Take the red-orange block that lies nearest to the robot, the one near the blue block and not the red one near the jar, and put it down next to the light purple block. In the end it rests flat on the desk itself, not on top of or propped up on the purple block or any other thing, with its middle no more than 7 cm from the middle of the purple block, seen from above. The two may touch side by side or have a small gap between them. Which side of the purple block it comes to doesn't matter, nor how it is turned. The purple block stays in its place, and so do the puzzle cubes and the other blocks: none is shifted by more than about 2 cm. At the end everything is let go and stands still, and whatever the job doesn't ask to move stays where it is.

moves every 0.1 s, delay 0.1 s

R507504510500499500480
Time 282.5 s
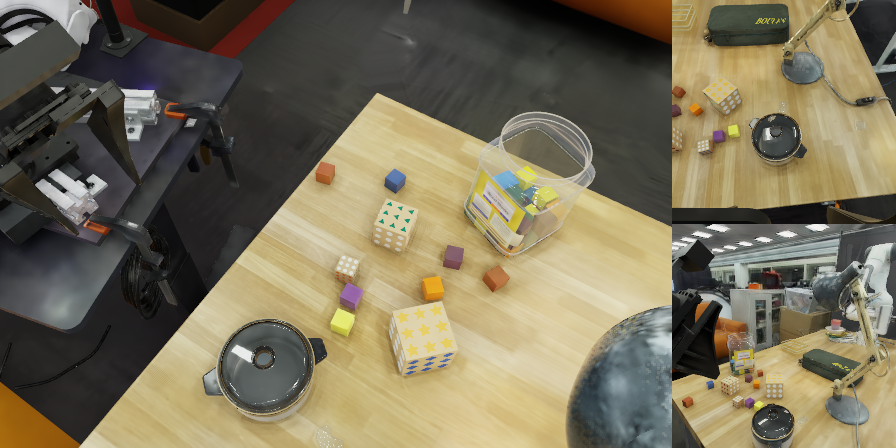C558 R447613328560564453437501422074

R513509520500498501480
R518515529501497502494
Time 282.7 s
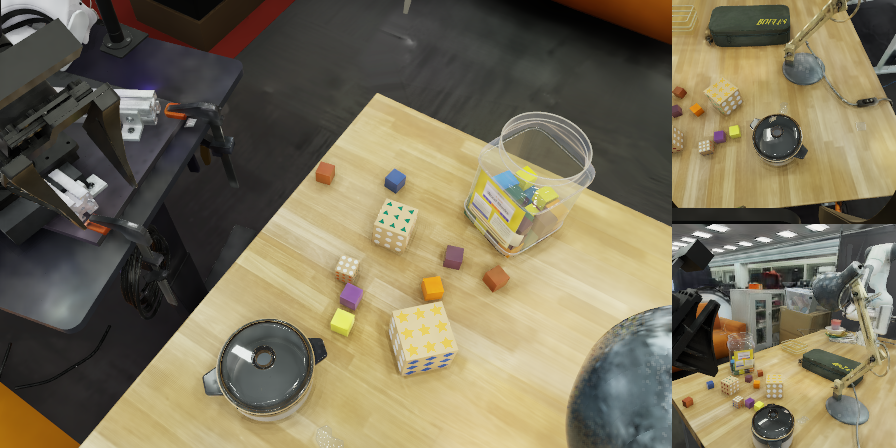C558 R448613329561564453439500421054

R518523533502498503507
R515530532503500504500
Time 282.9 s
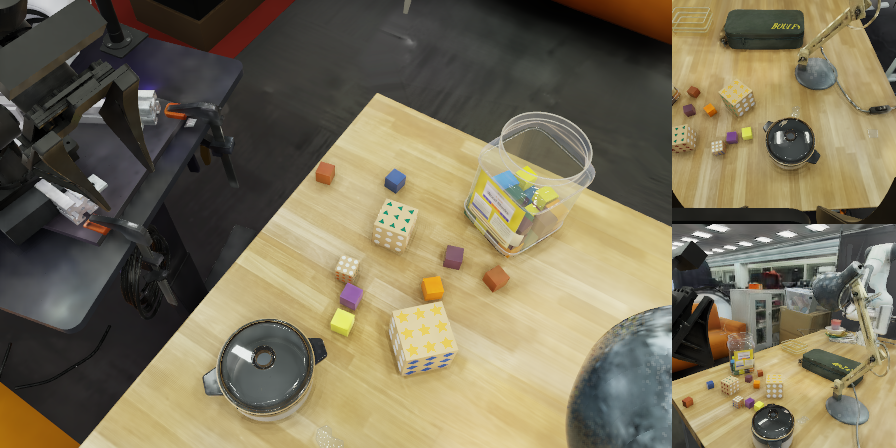C558 R453612334564562455442500418055

R514535532504500506500
R513536531504500506500
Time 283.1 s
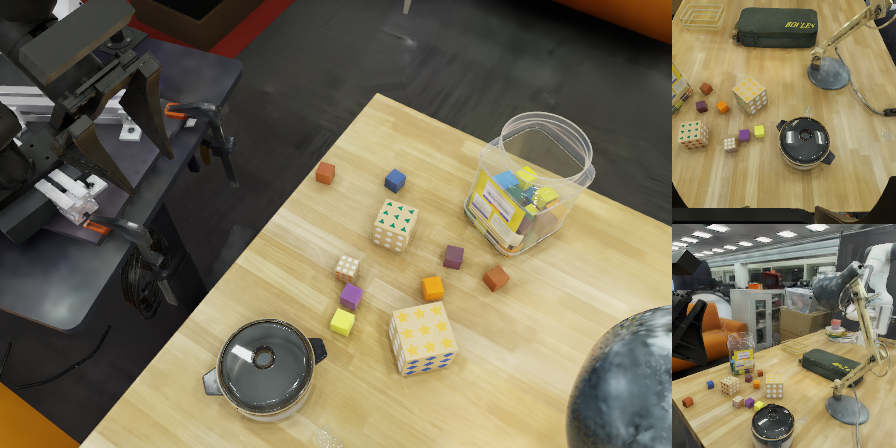C558 R456615340565563457445500417054

R515538532503500507500
R509537523503501508500
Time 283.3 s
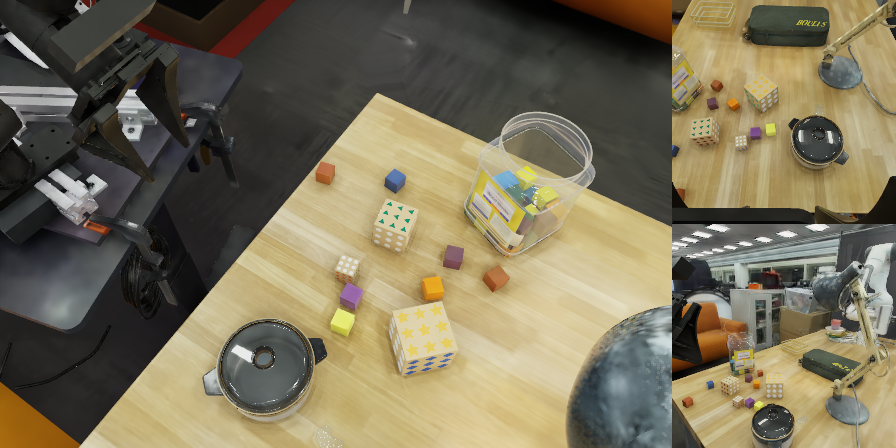C558 R460617346566563459447501415054

R509539522503501508500
R510539523503500508500
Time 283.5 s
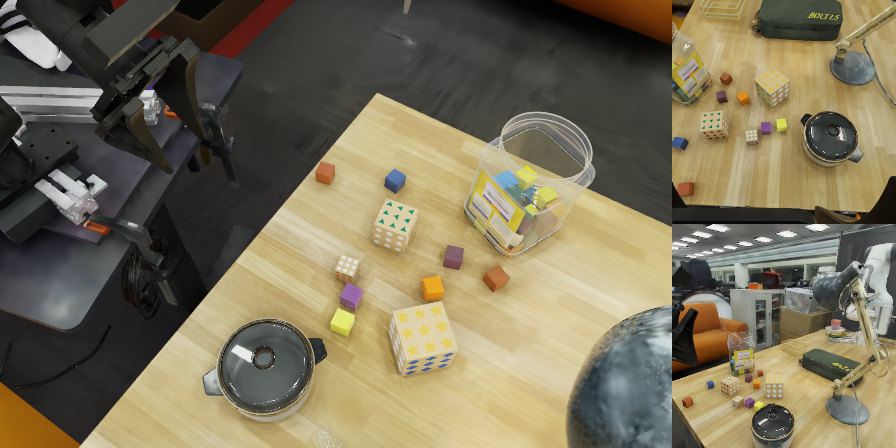C558 R462620350566564461449501414054

R513543531503498508500
R507539524503499508500
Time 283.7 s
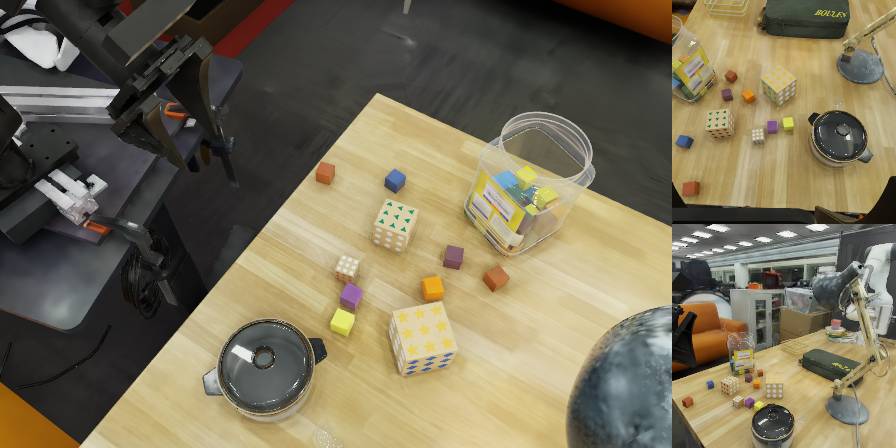C558 R465621353566564462450501414054

R507540523503499509500
R509540524502499508500
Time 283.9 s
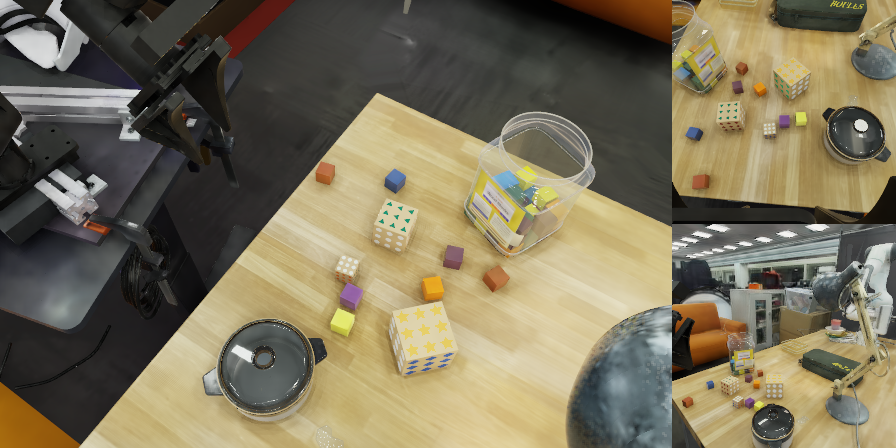C558 R468625358566566465453501412054

R513544531502497508500
R506539524502499508500
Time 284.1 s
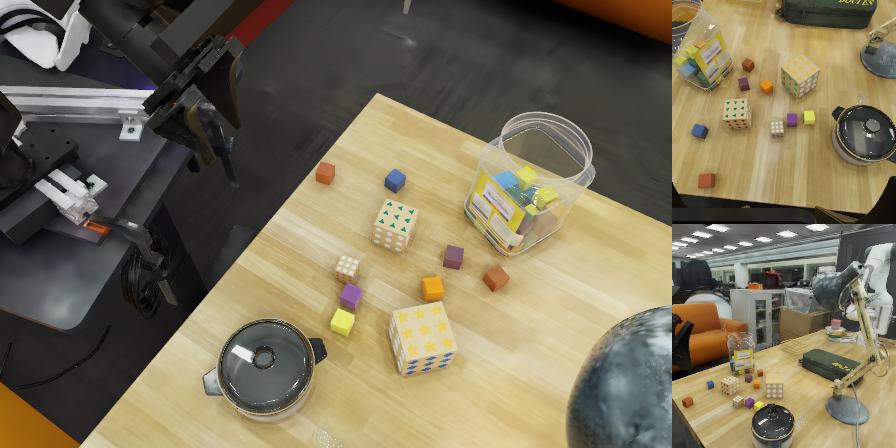C558 R471629363566567467455501411054

R504541522502499509500
R506541523501499508500
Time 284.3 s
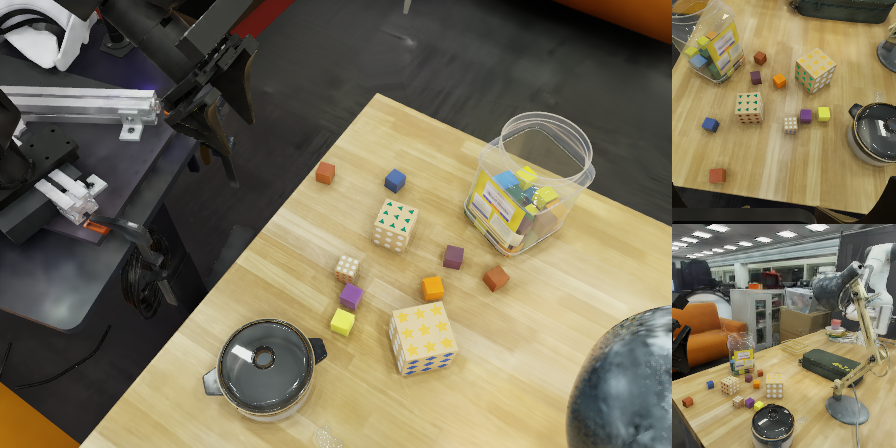C558 R474632367566568469457501410054

R510546529501497509500
R504541523501498509500
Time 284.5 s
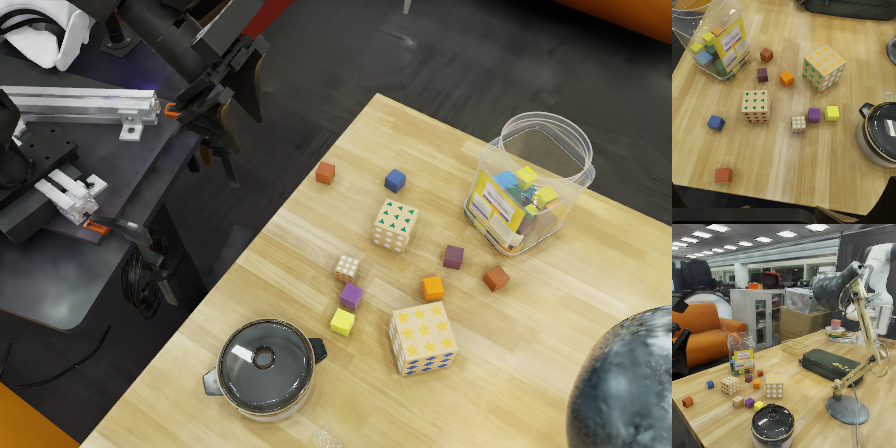C558 R476634370566569470458501409054

R505540521501498508500
R509538522501498506500
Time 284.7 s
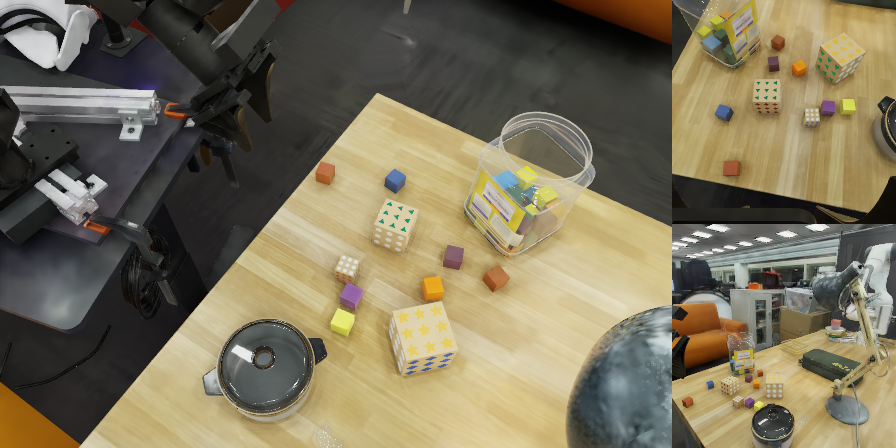C558 R478640375565571473461500408054

R511543528501497507500
R506537522501498507500
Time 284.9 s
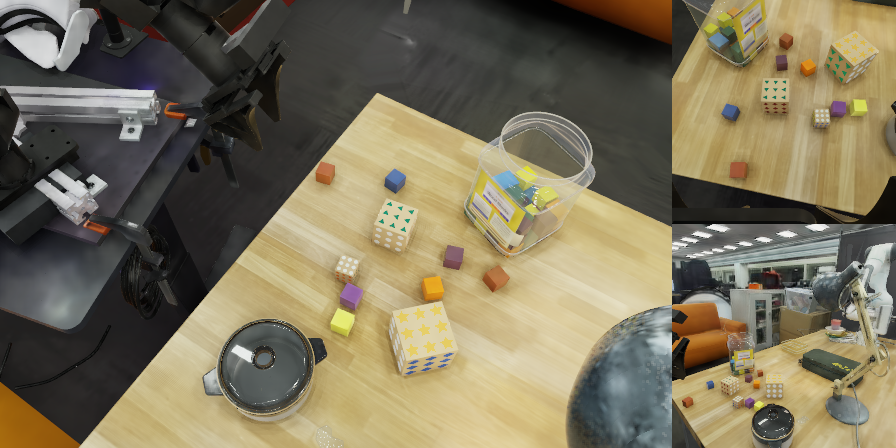C558 R481644379565572475463500407054

R509534521501498506500
R513530519501499503500
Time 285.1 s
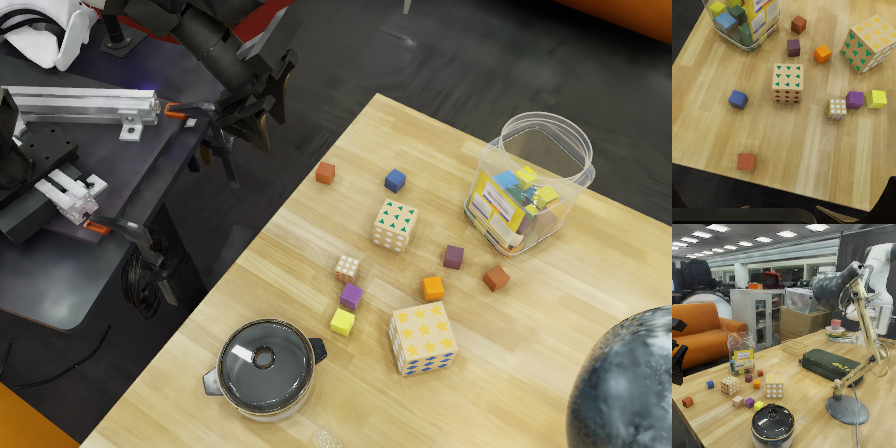C558 R482649382563574476466499406054

R515532521501498503500
R510531519500499504500
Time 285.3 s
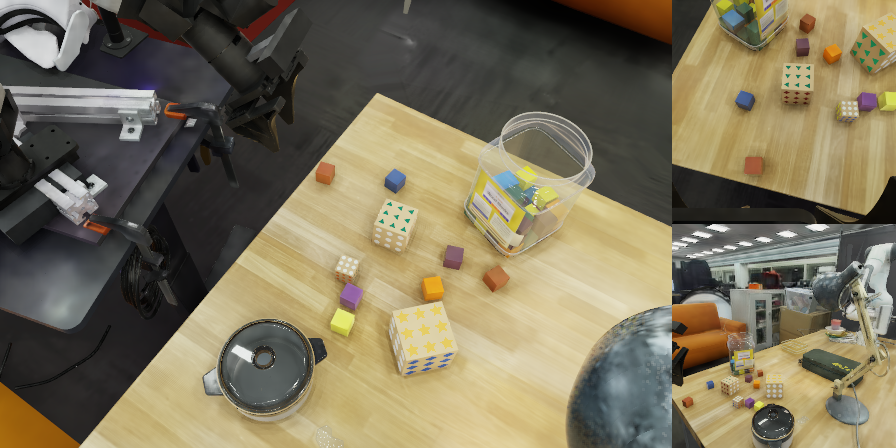C558 R485652385563574478467500406054

R506523512500500504500
R506519509500500503500
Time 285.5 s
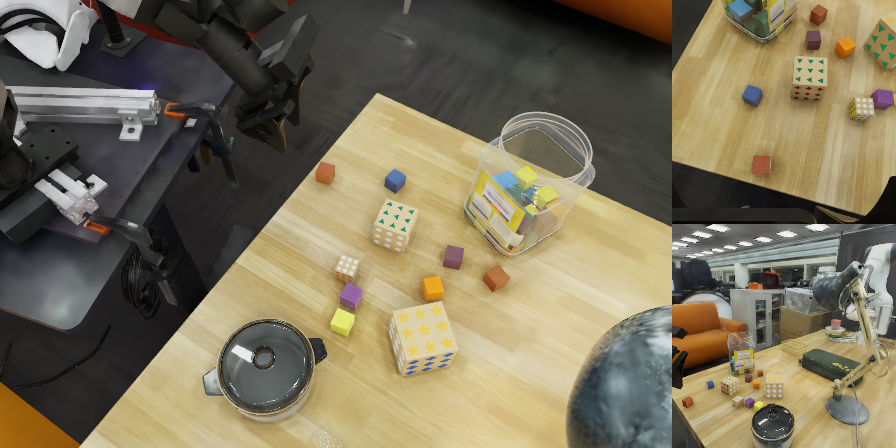C558 R486656388562575479469500405054

R508518506
R507520506
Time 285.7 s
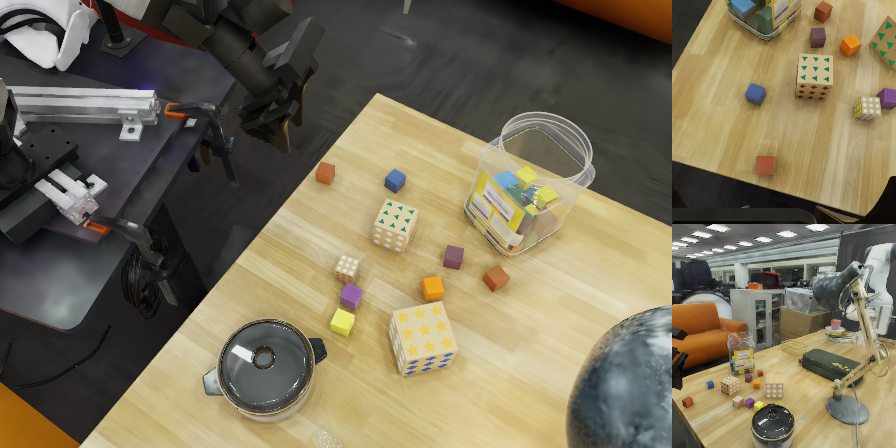C558 R488658390562575479469500405054

R504521506500500504500
R502520506500500504500
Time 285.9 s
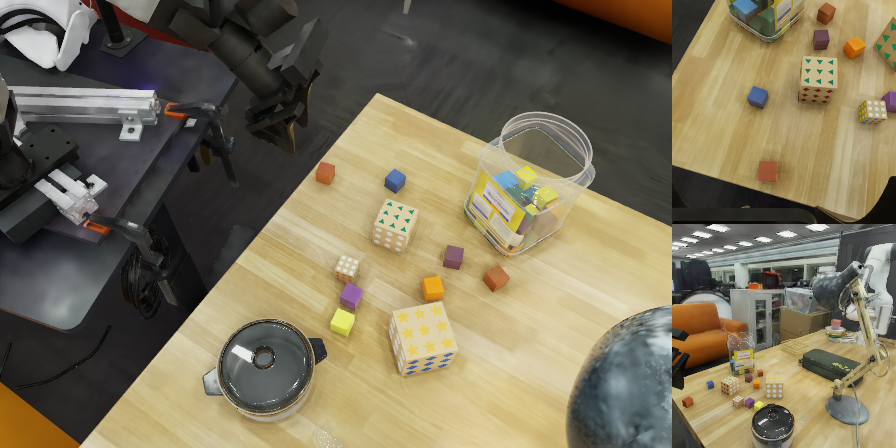C558 R489659390563575480469500405054

R503518506
R503518506
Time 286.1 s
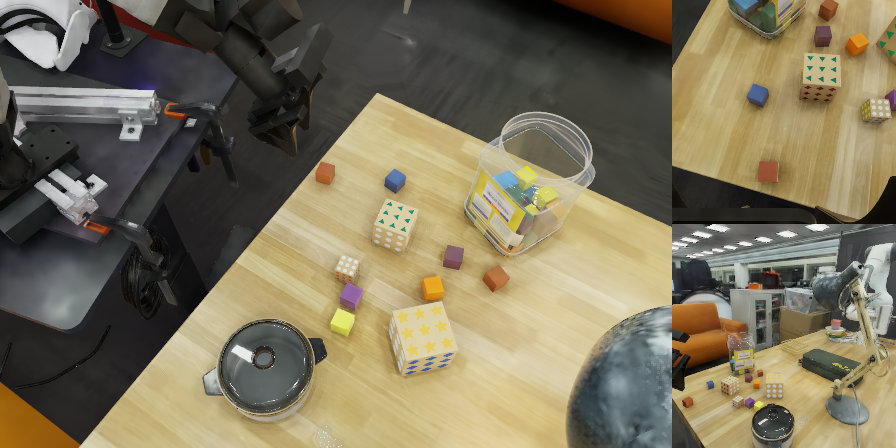C558 R490661390562576480469499405054

R503518506500499503500
R502517505
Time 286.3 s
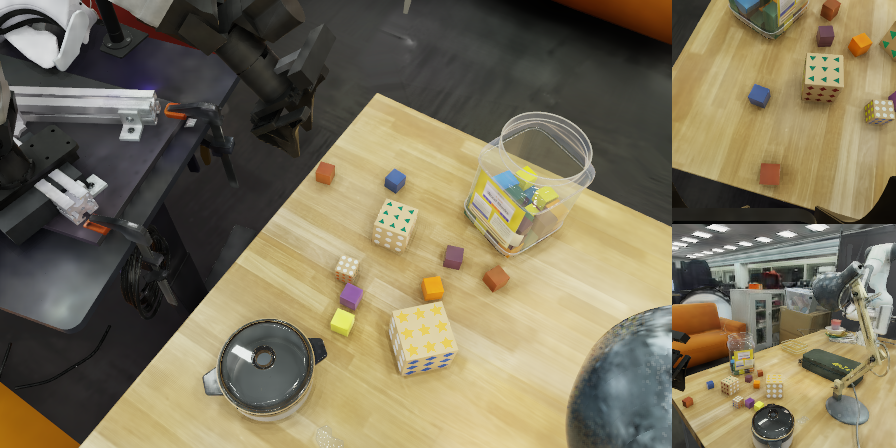C558 R491662391562576480469499405054

R500514505
R499513505
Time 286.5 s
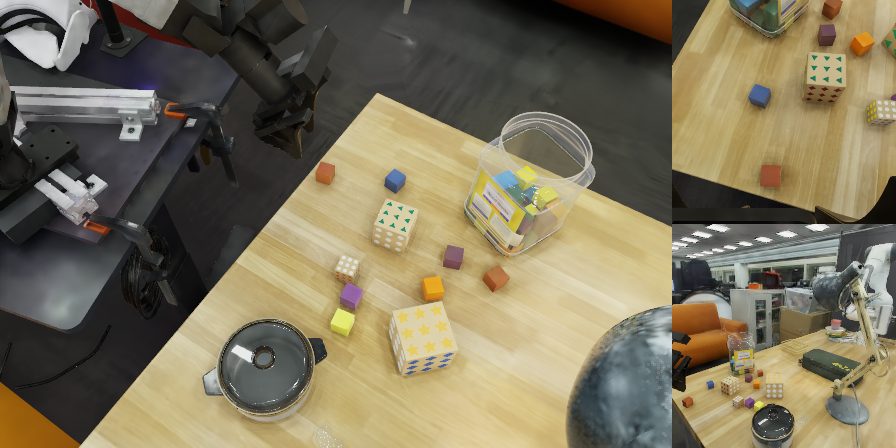C558 R491663391562576480470499405054

R499512505
R498512505
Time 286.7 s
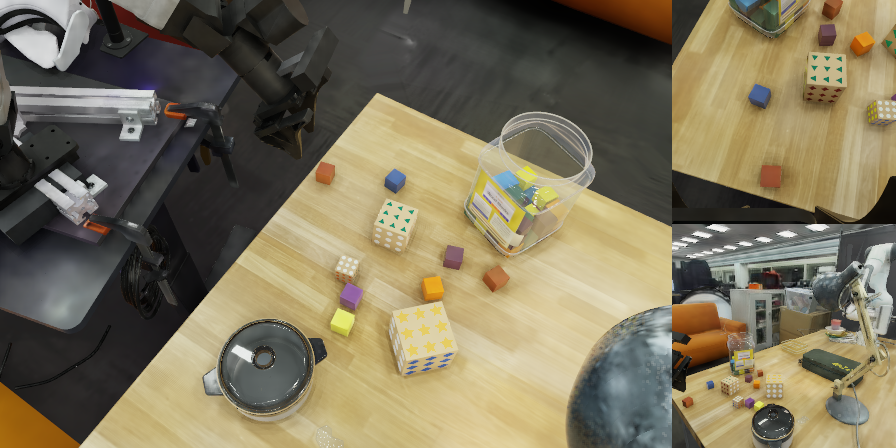C558 R492663391562576480470499405054

R498512504
R498511503
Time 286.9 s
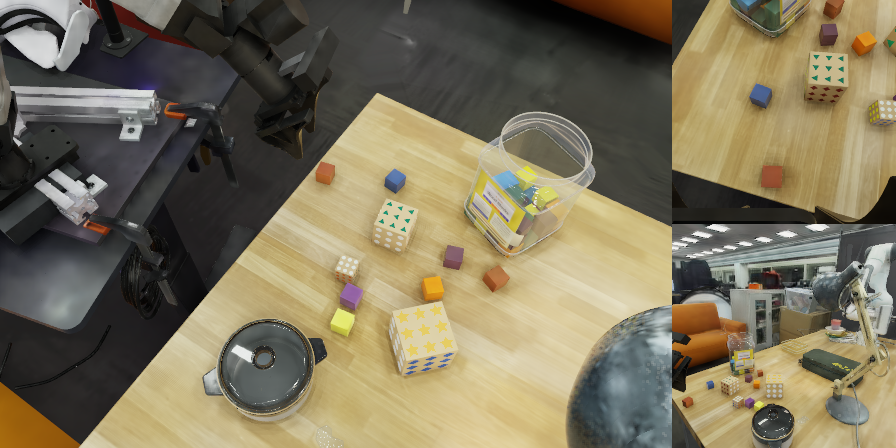C558 R492664391561576480470499405054

R499506502
R499502501
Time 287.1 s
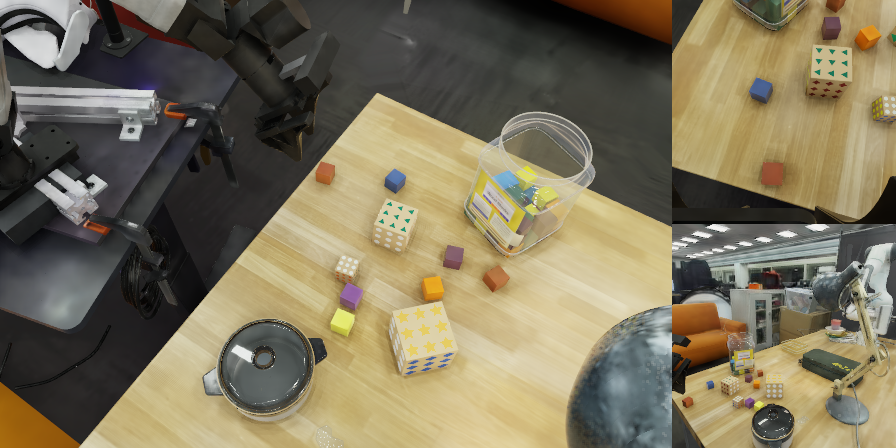C558 R491666392560577480470498405054

hold
hold
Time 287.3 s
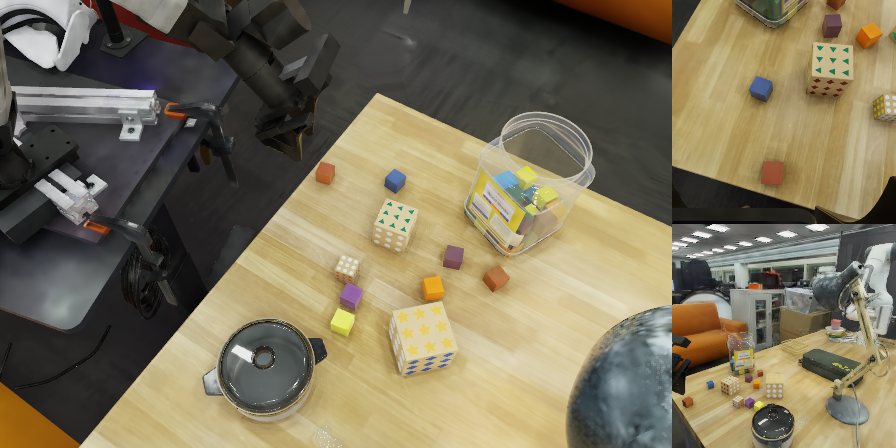C558 R491666392560578480470498405054

hold
R502505507501501499500
R503511513
R509522510501503500500
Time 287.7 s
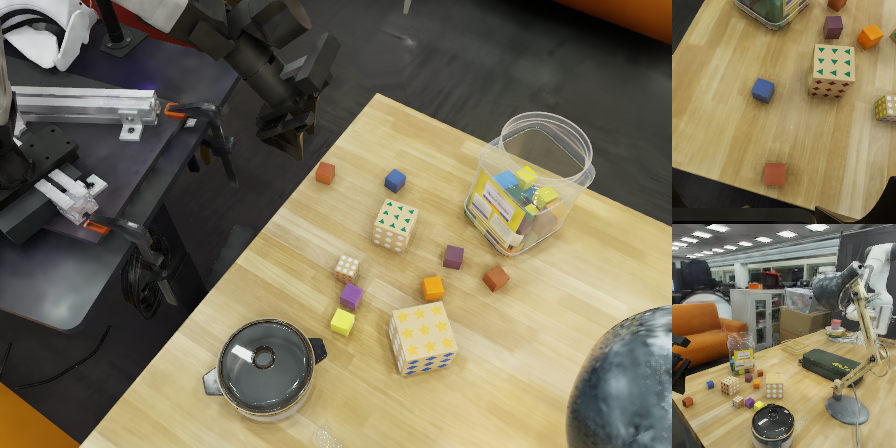C558 R492666392561577480470499405054

R512529502500504501500
R511522494499505501500
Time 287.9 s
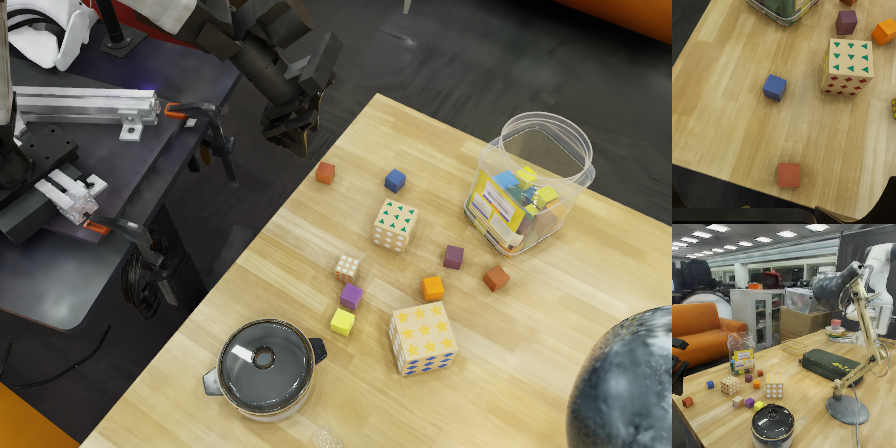C558 R493669396561577482471501404054

R510518491499504501500
R512513489499503499500
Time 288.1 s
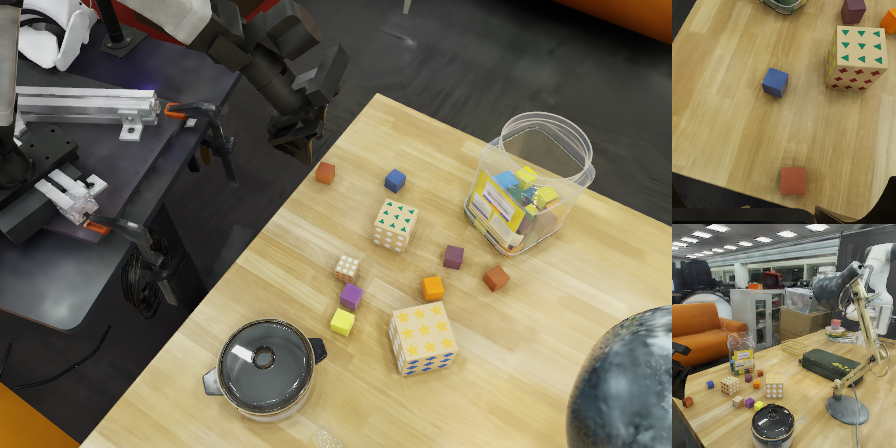C558 R495675397560578481469501405054

R513512490499502499500
R508513489
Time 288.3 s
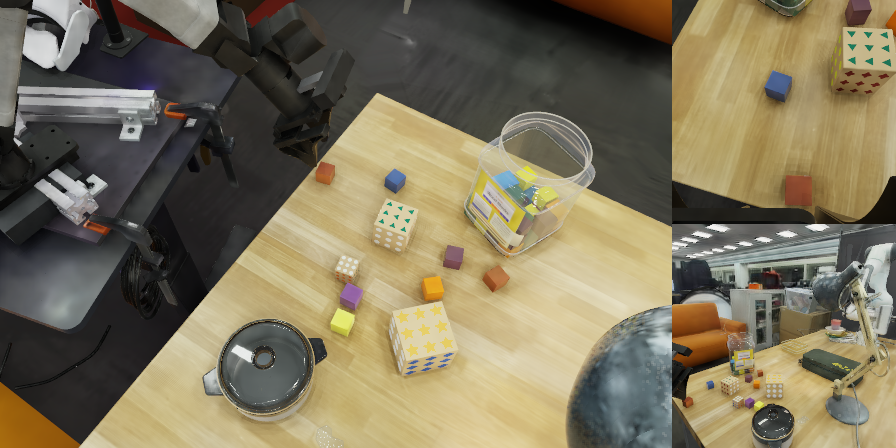C558 R497677397561577481469501405054

R507512487
R506510487
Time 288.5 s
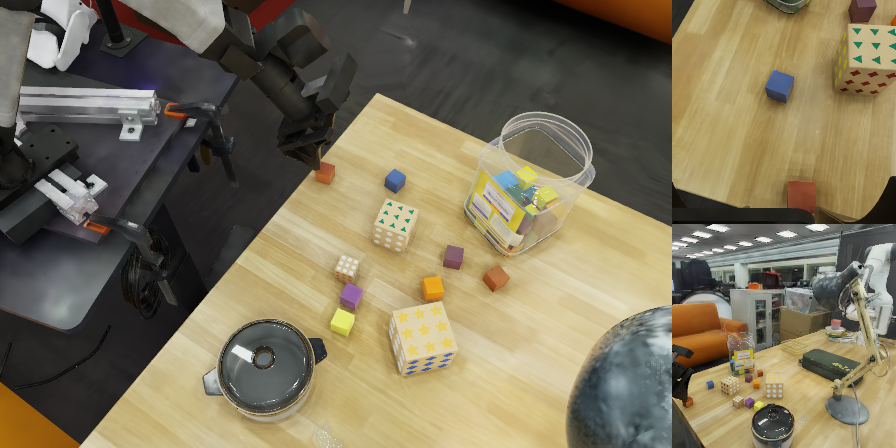C558 R498679397561577481469501405054

R506509487
R503509489
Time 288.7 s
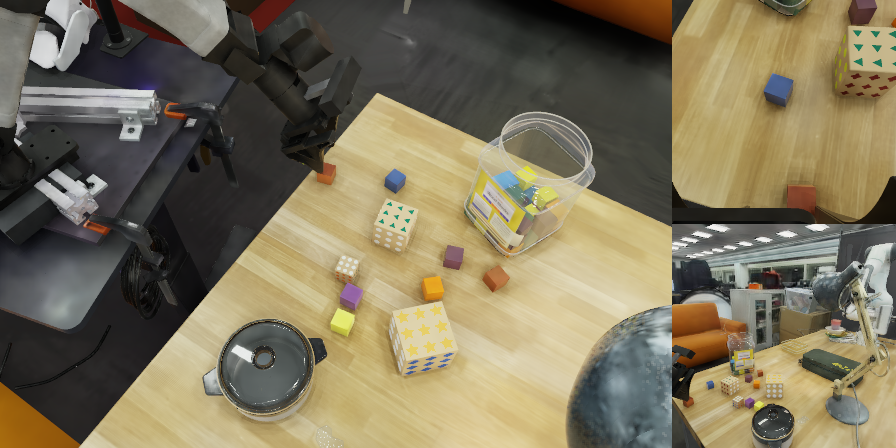C558 R500679397561577481469502405054

R501511489
R501514488498501502500
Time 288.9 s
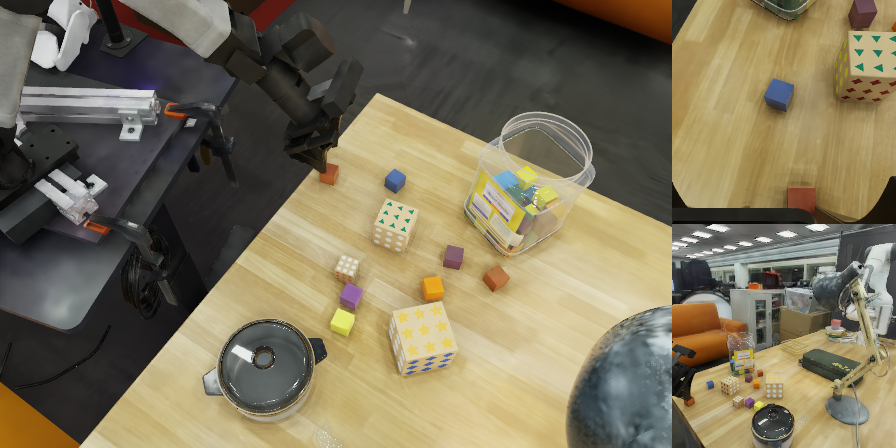C558 R501679396562576481468502405054

R501515488498501503500
R498515488498501504500
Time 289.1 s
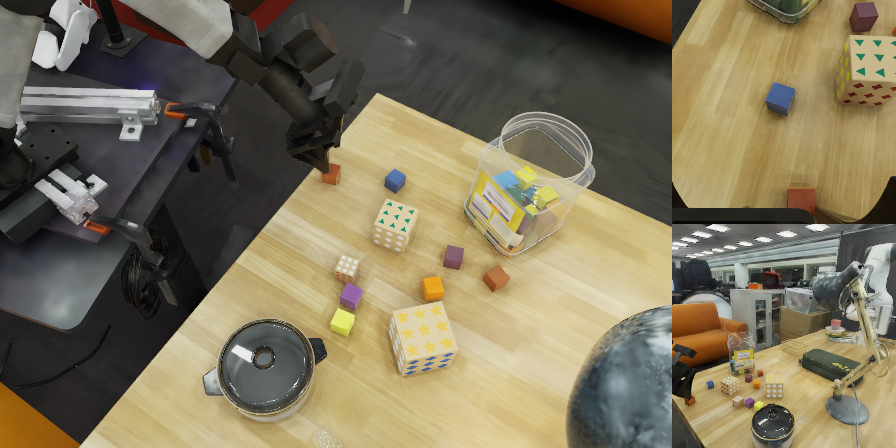C558 R502679396563575481469502405054

R495515489498501504500
R493515489499501504500
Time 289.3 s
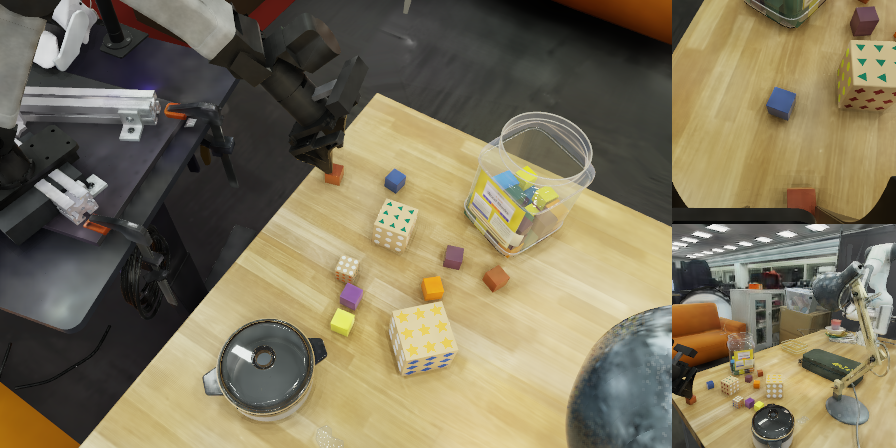C558 R503679396563575481468502405054

R492515489499501504500
R492515489499501505500
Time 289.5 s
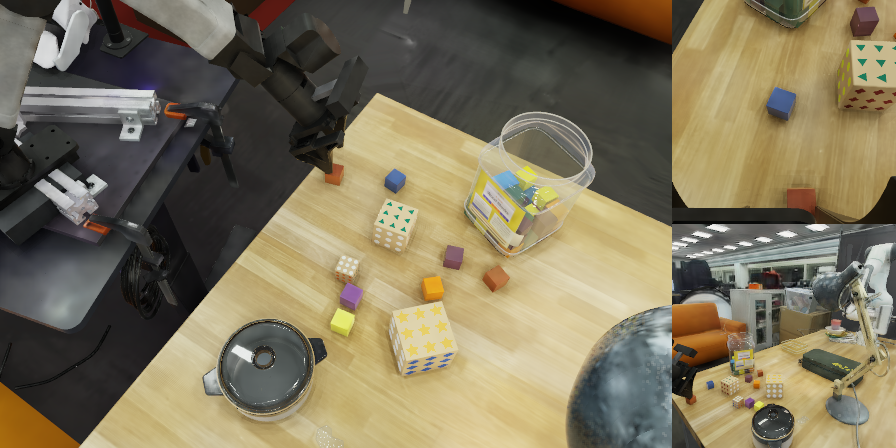C558 R503679396563575481468502405054

R491516489498501505500
R492515490499501505500
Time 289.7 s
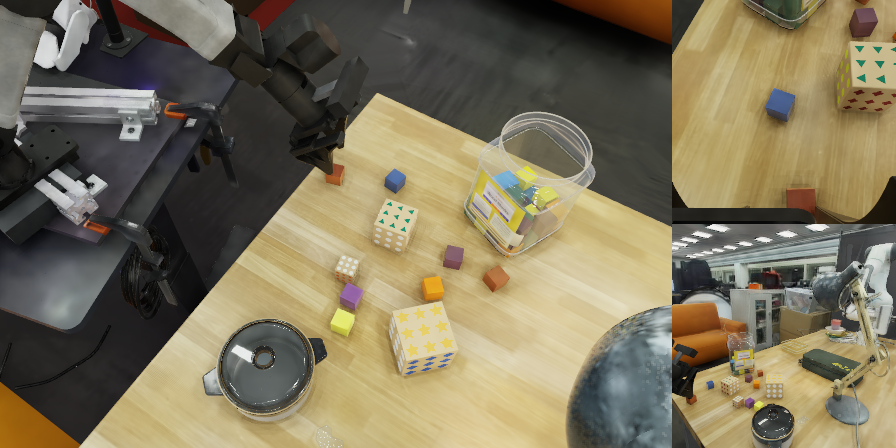C558 R504679395564575480468502405054

R491515493499501505500
R492512497500500504500
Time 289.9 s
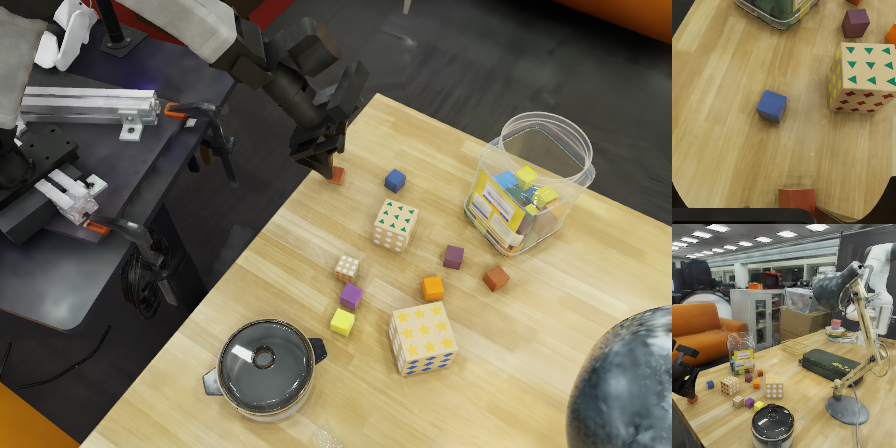C558 R503681393562575478467500406054

R494503502
R498494503
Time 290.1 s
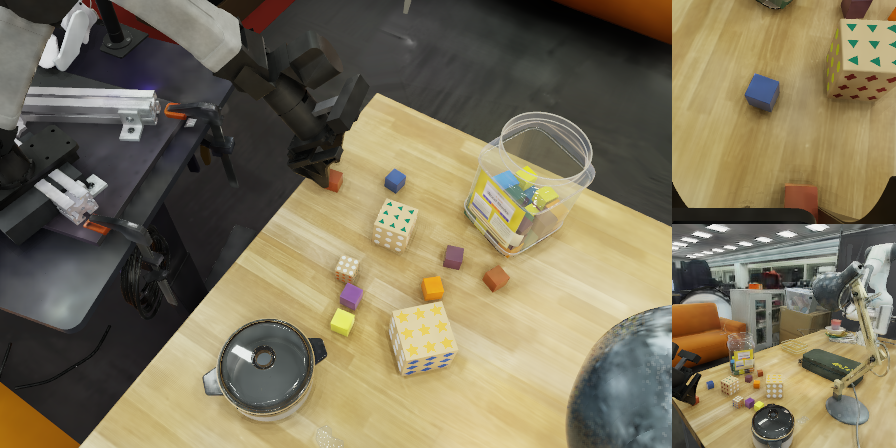C558 R502685393559577478467499406054

R499493502
R500492502
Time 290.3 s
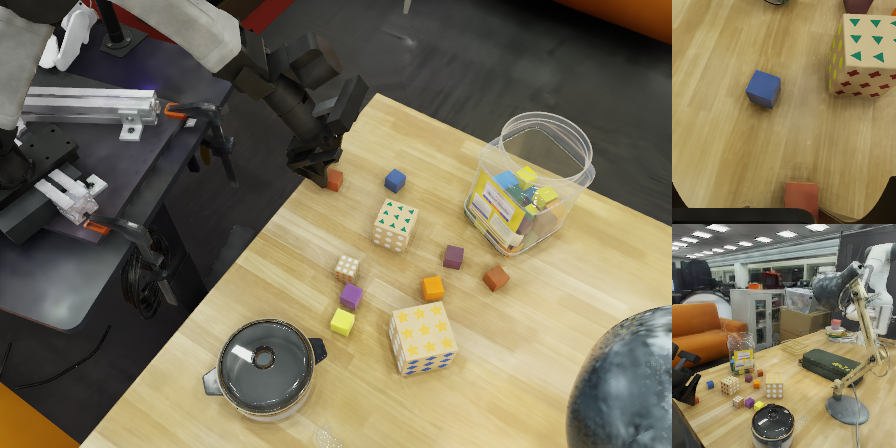C558 R501685393559578479467499406054

R501492501
R502491501
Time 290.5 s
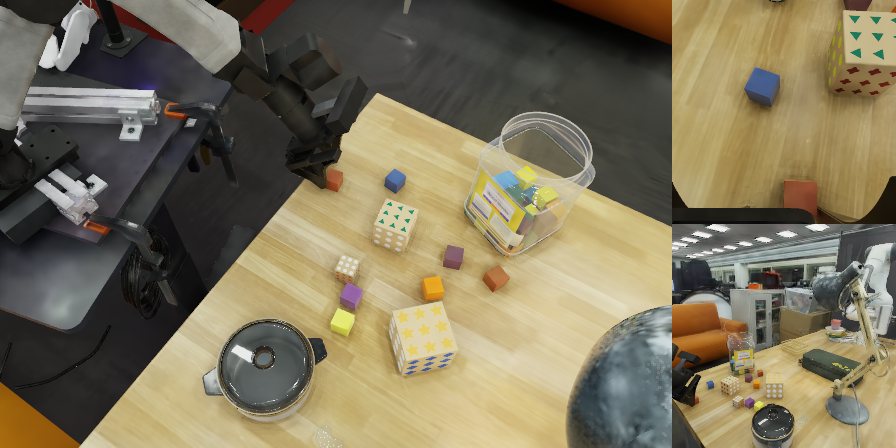C558 R501685393559578479467499406054

R503491501
R503491501
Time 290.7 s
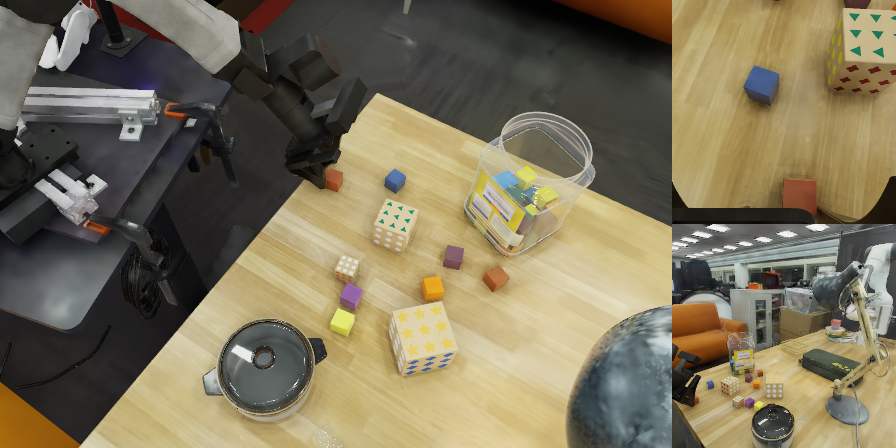C558 R501685393559578479467499406054

R503492500
R502495500
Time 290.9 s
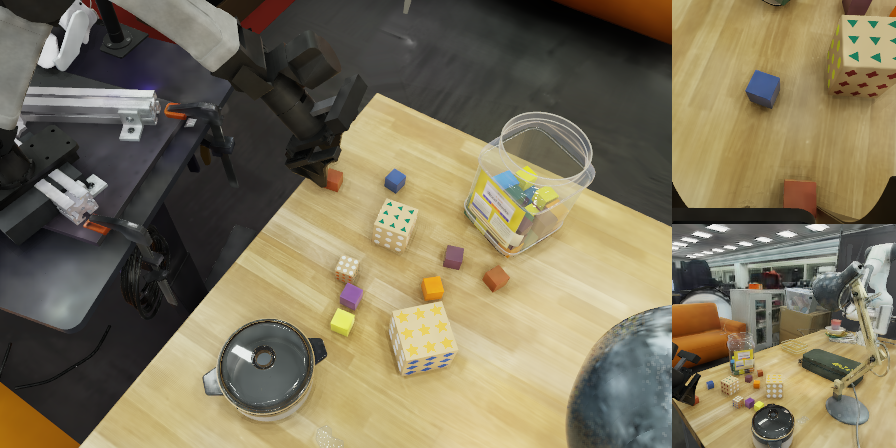C558 R501684393560578479467500406054

hold
hold
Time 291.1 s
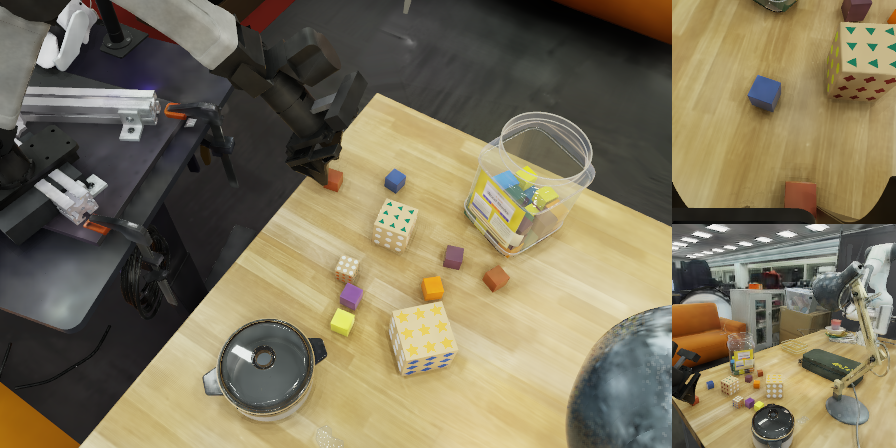C558 R501683393560577479467500406054

hold
R502500496
R504501494499501500500
R506500493499502500500
R507500491
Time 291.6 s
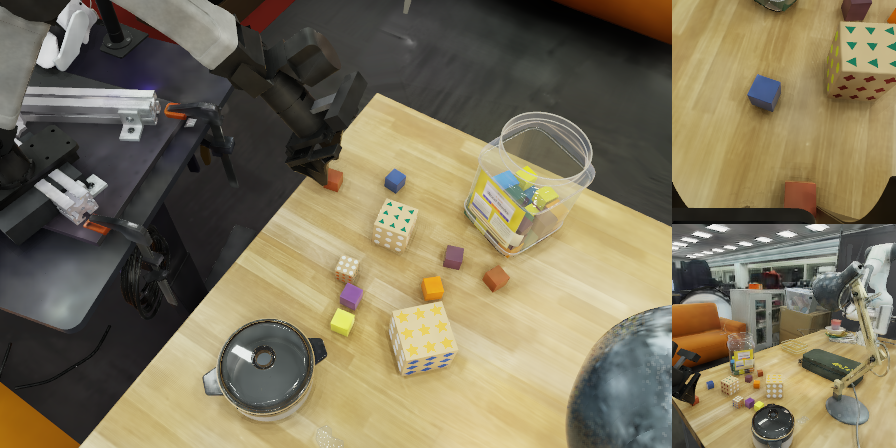C558 R501683393560577479467500406054

R510500489
R513499487499503499500
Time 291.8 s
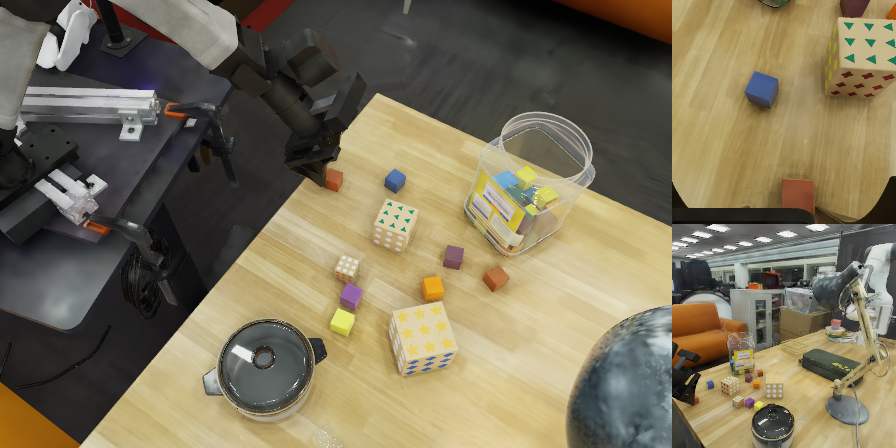C558 R501683392559578479467499406054

R513499489
R511501492
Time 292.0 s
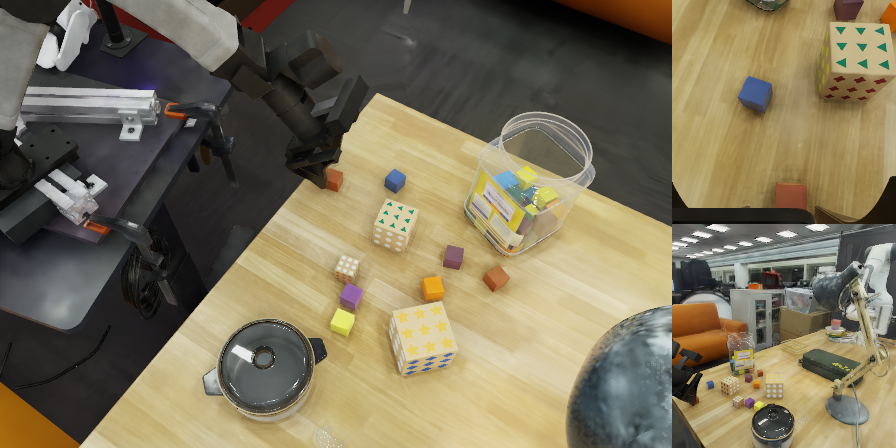C558 R501683391559578478465499406054

R508504495
R507505495
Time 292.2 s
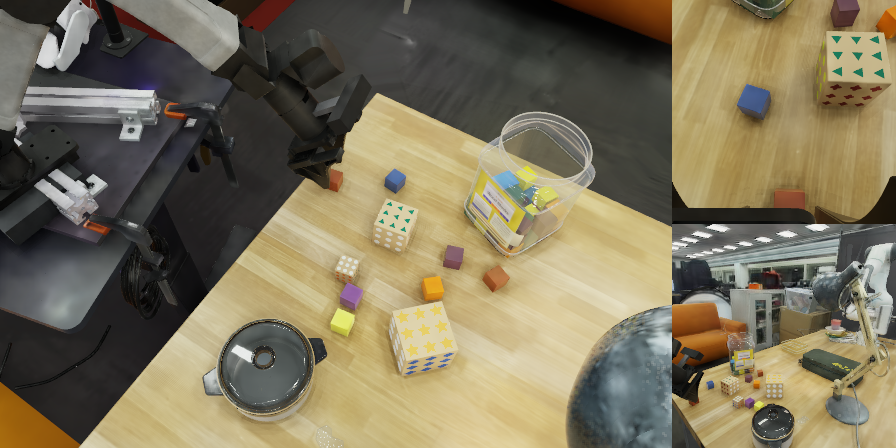C558 R502682390559577478465500406054

R507505495
R507505495
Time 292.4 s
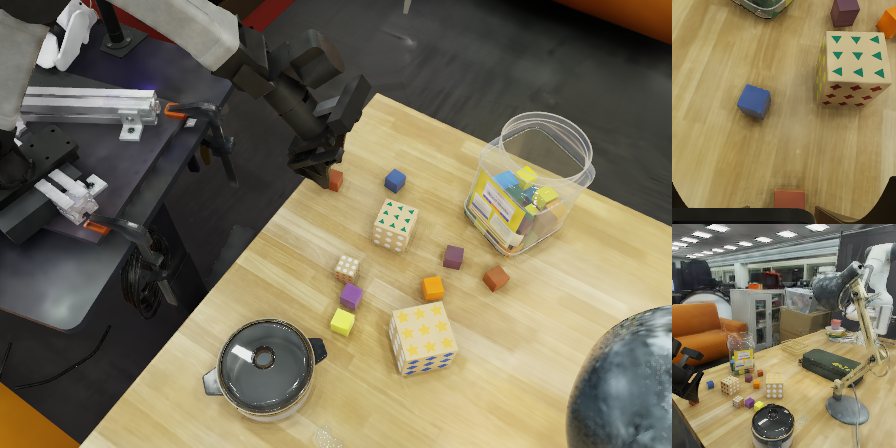C558 R502682390559577478465500406054

R505506496
R501509497
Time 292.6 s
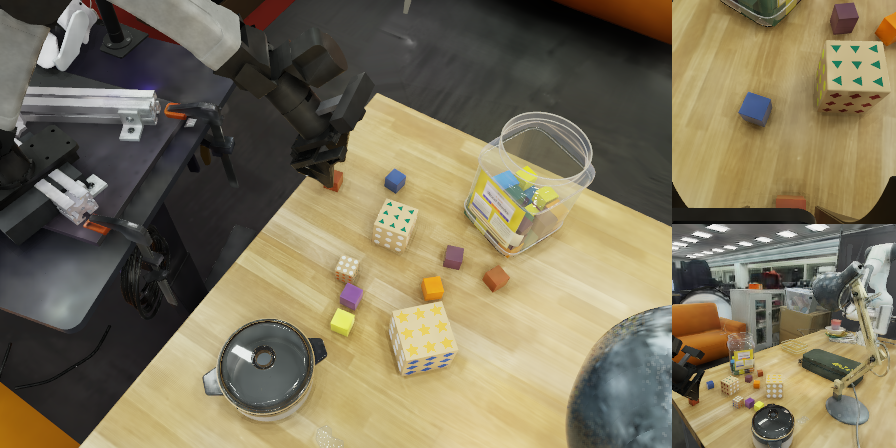C558 R504681390560577478465500406054

R498508497
R499504498
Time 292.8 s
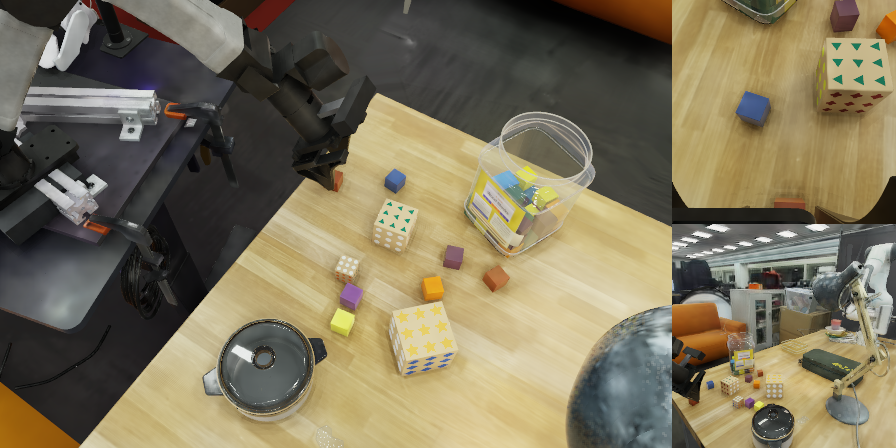C558 R504682390560577477465500407054

hold
hold
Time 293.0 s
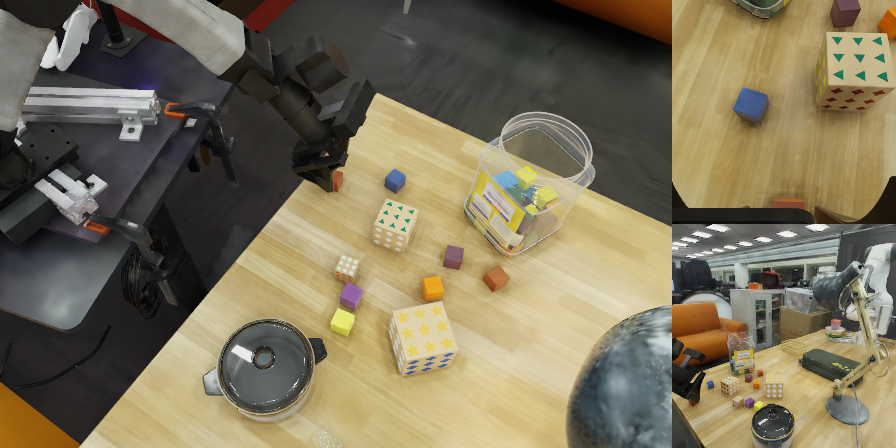C558 R504683389559577477465499406054

hold
R501499500500500500460
R501499500500500500460
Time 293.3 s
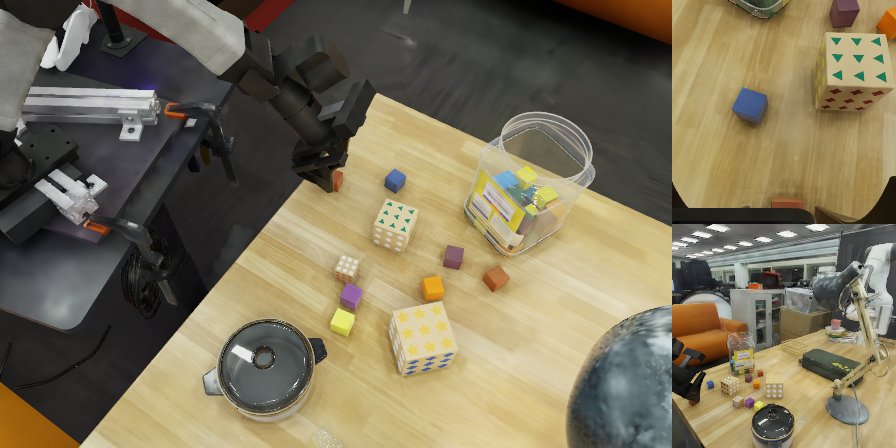C558 R504683389559577477465499407046

R501499500500500500461
R500501500500500500479
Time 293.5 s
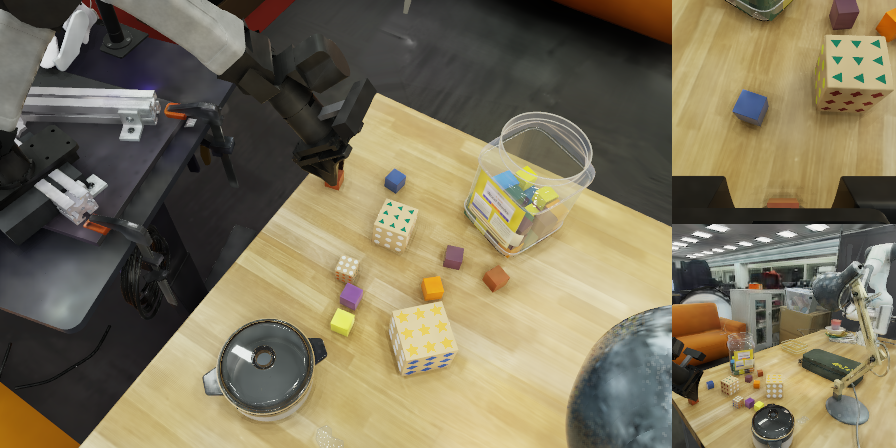C558 R504683389559577477464499407022

R499501500500500500480
R499501500500500500480
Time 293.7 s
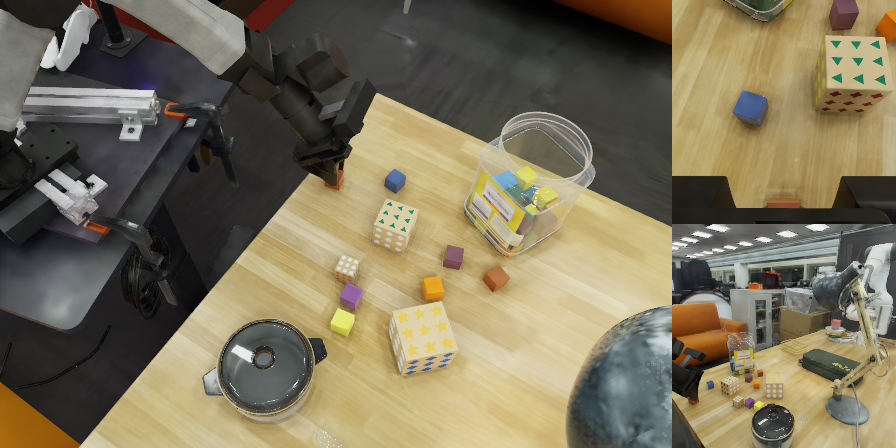C558 R504683389559577477464499407021

hold
R500489498500500499490
R501478497500500497490
R505462486500497496490
R511446475500495493490
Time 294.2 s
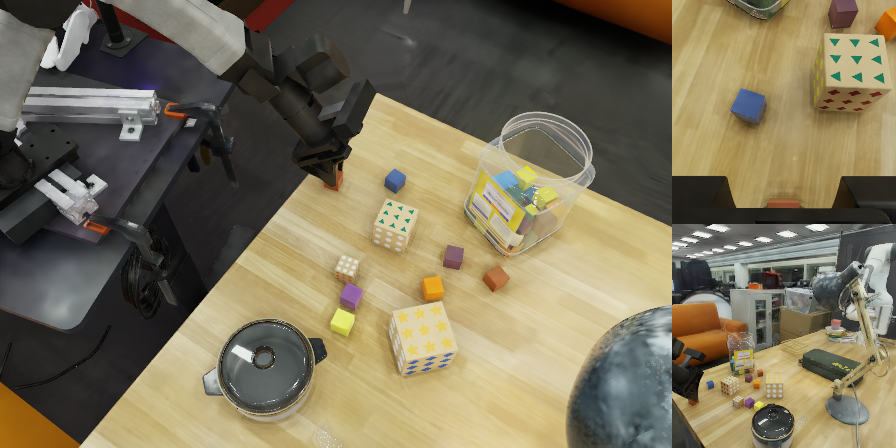C558 R503683388558578476465498407021

R518441468501493492490
R523442467502491492490
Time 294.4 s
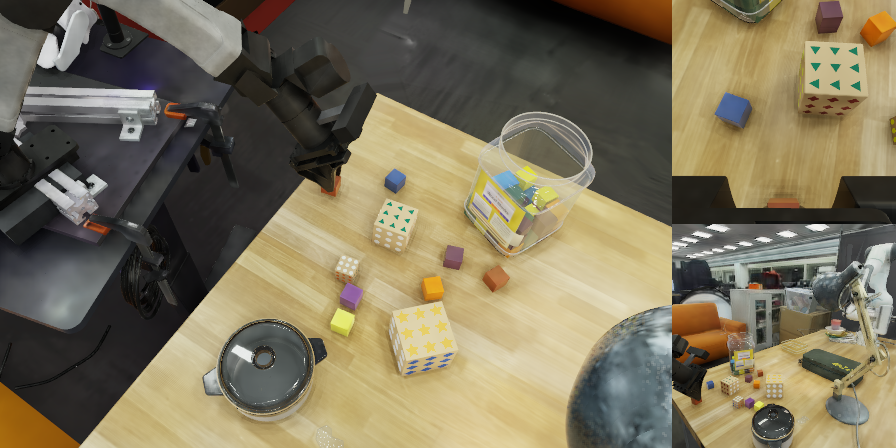C558 R503679382558578476465497406021

R523450471502489494490
R520462473502487496490
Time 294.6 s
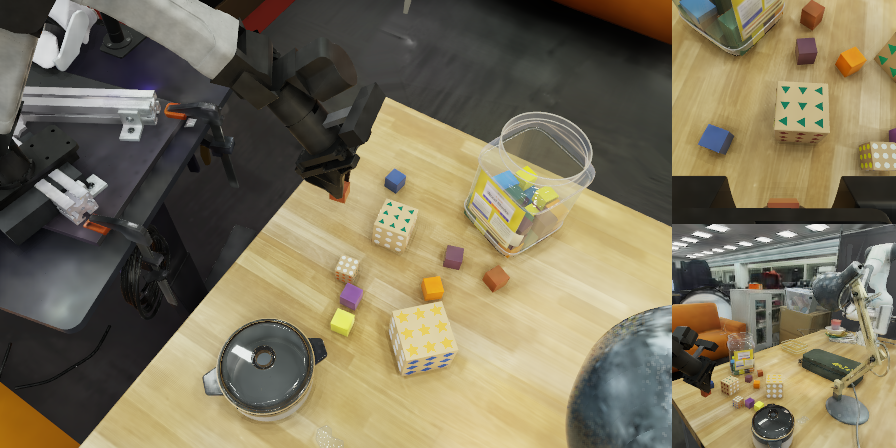C558 R507673375560577476466497406021

R519469472502486497490
R519474471502486497490
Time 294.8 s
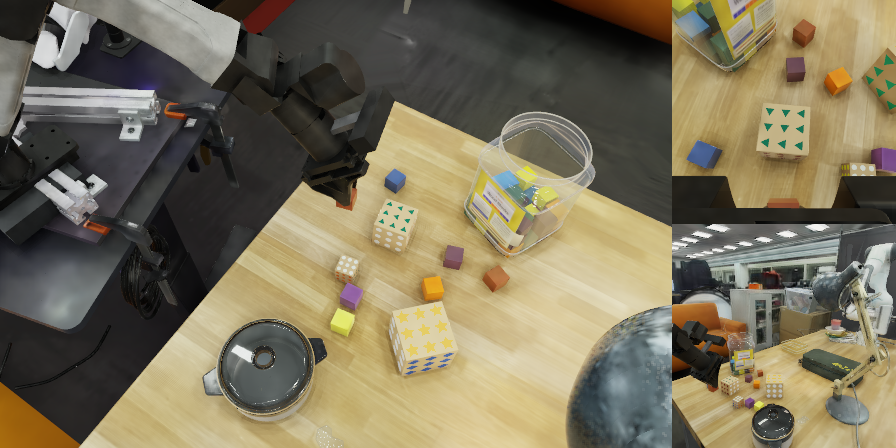C558 R510668369561576479470498405021

R519486470502487499490
R517499470502487501490
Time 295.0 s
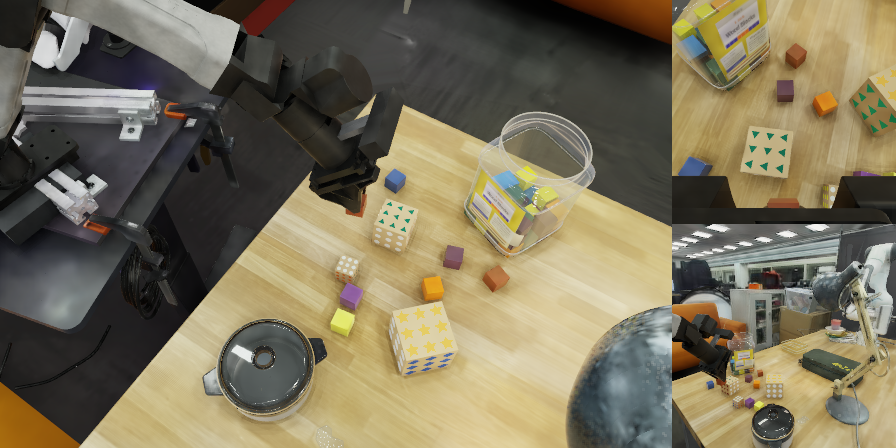C558 R513663362564575481474498404021

R515507471502486503490
R513512472502487502490
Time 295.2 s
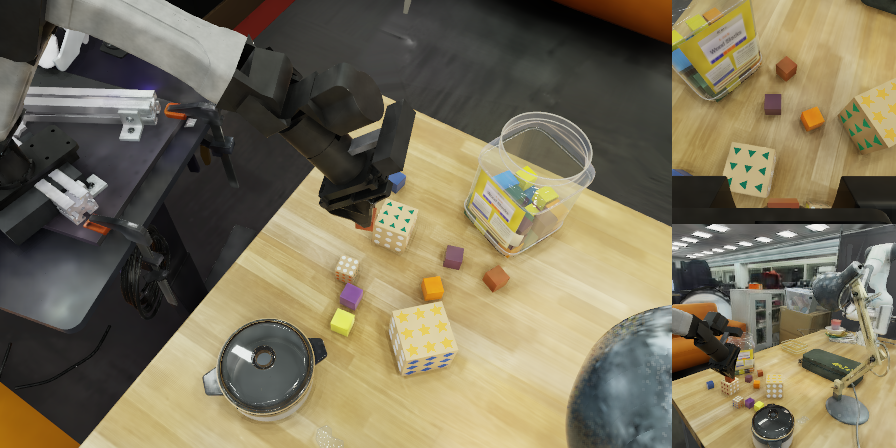C558 R516663355563576484477498403021

R515510475502488500490
R513508481502489500490
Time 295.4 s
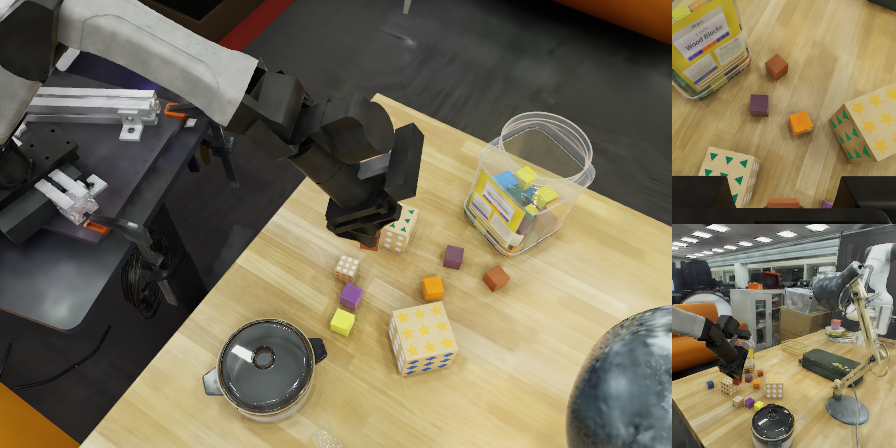C558 R517665348562577487481498402021

R511507487502491500490
R509504496502492499490
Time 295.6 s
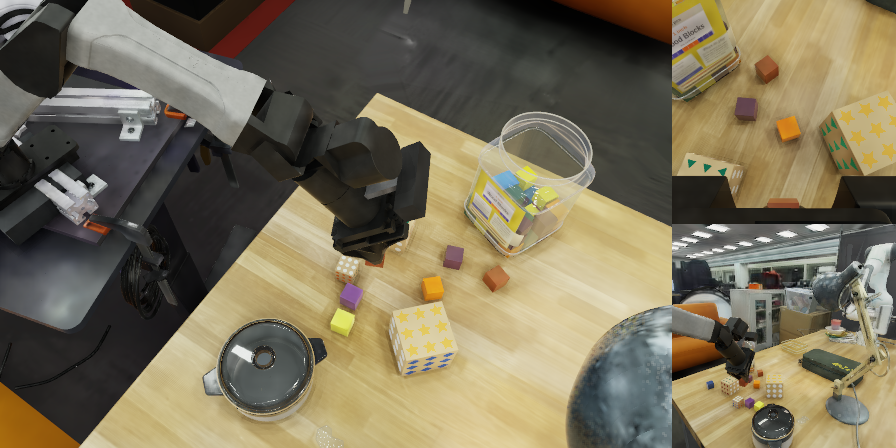C558 R519667344562578489485498401021

R507506499502494499490
R506507500502495499490
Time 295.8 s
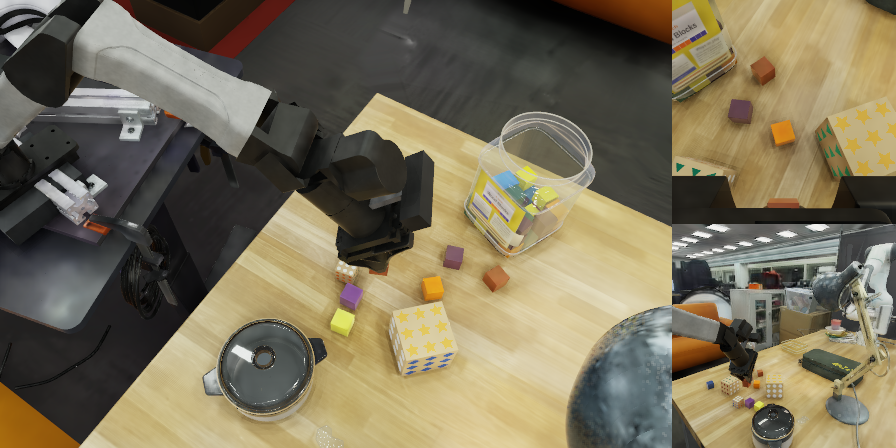C558 R520668342563577490487498401021

R505509500502496500490
R504509499502497500490
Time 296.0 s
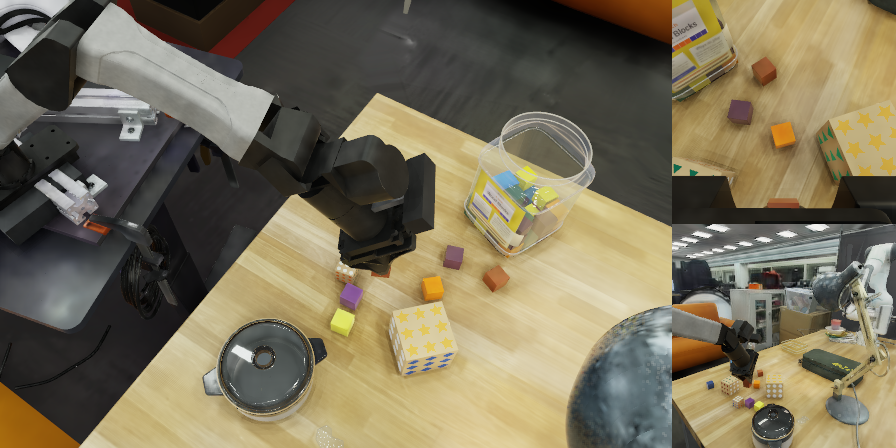C558 R521669341563577491489498401021

R504508499502498499490
R504506499502498499490
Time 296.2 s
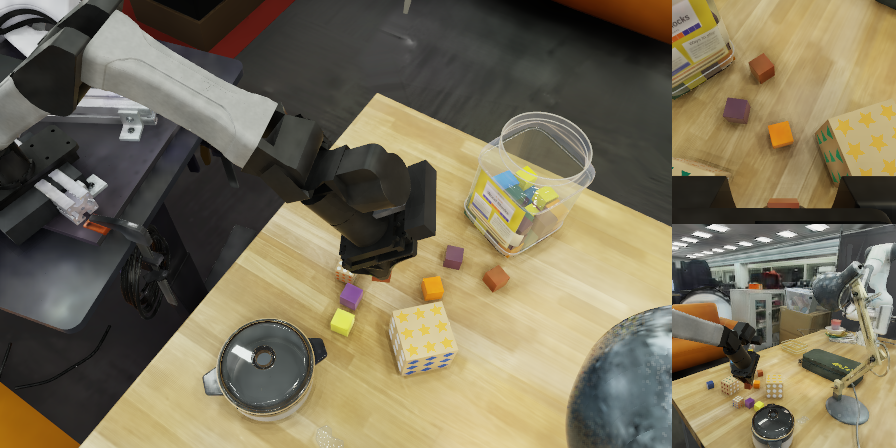C558 R521671341562578492489498401021

R505506499502498499490
R506505499502497498490
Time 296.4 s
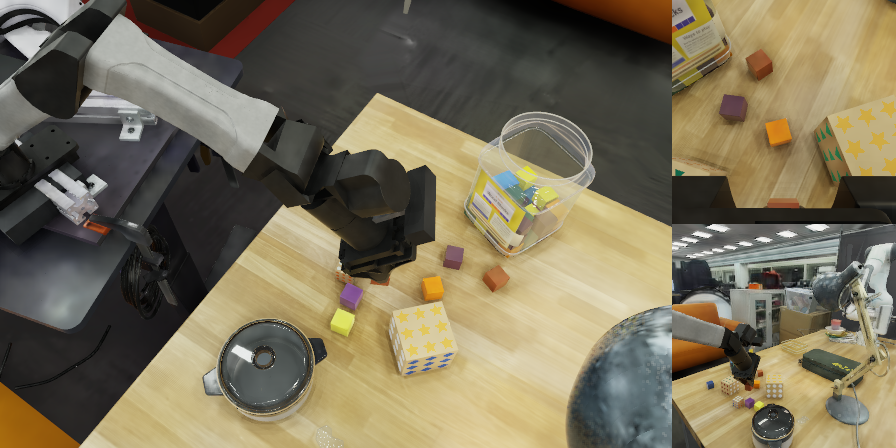C558 R521673340562578492489498401021

R505503501502497498490
R504500502501498498490
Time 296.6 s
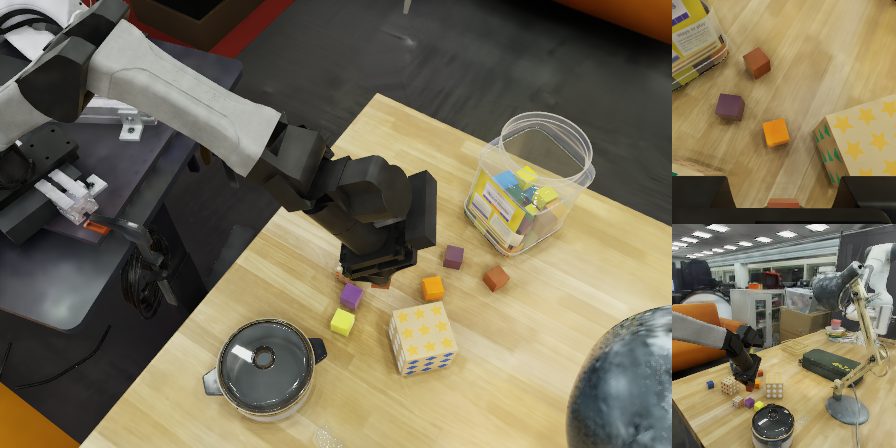C558 R521674339561579492489499401021

R505498503501498498490
R505498503501498498490
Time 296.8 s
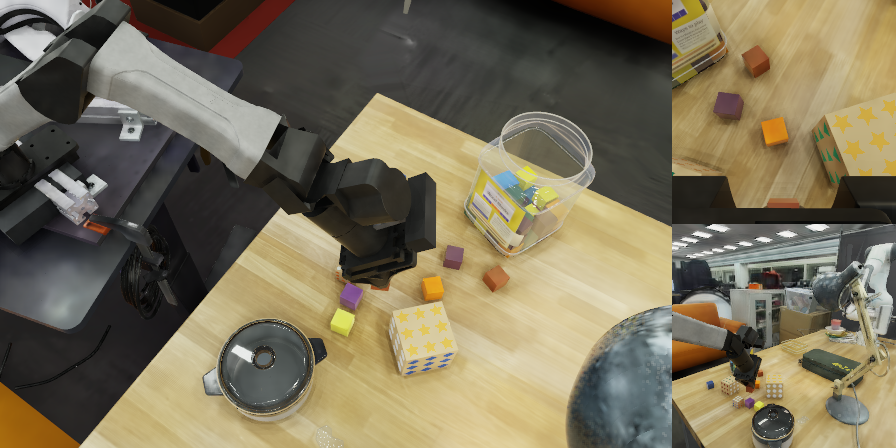C558 R521674339561579492490498401021

R505498503501498498490
R505498504501498498490
R504498504
R503499503
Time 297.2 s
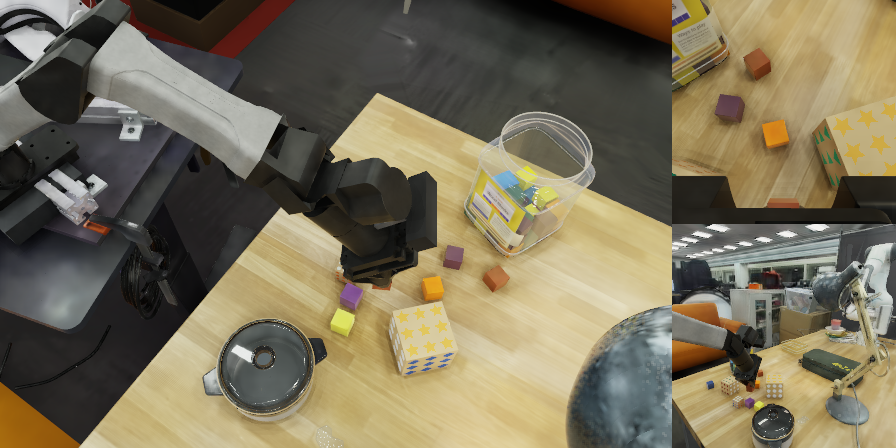C558 R521674339562578493490499400021

R502500503
R501500502
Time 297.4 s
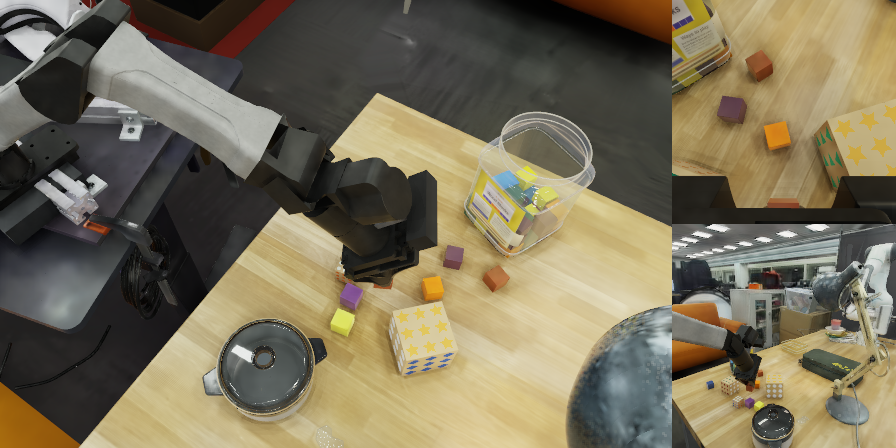C558 R522674339563578494491499400021

hold
hold
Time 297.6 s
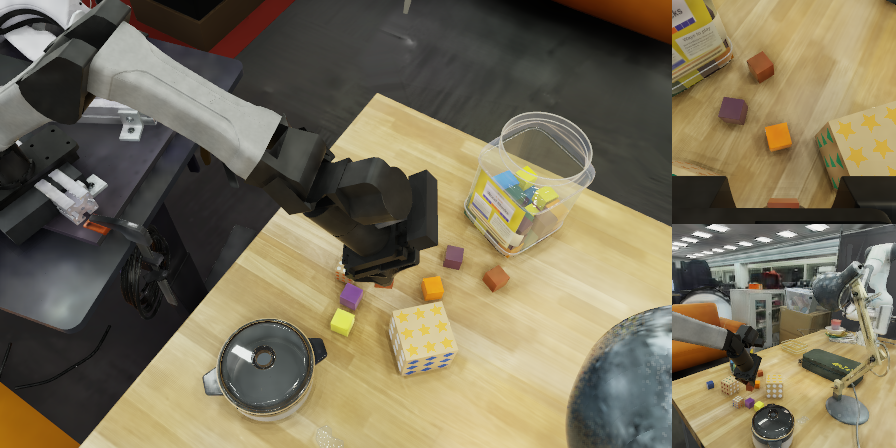C558 R522674339563577494491500400021

hold
R500504502
R500507502
R499508502
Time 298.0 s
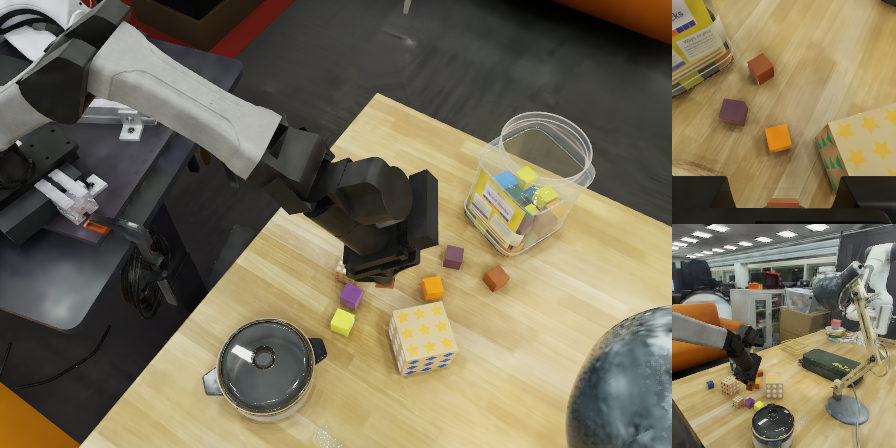C558 R522673339564577494491499400021

R497511502
R496513503
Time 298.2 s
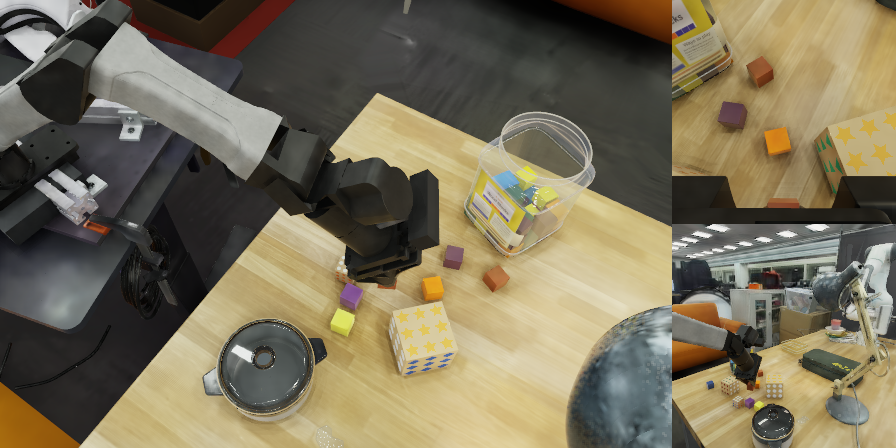C558 R523674339564576494491499400021

R496512503502500502490
R495514503502500502490
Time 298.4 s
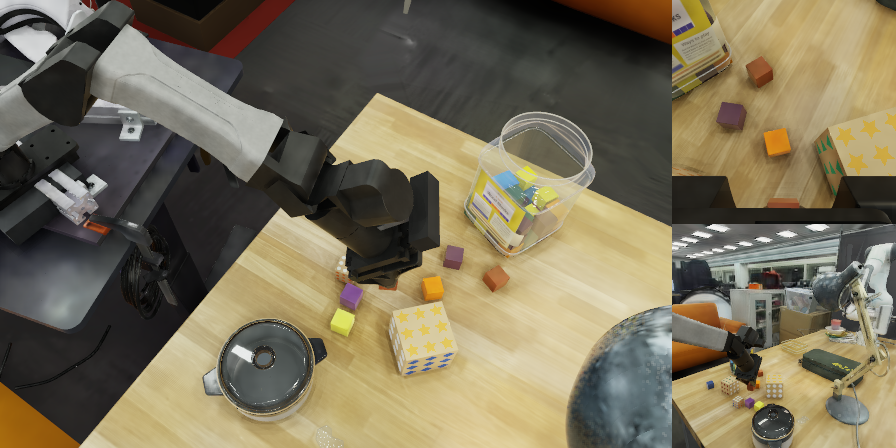C558 R523674339565576494491499400021

R495516503502500503490
R494516503501500503490
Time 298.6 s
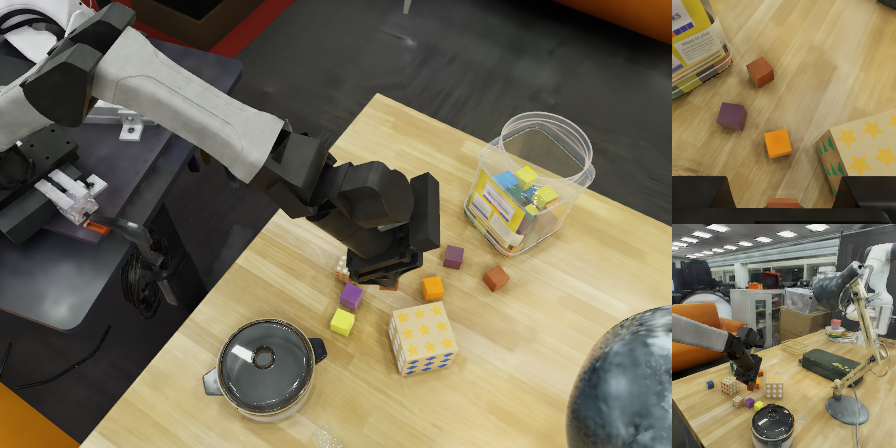C558 R524675339565576494492499400021

R494517503501500503490
R495516503
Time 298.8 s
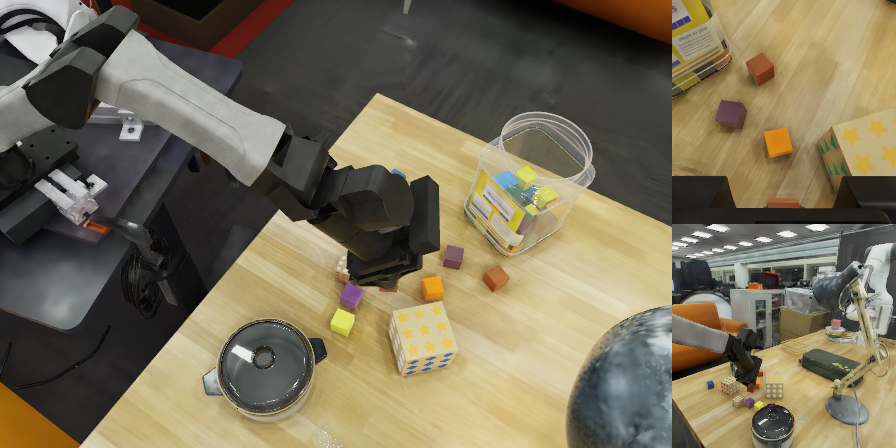C558 R524676339565576494492500400021

R494515503501501503490
R493517503501501503490
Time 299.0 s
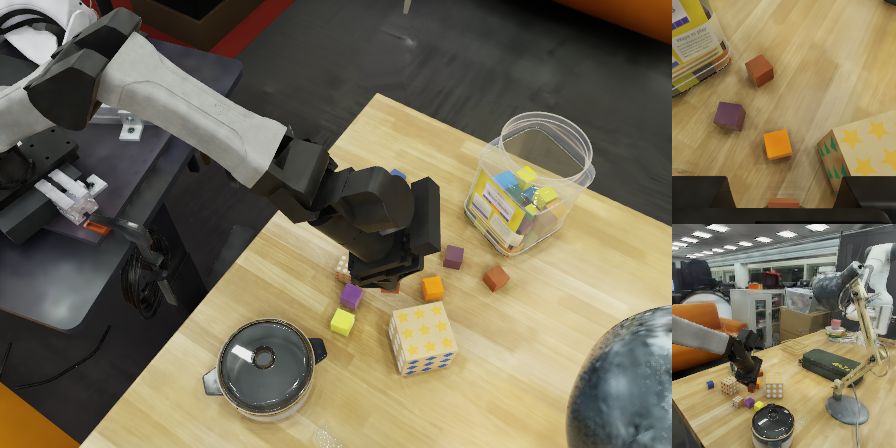C558 R524677339565576494492500400021

R494518503501501503490
R493517502501501504490
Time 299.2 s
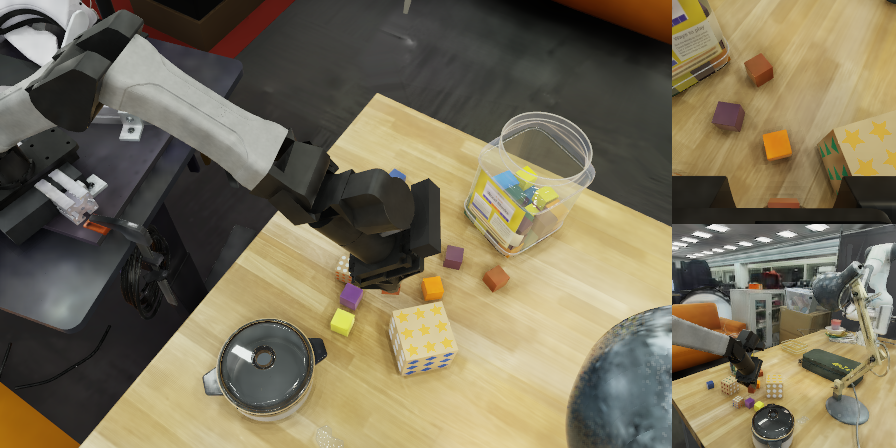C558 R525678339566575494492499400021

R492519503502501504490
R493519502501501504490
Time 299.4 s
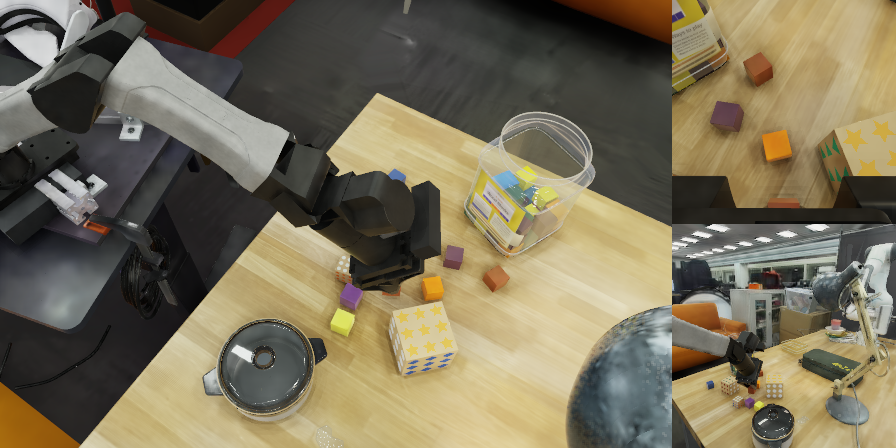C558 R525679339566575494492499400021

R494515502501501503490
R494511502
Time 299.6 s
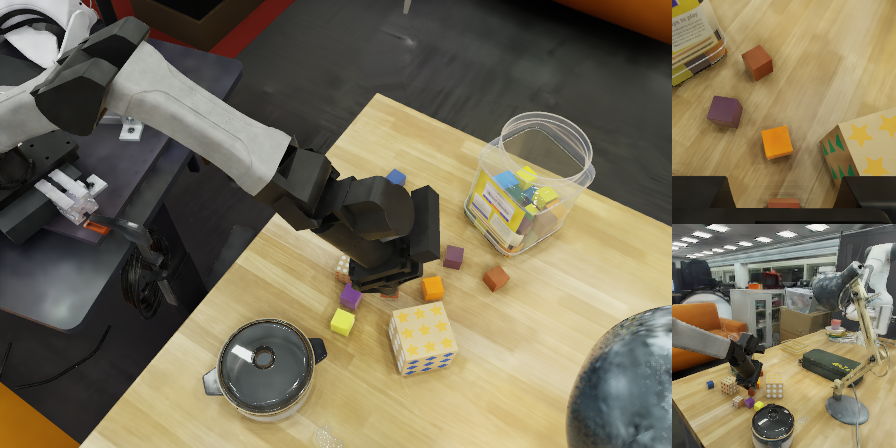C558 R524681339564576494492500400021

R495508502
R495507502
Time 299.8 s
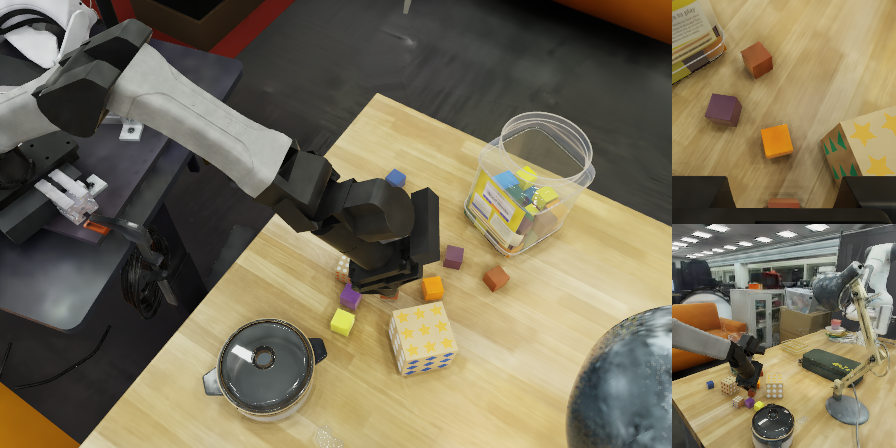C558 R524682339564576494492500400021

R494507502
R494507502
R494507502
R494507502
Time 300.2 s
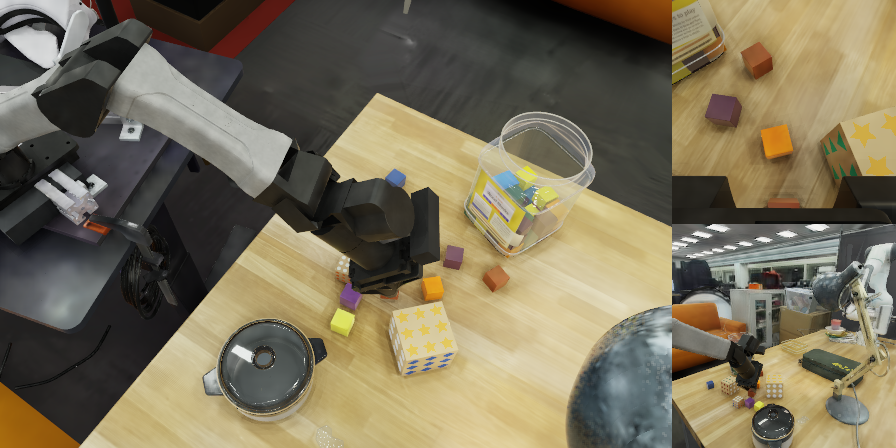C558 R524682339564576494492500400021

R496505501
R498502500
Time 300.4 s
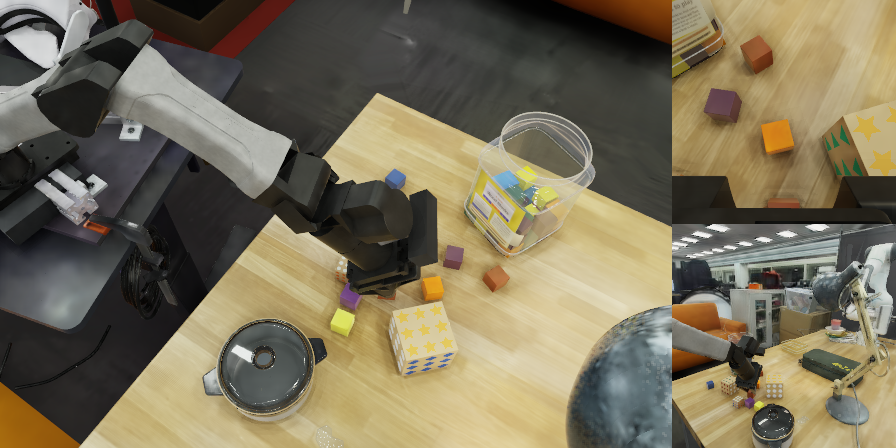C558 R524683339564577495491500400021

R498502500
R498502500
R498502500
R498502500
R498502501
R498502501
R500500500
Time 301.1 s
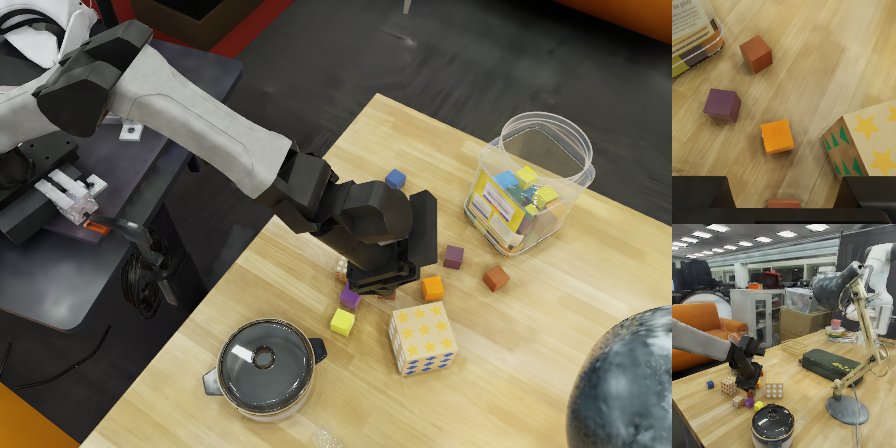C558 R524683339564577495491500400021

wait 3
R500500500500500500521
R500500500500500500521
R500500500500500500519
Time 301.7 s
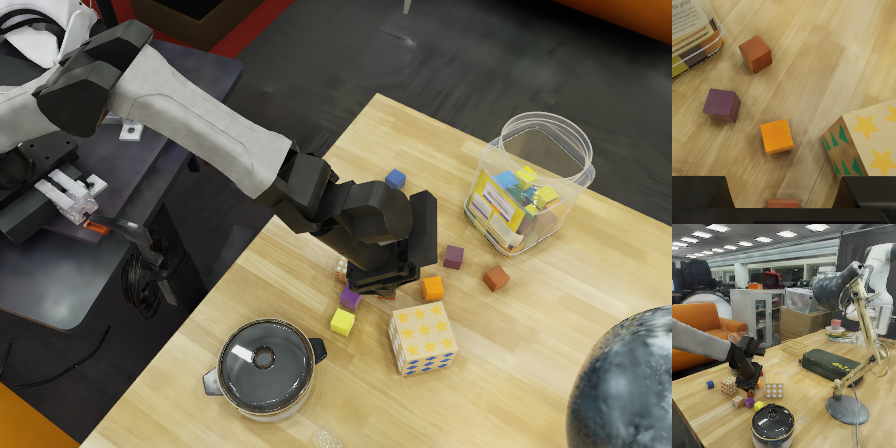C558 R523683339563577494491500400032

hold
hold
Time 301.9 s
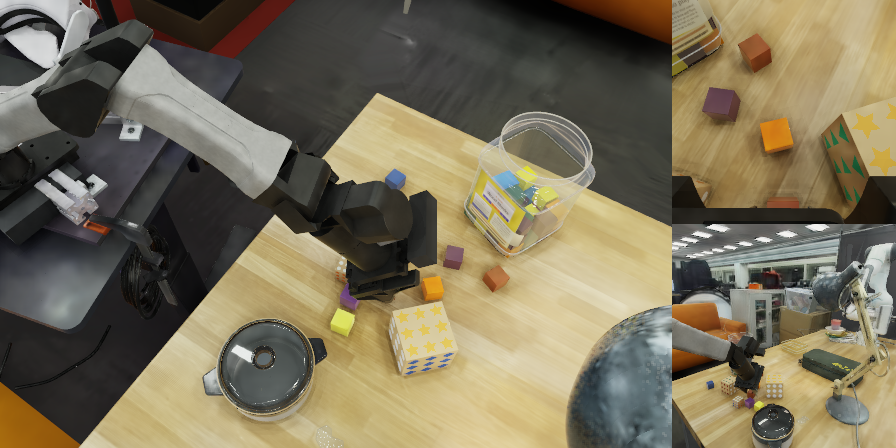C558 R523683339563577494490500400041

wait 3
R502491499499500498500
R503482499499500497500
R505465499498500495500
R507447498498500492500
R502430500497500489500
R499412501496500486500
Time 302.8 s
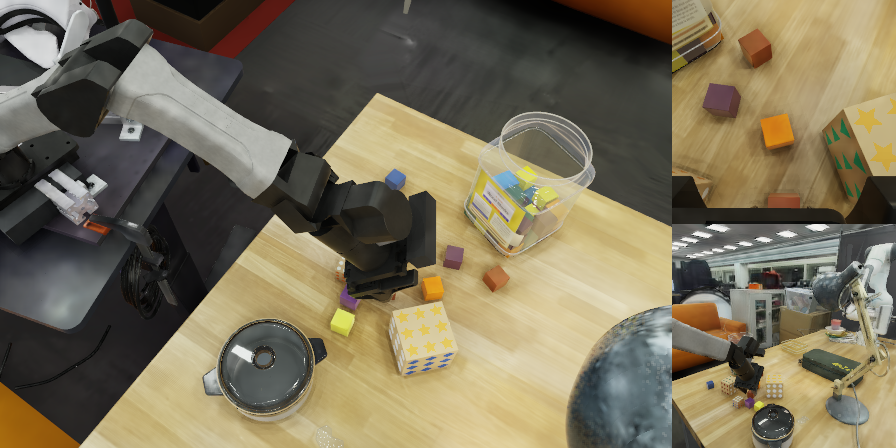C558 R522683340562578495490501400041

R501419500496500486500
R492423503495500486500
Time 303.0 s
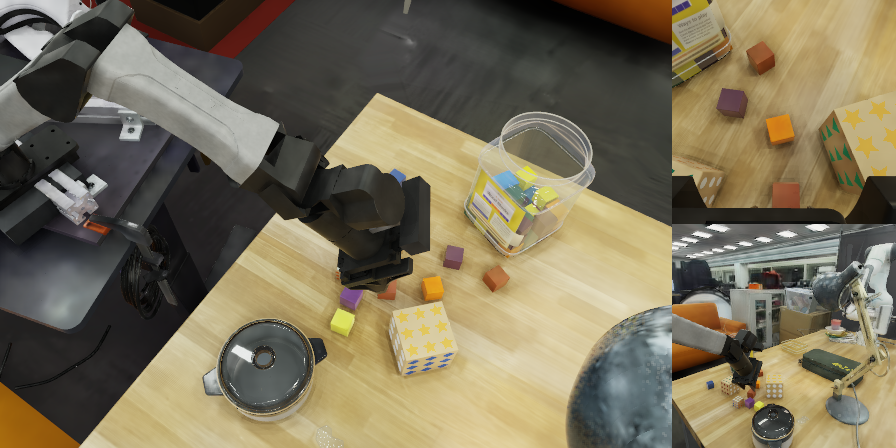C558 R521674340565576494490500400041

R477433508496500488500
R478451508498500492500
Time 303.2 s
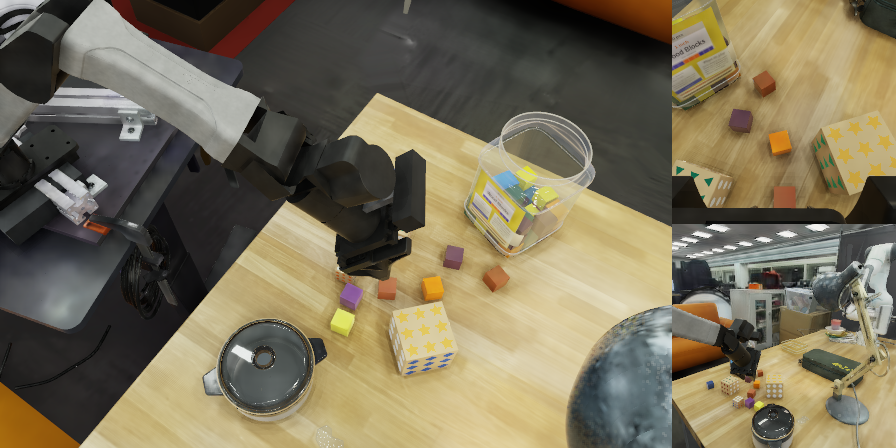C558 R521666340569572492490499400041

R493460504498500493500
R503468500498500493500
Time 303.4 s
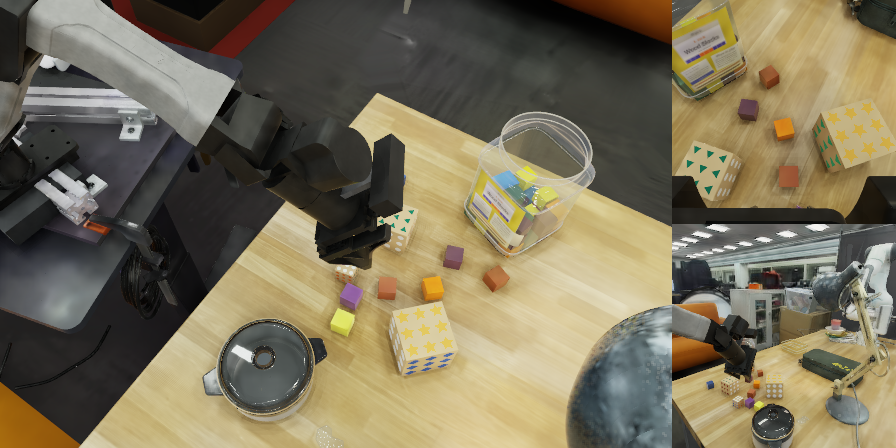C558 R515661342570571492490498400041

R502474500498500494500
R502474501498500494500
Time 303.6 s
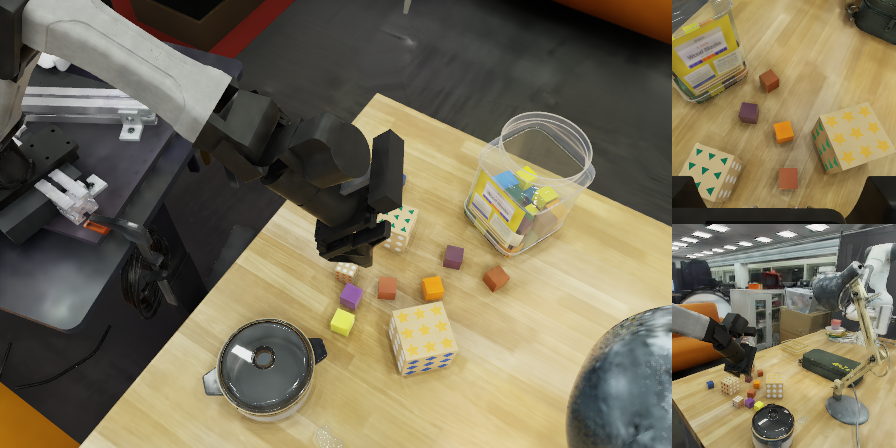C558 R515660342570571492490498400041

R502474501498500494500
R504474500498499494500
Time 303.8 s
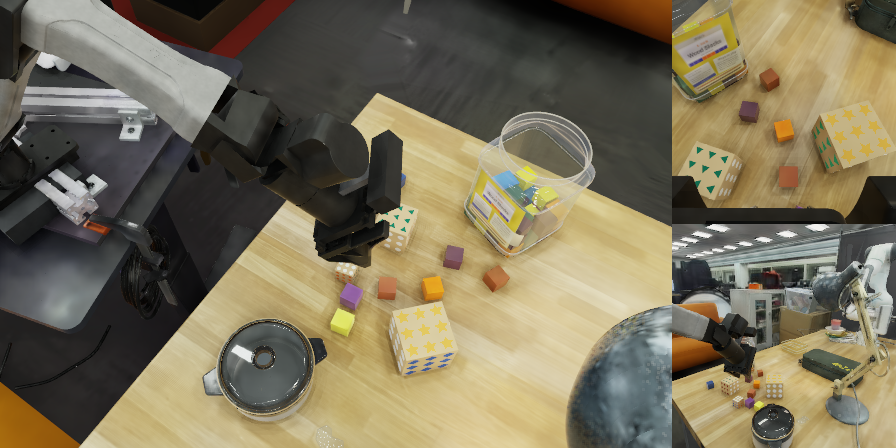C558 R515660342570571492490498400041

R504479500499499495500
R502489501
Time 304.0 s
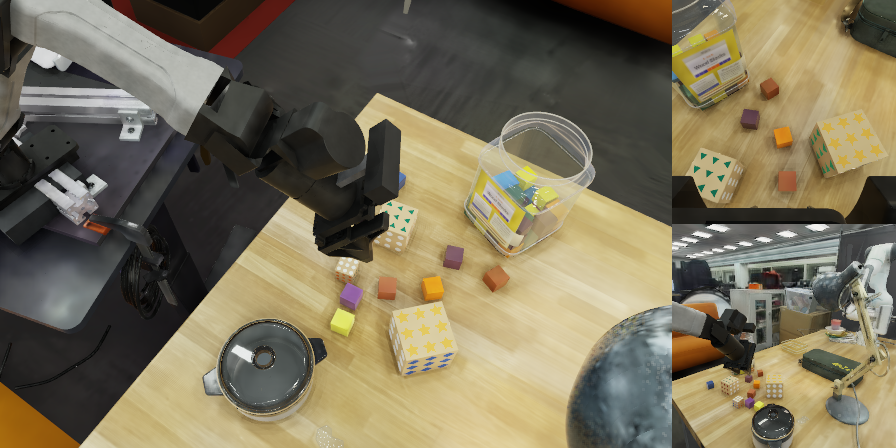C558 R515655342573568491490497400041

hold
R501503500
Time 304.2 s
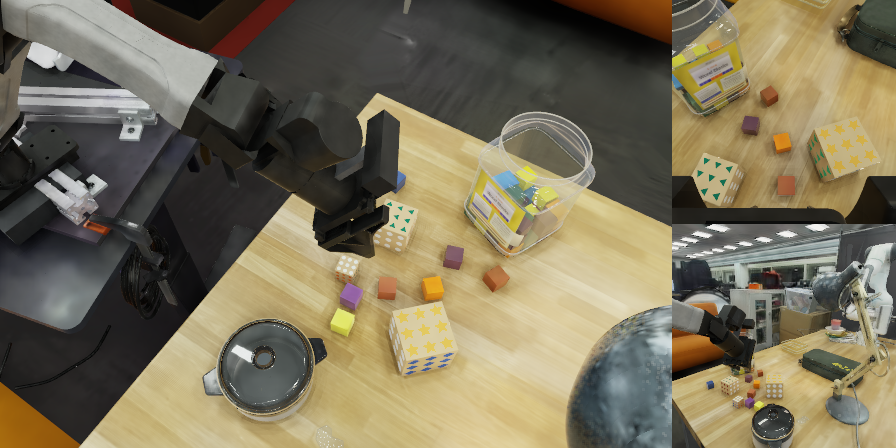C558 R515653342574567491490497401041

R501503500
R501503500
R501503500
R501503500
R501502500
R500502500
R501502500
R501502500
R501502500
R501502500
R501502500
R501502500
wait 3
R500502500
R500502500
R500503500
R500502500
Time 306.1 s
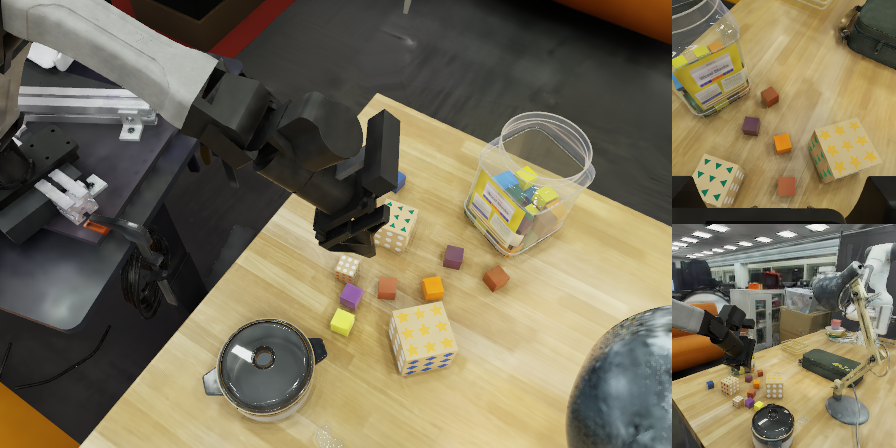C558 R516653342574567491491497400041

hold
hold
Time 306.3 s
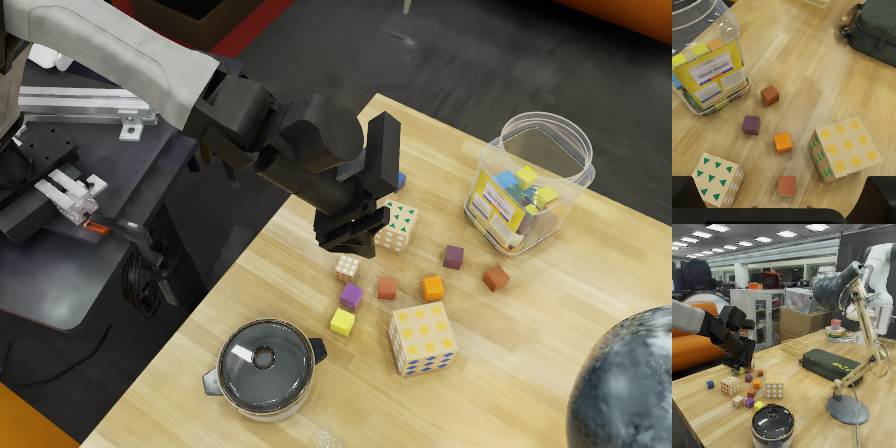C558 R516654342574567491491497400041

hold
hold
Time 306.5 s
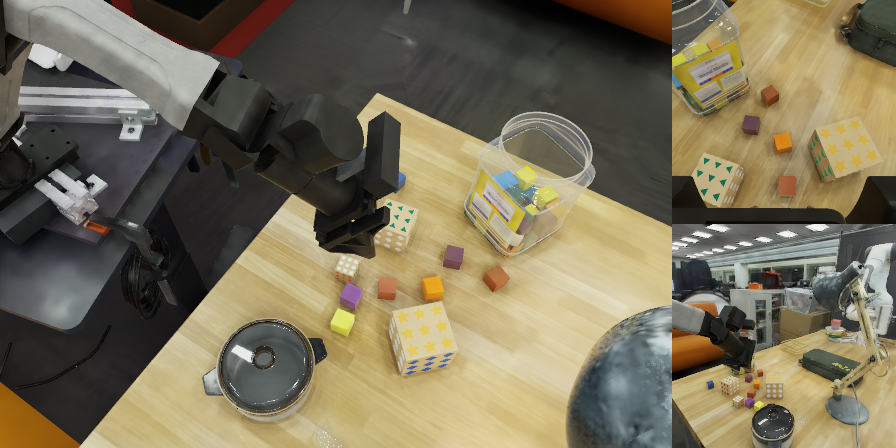C558 R516654342574567491491497400041

hold
hold
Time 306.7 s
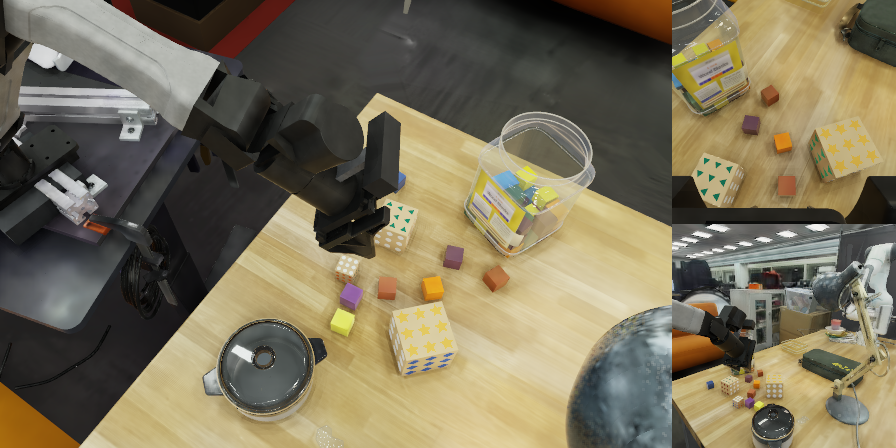C558 R516654342574567491491497400041

done
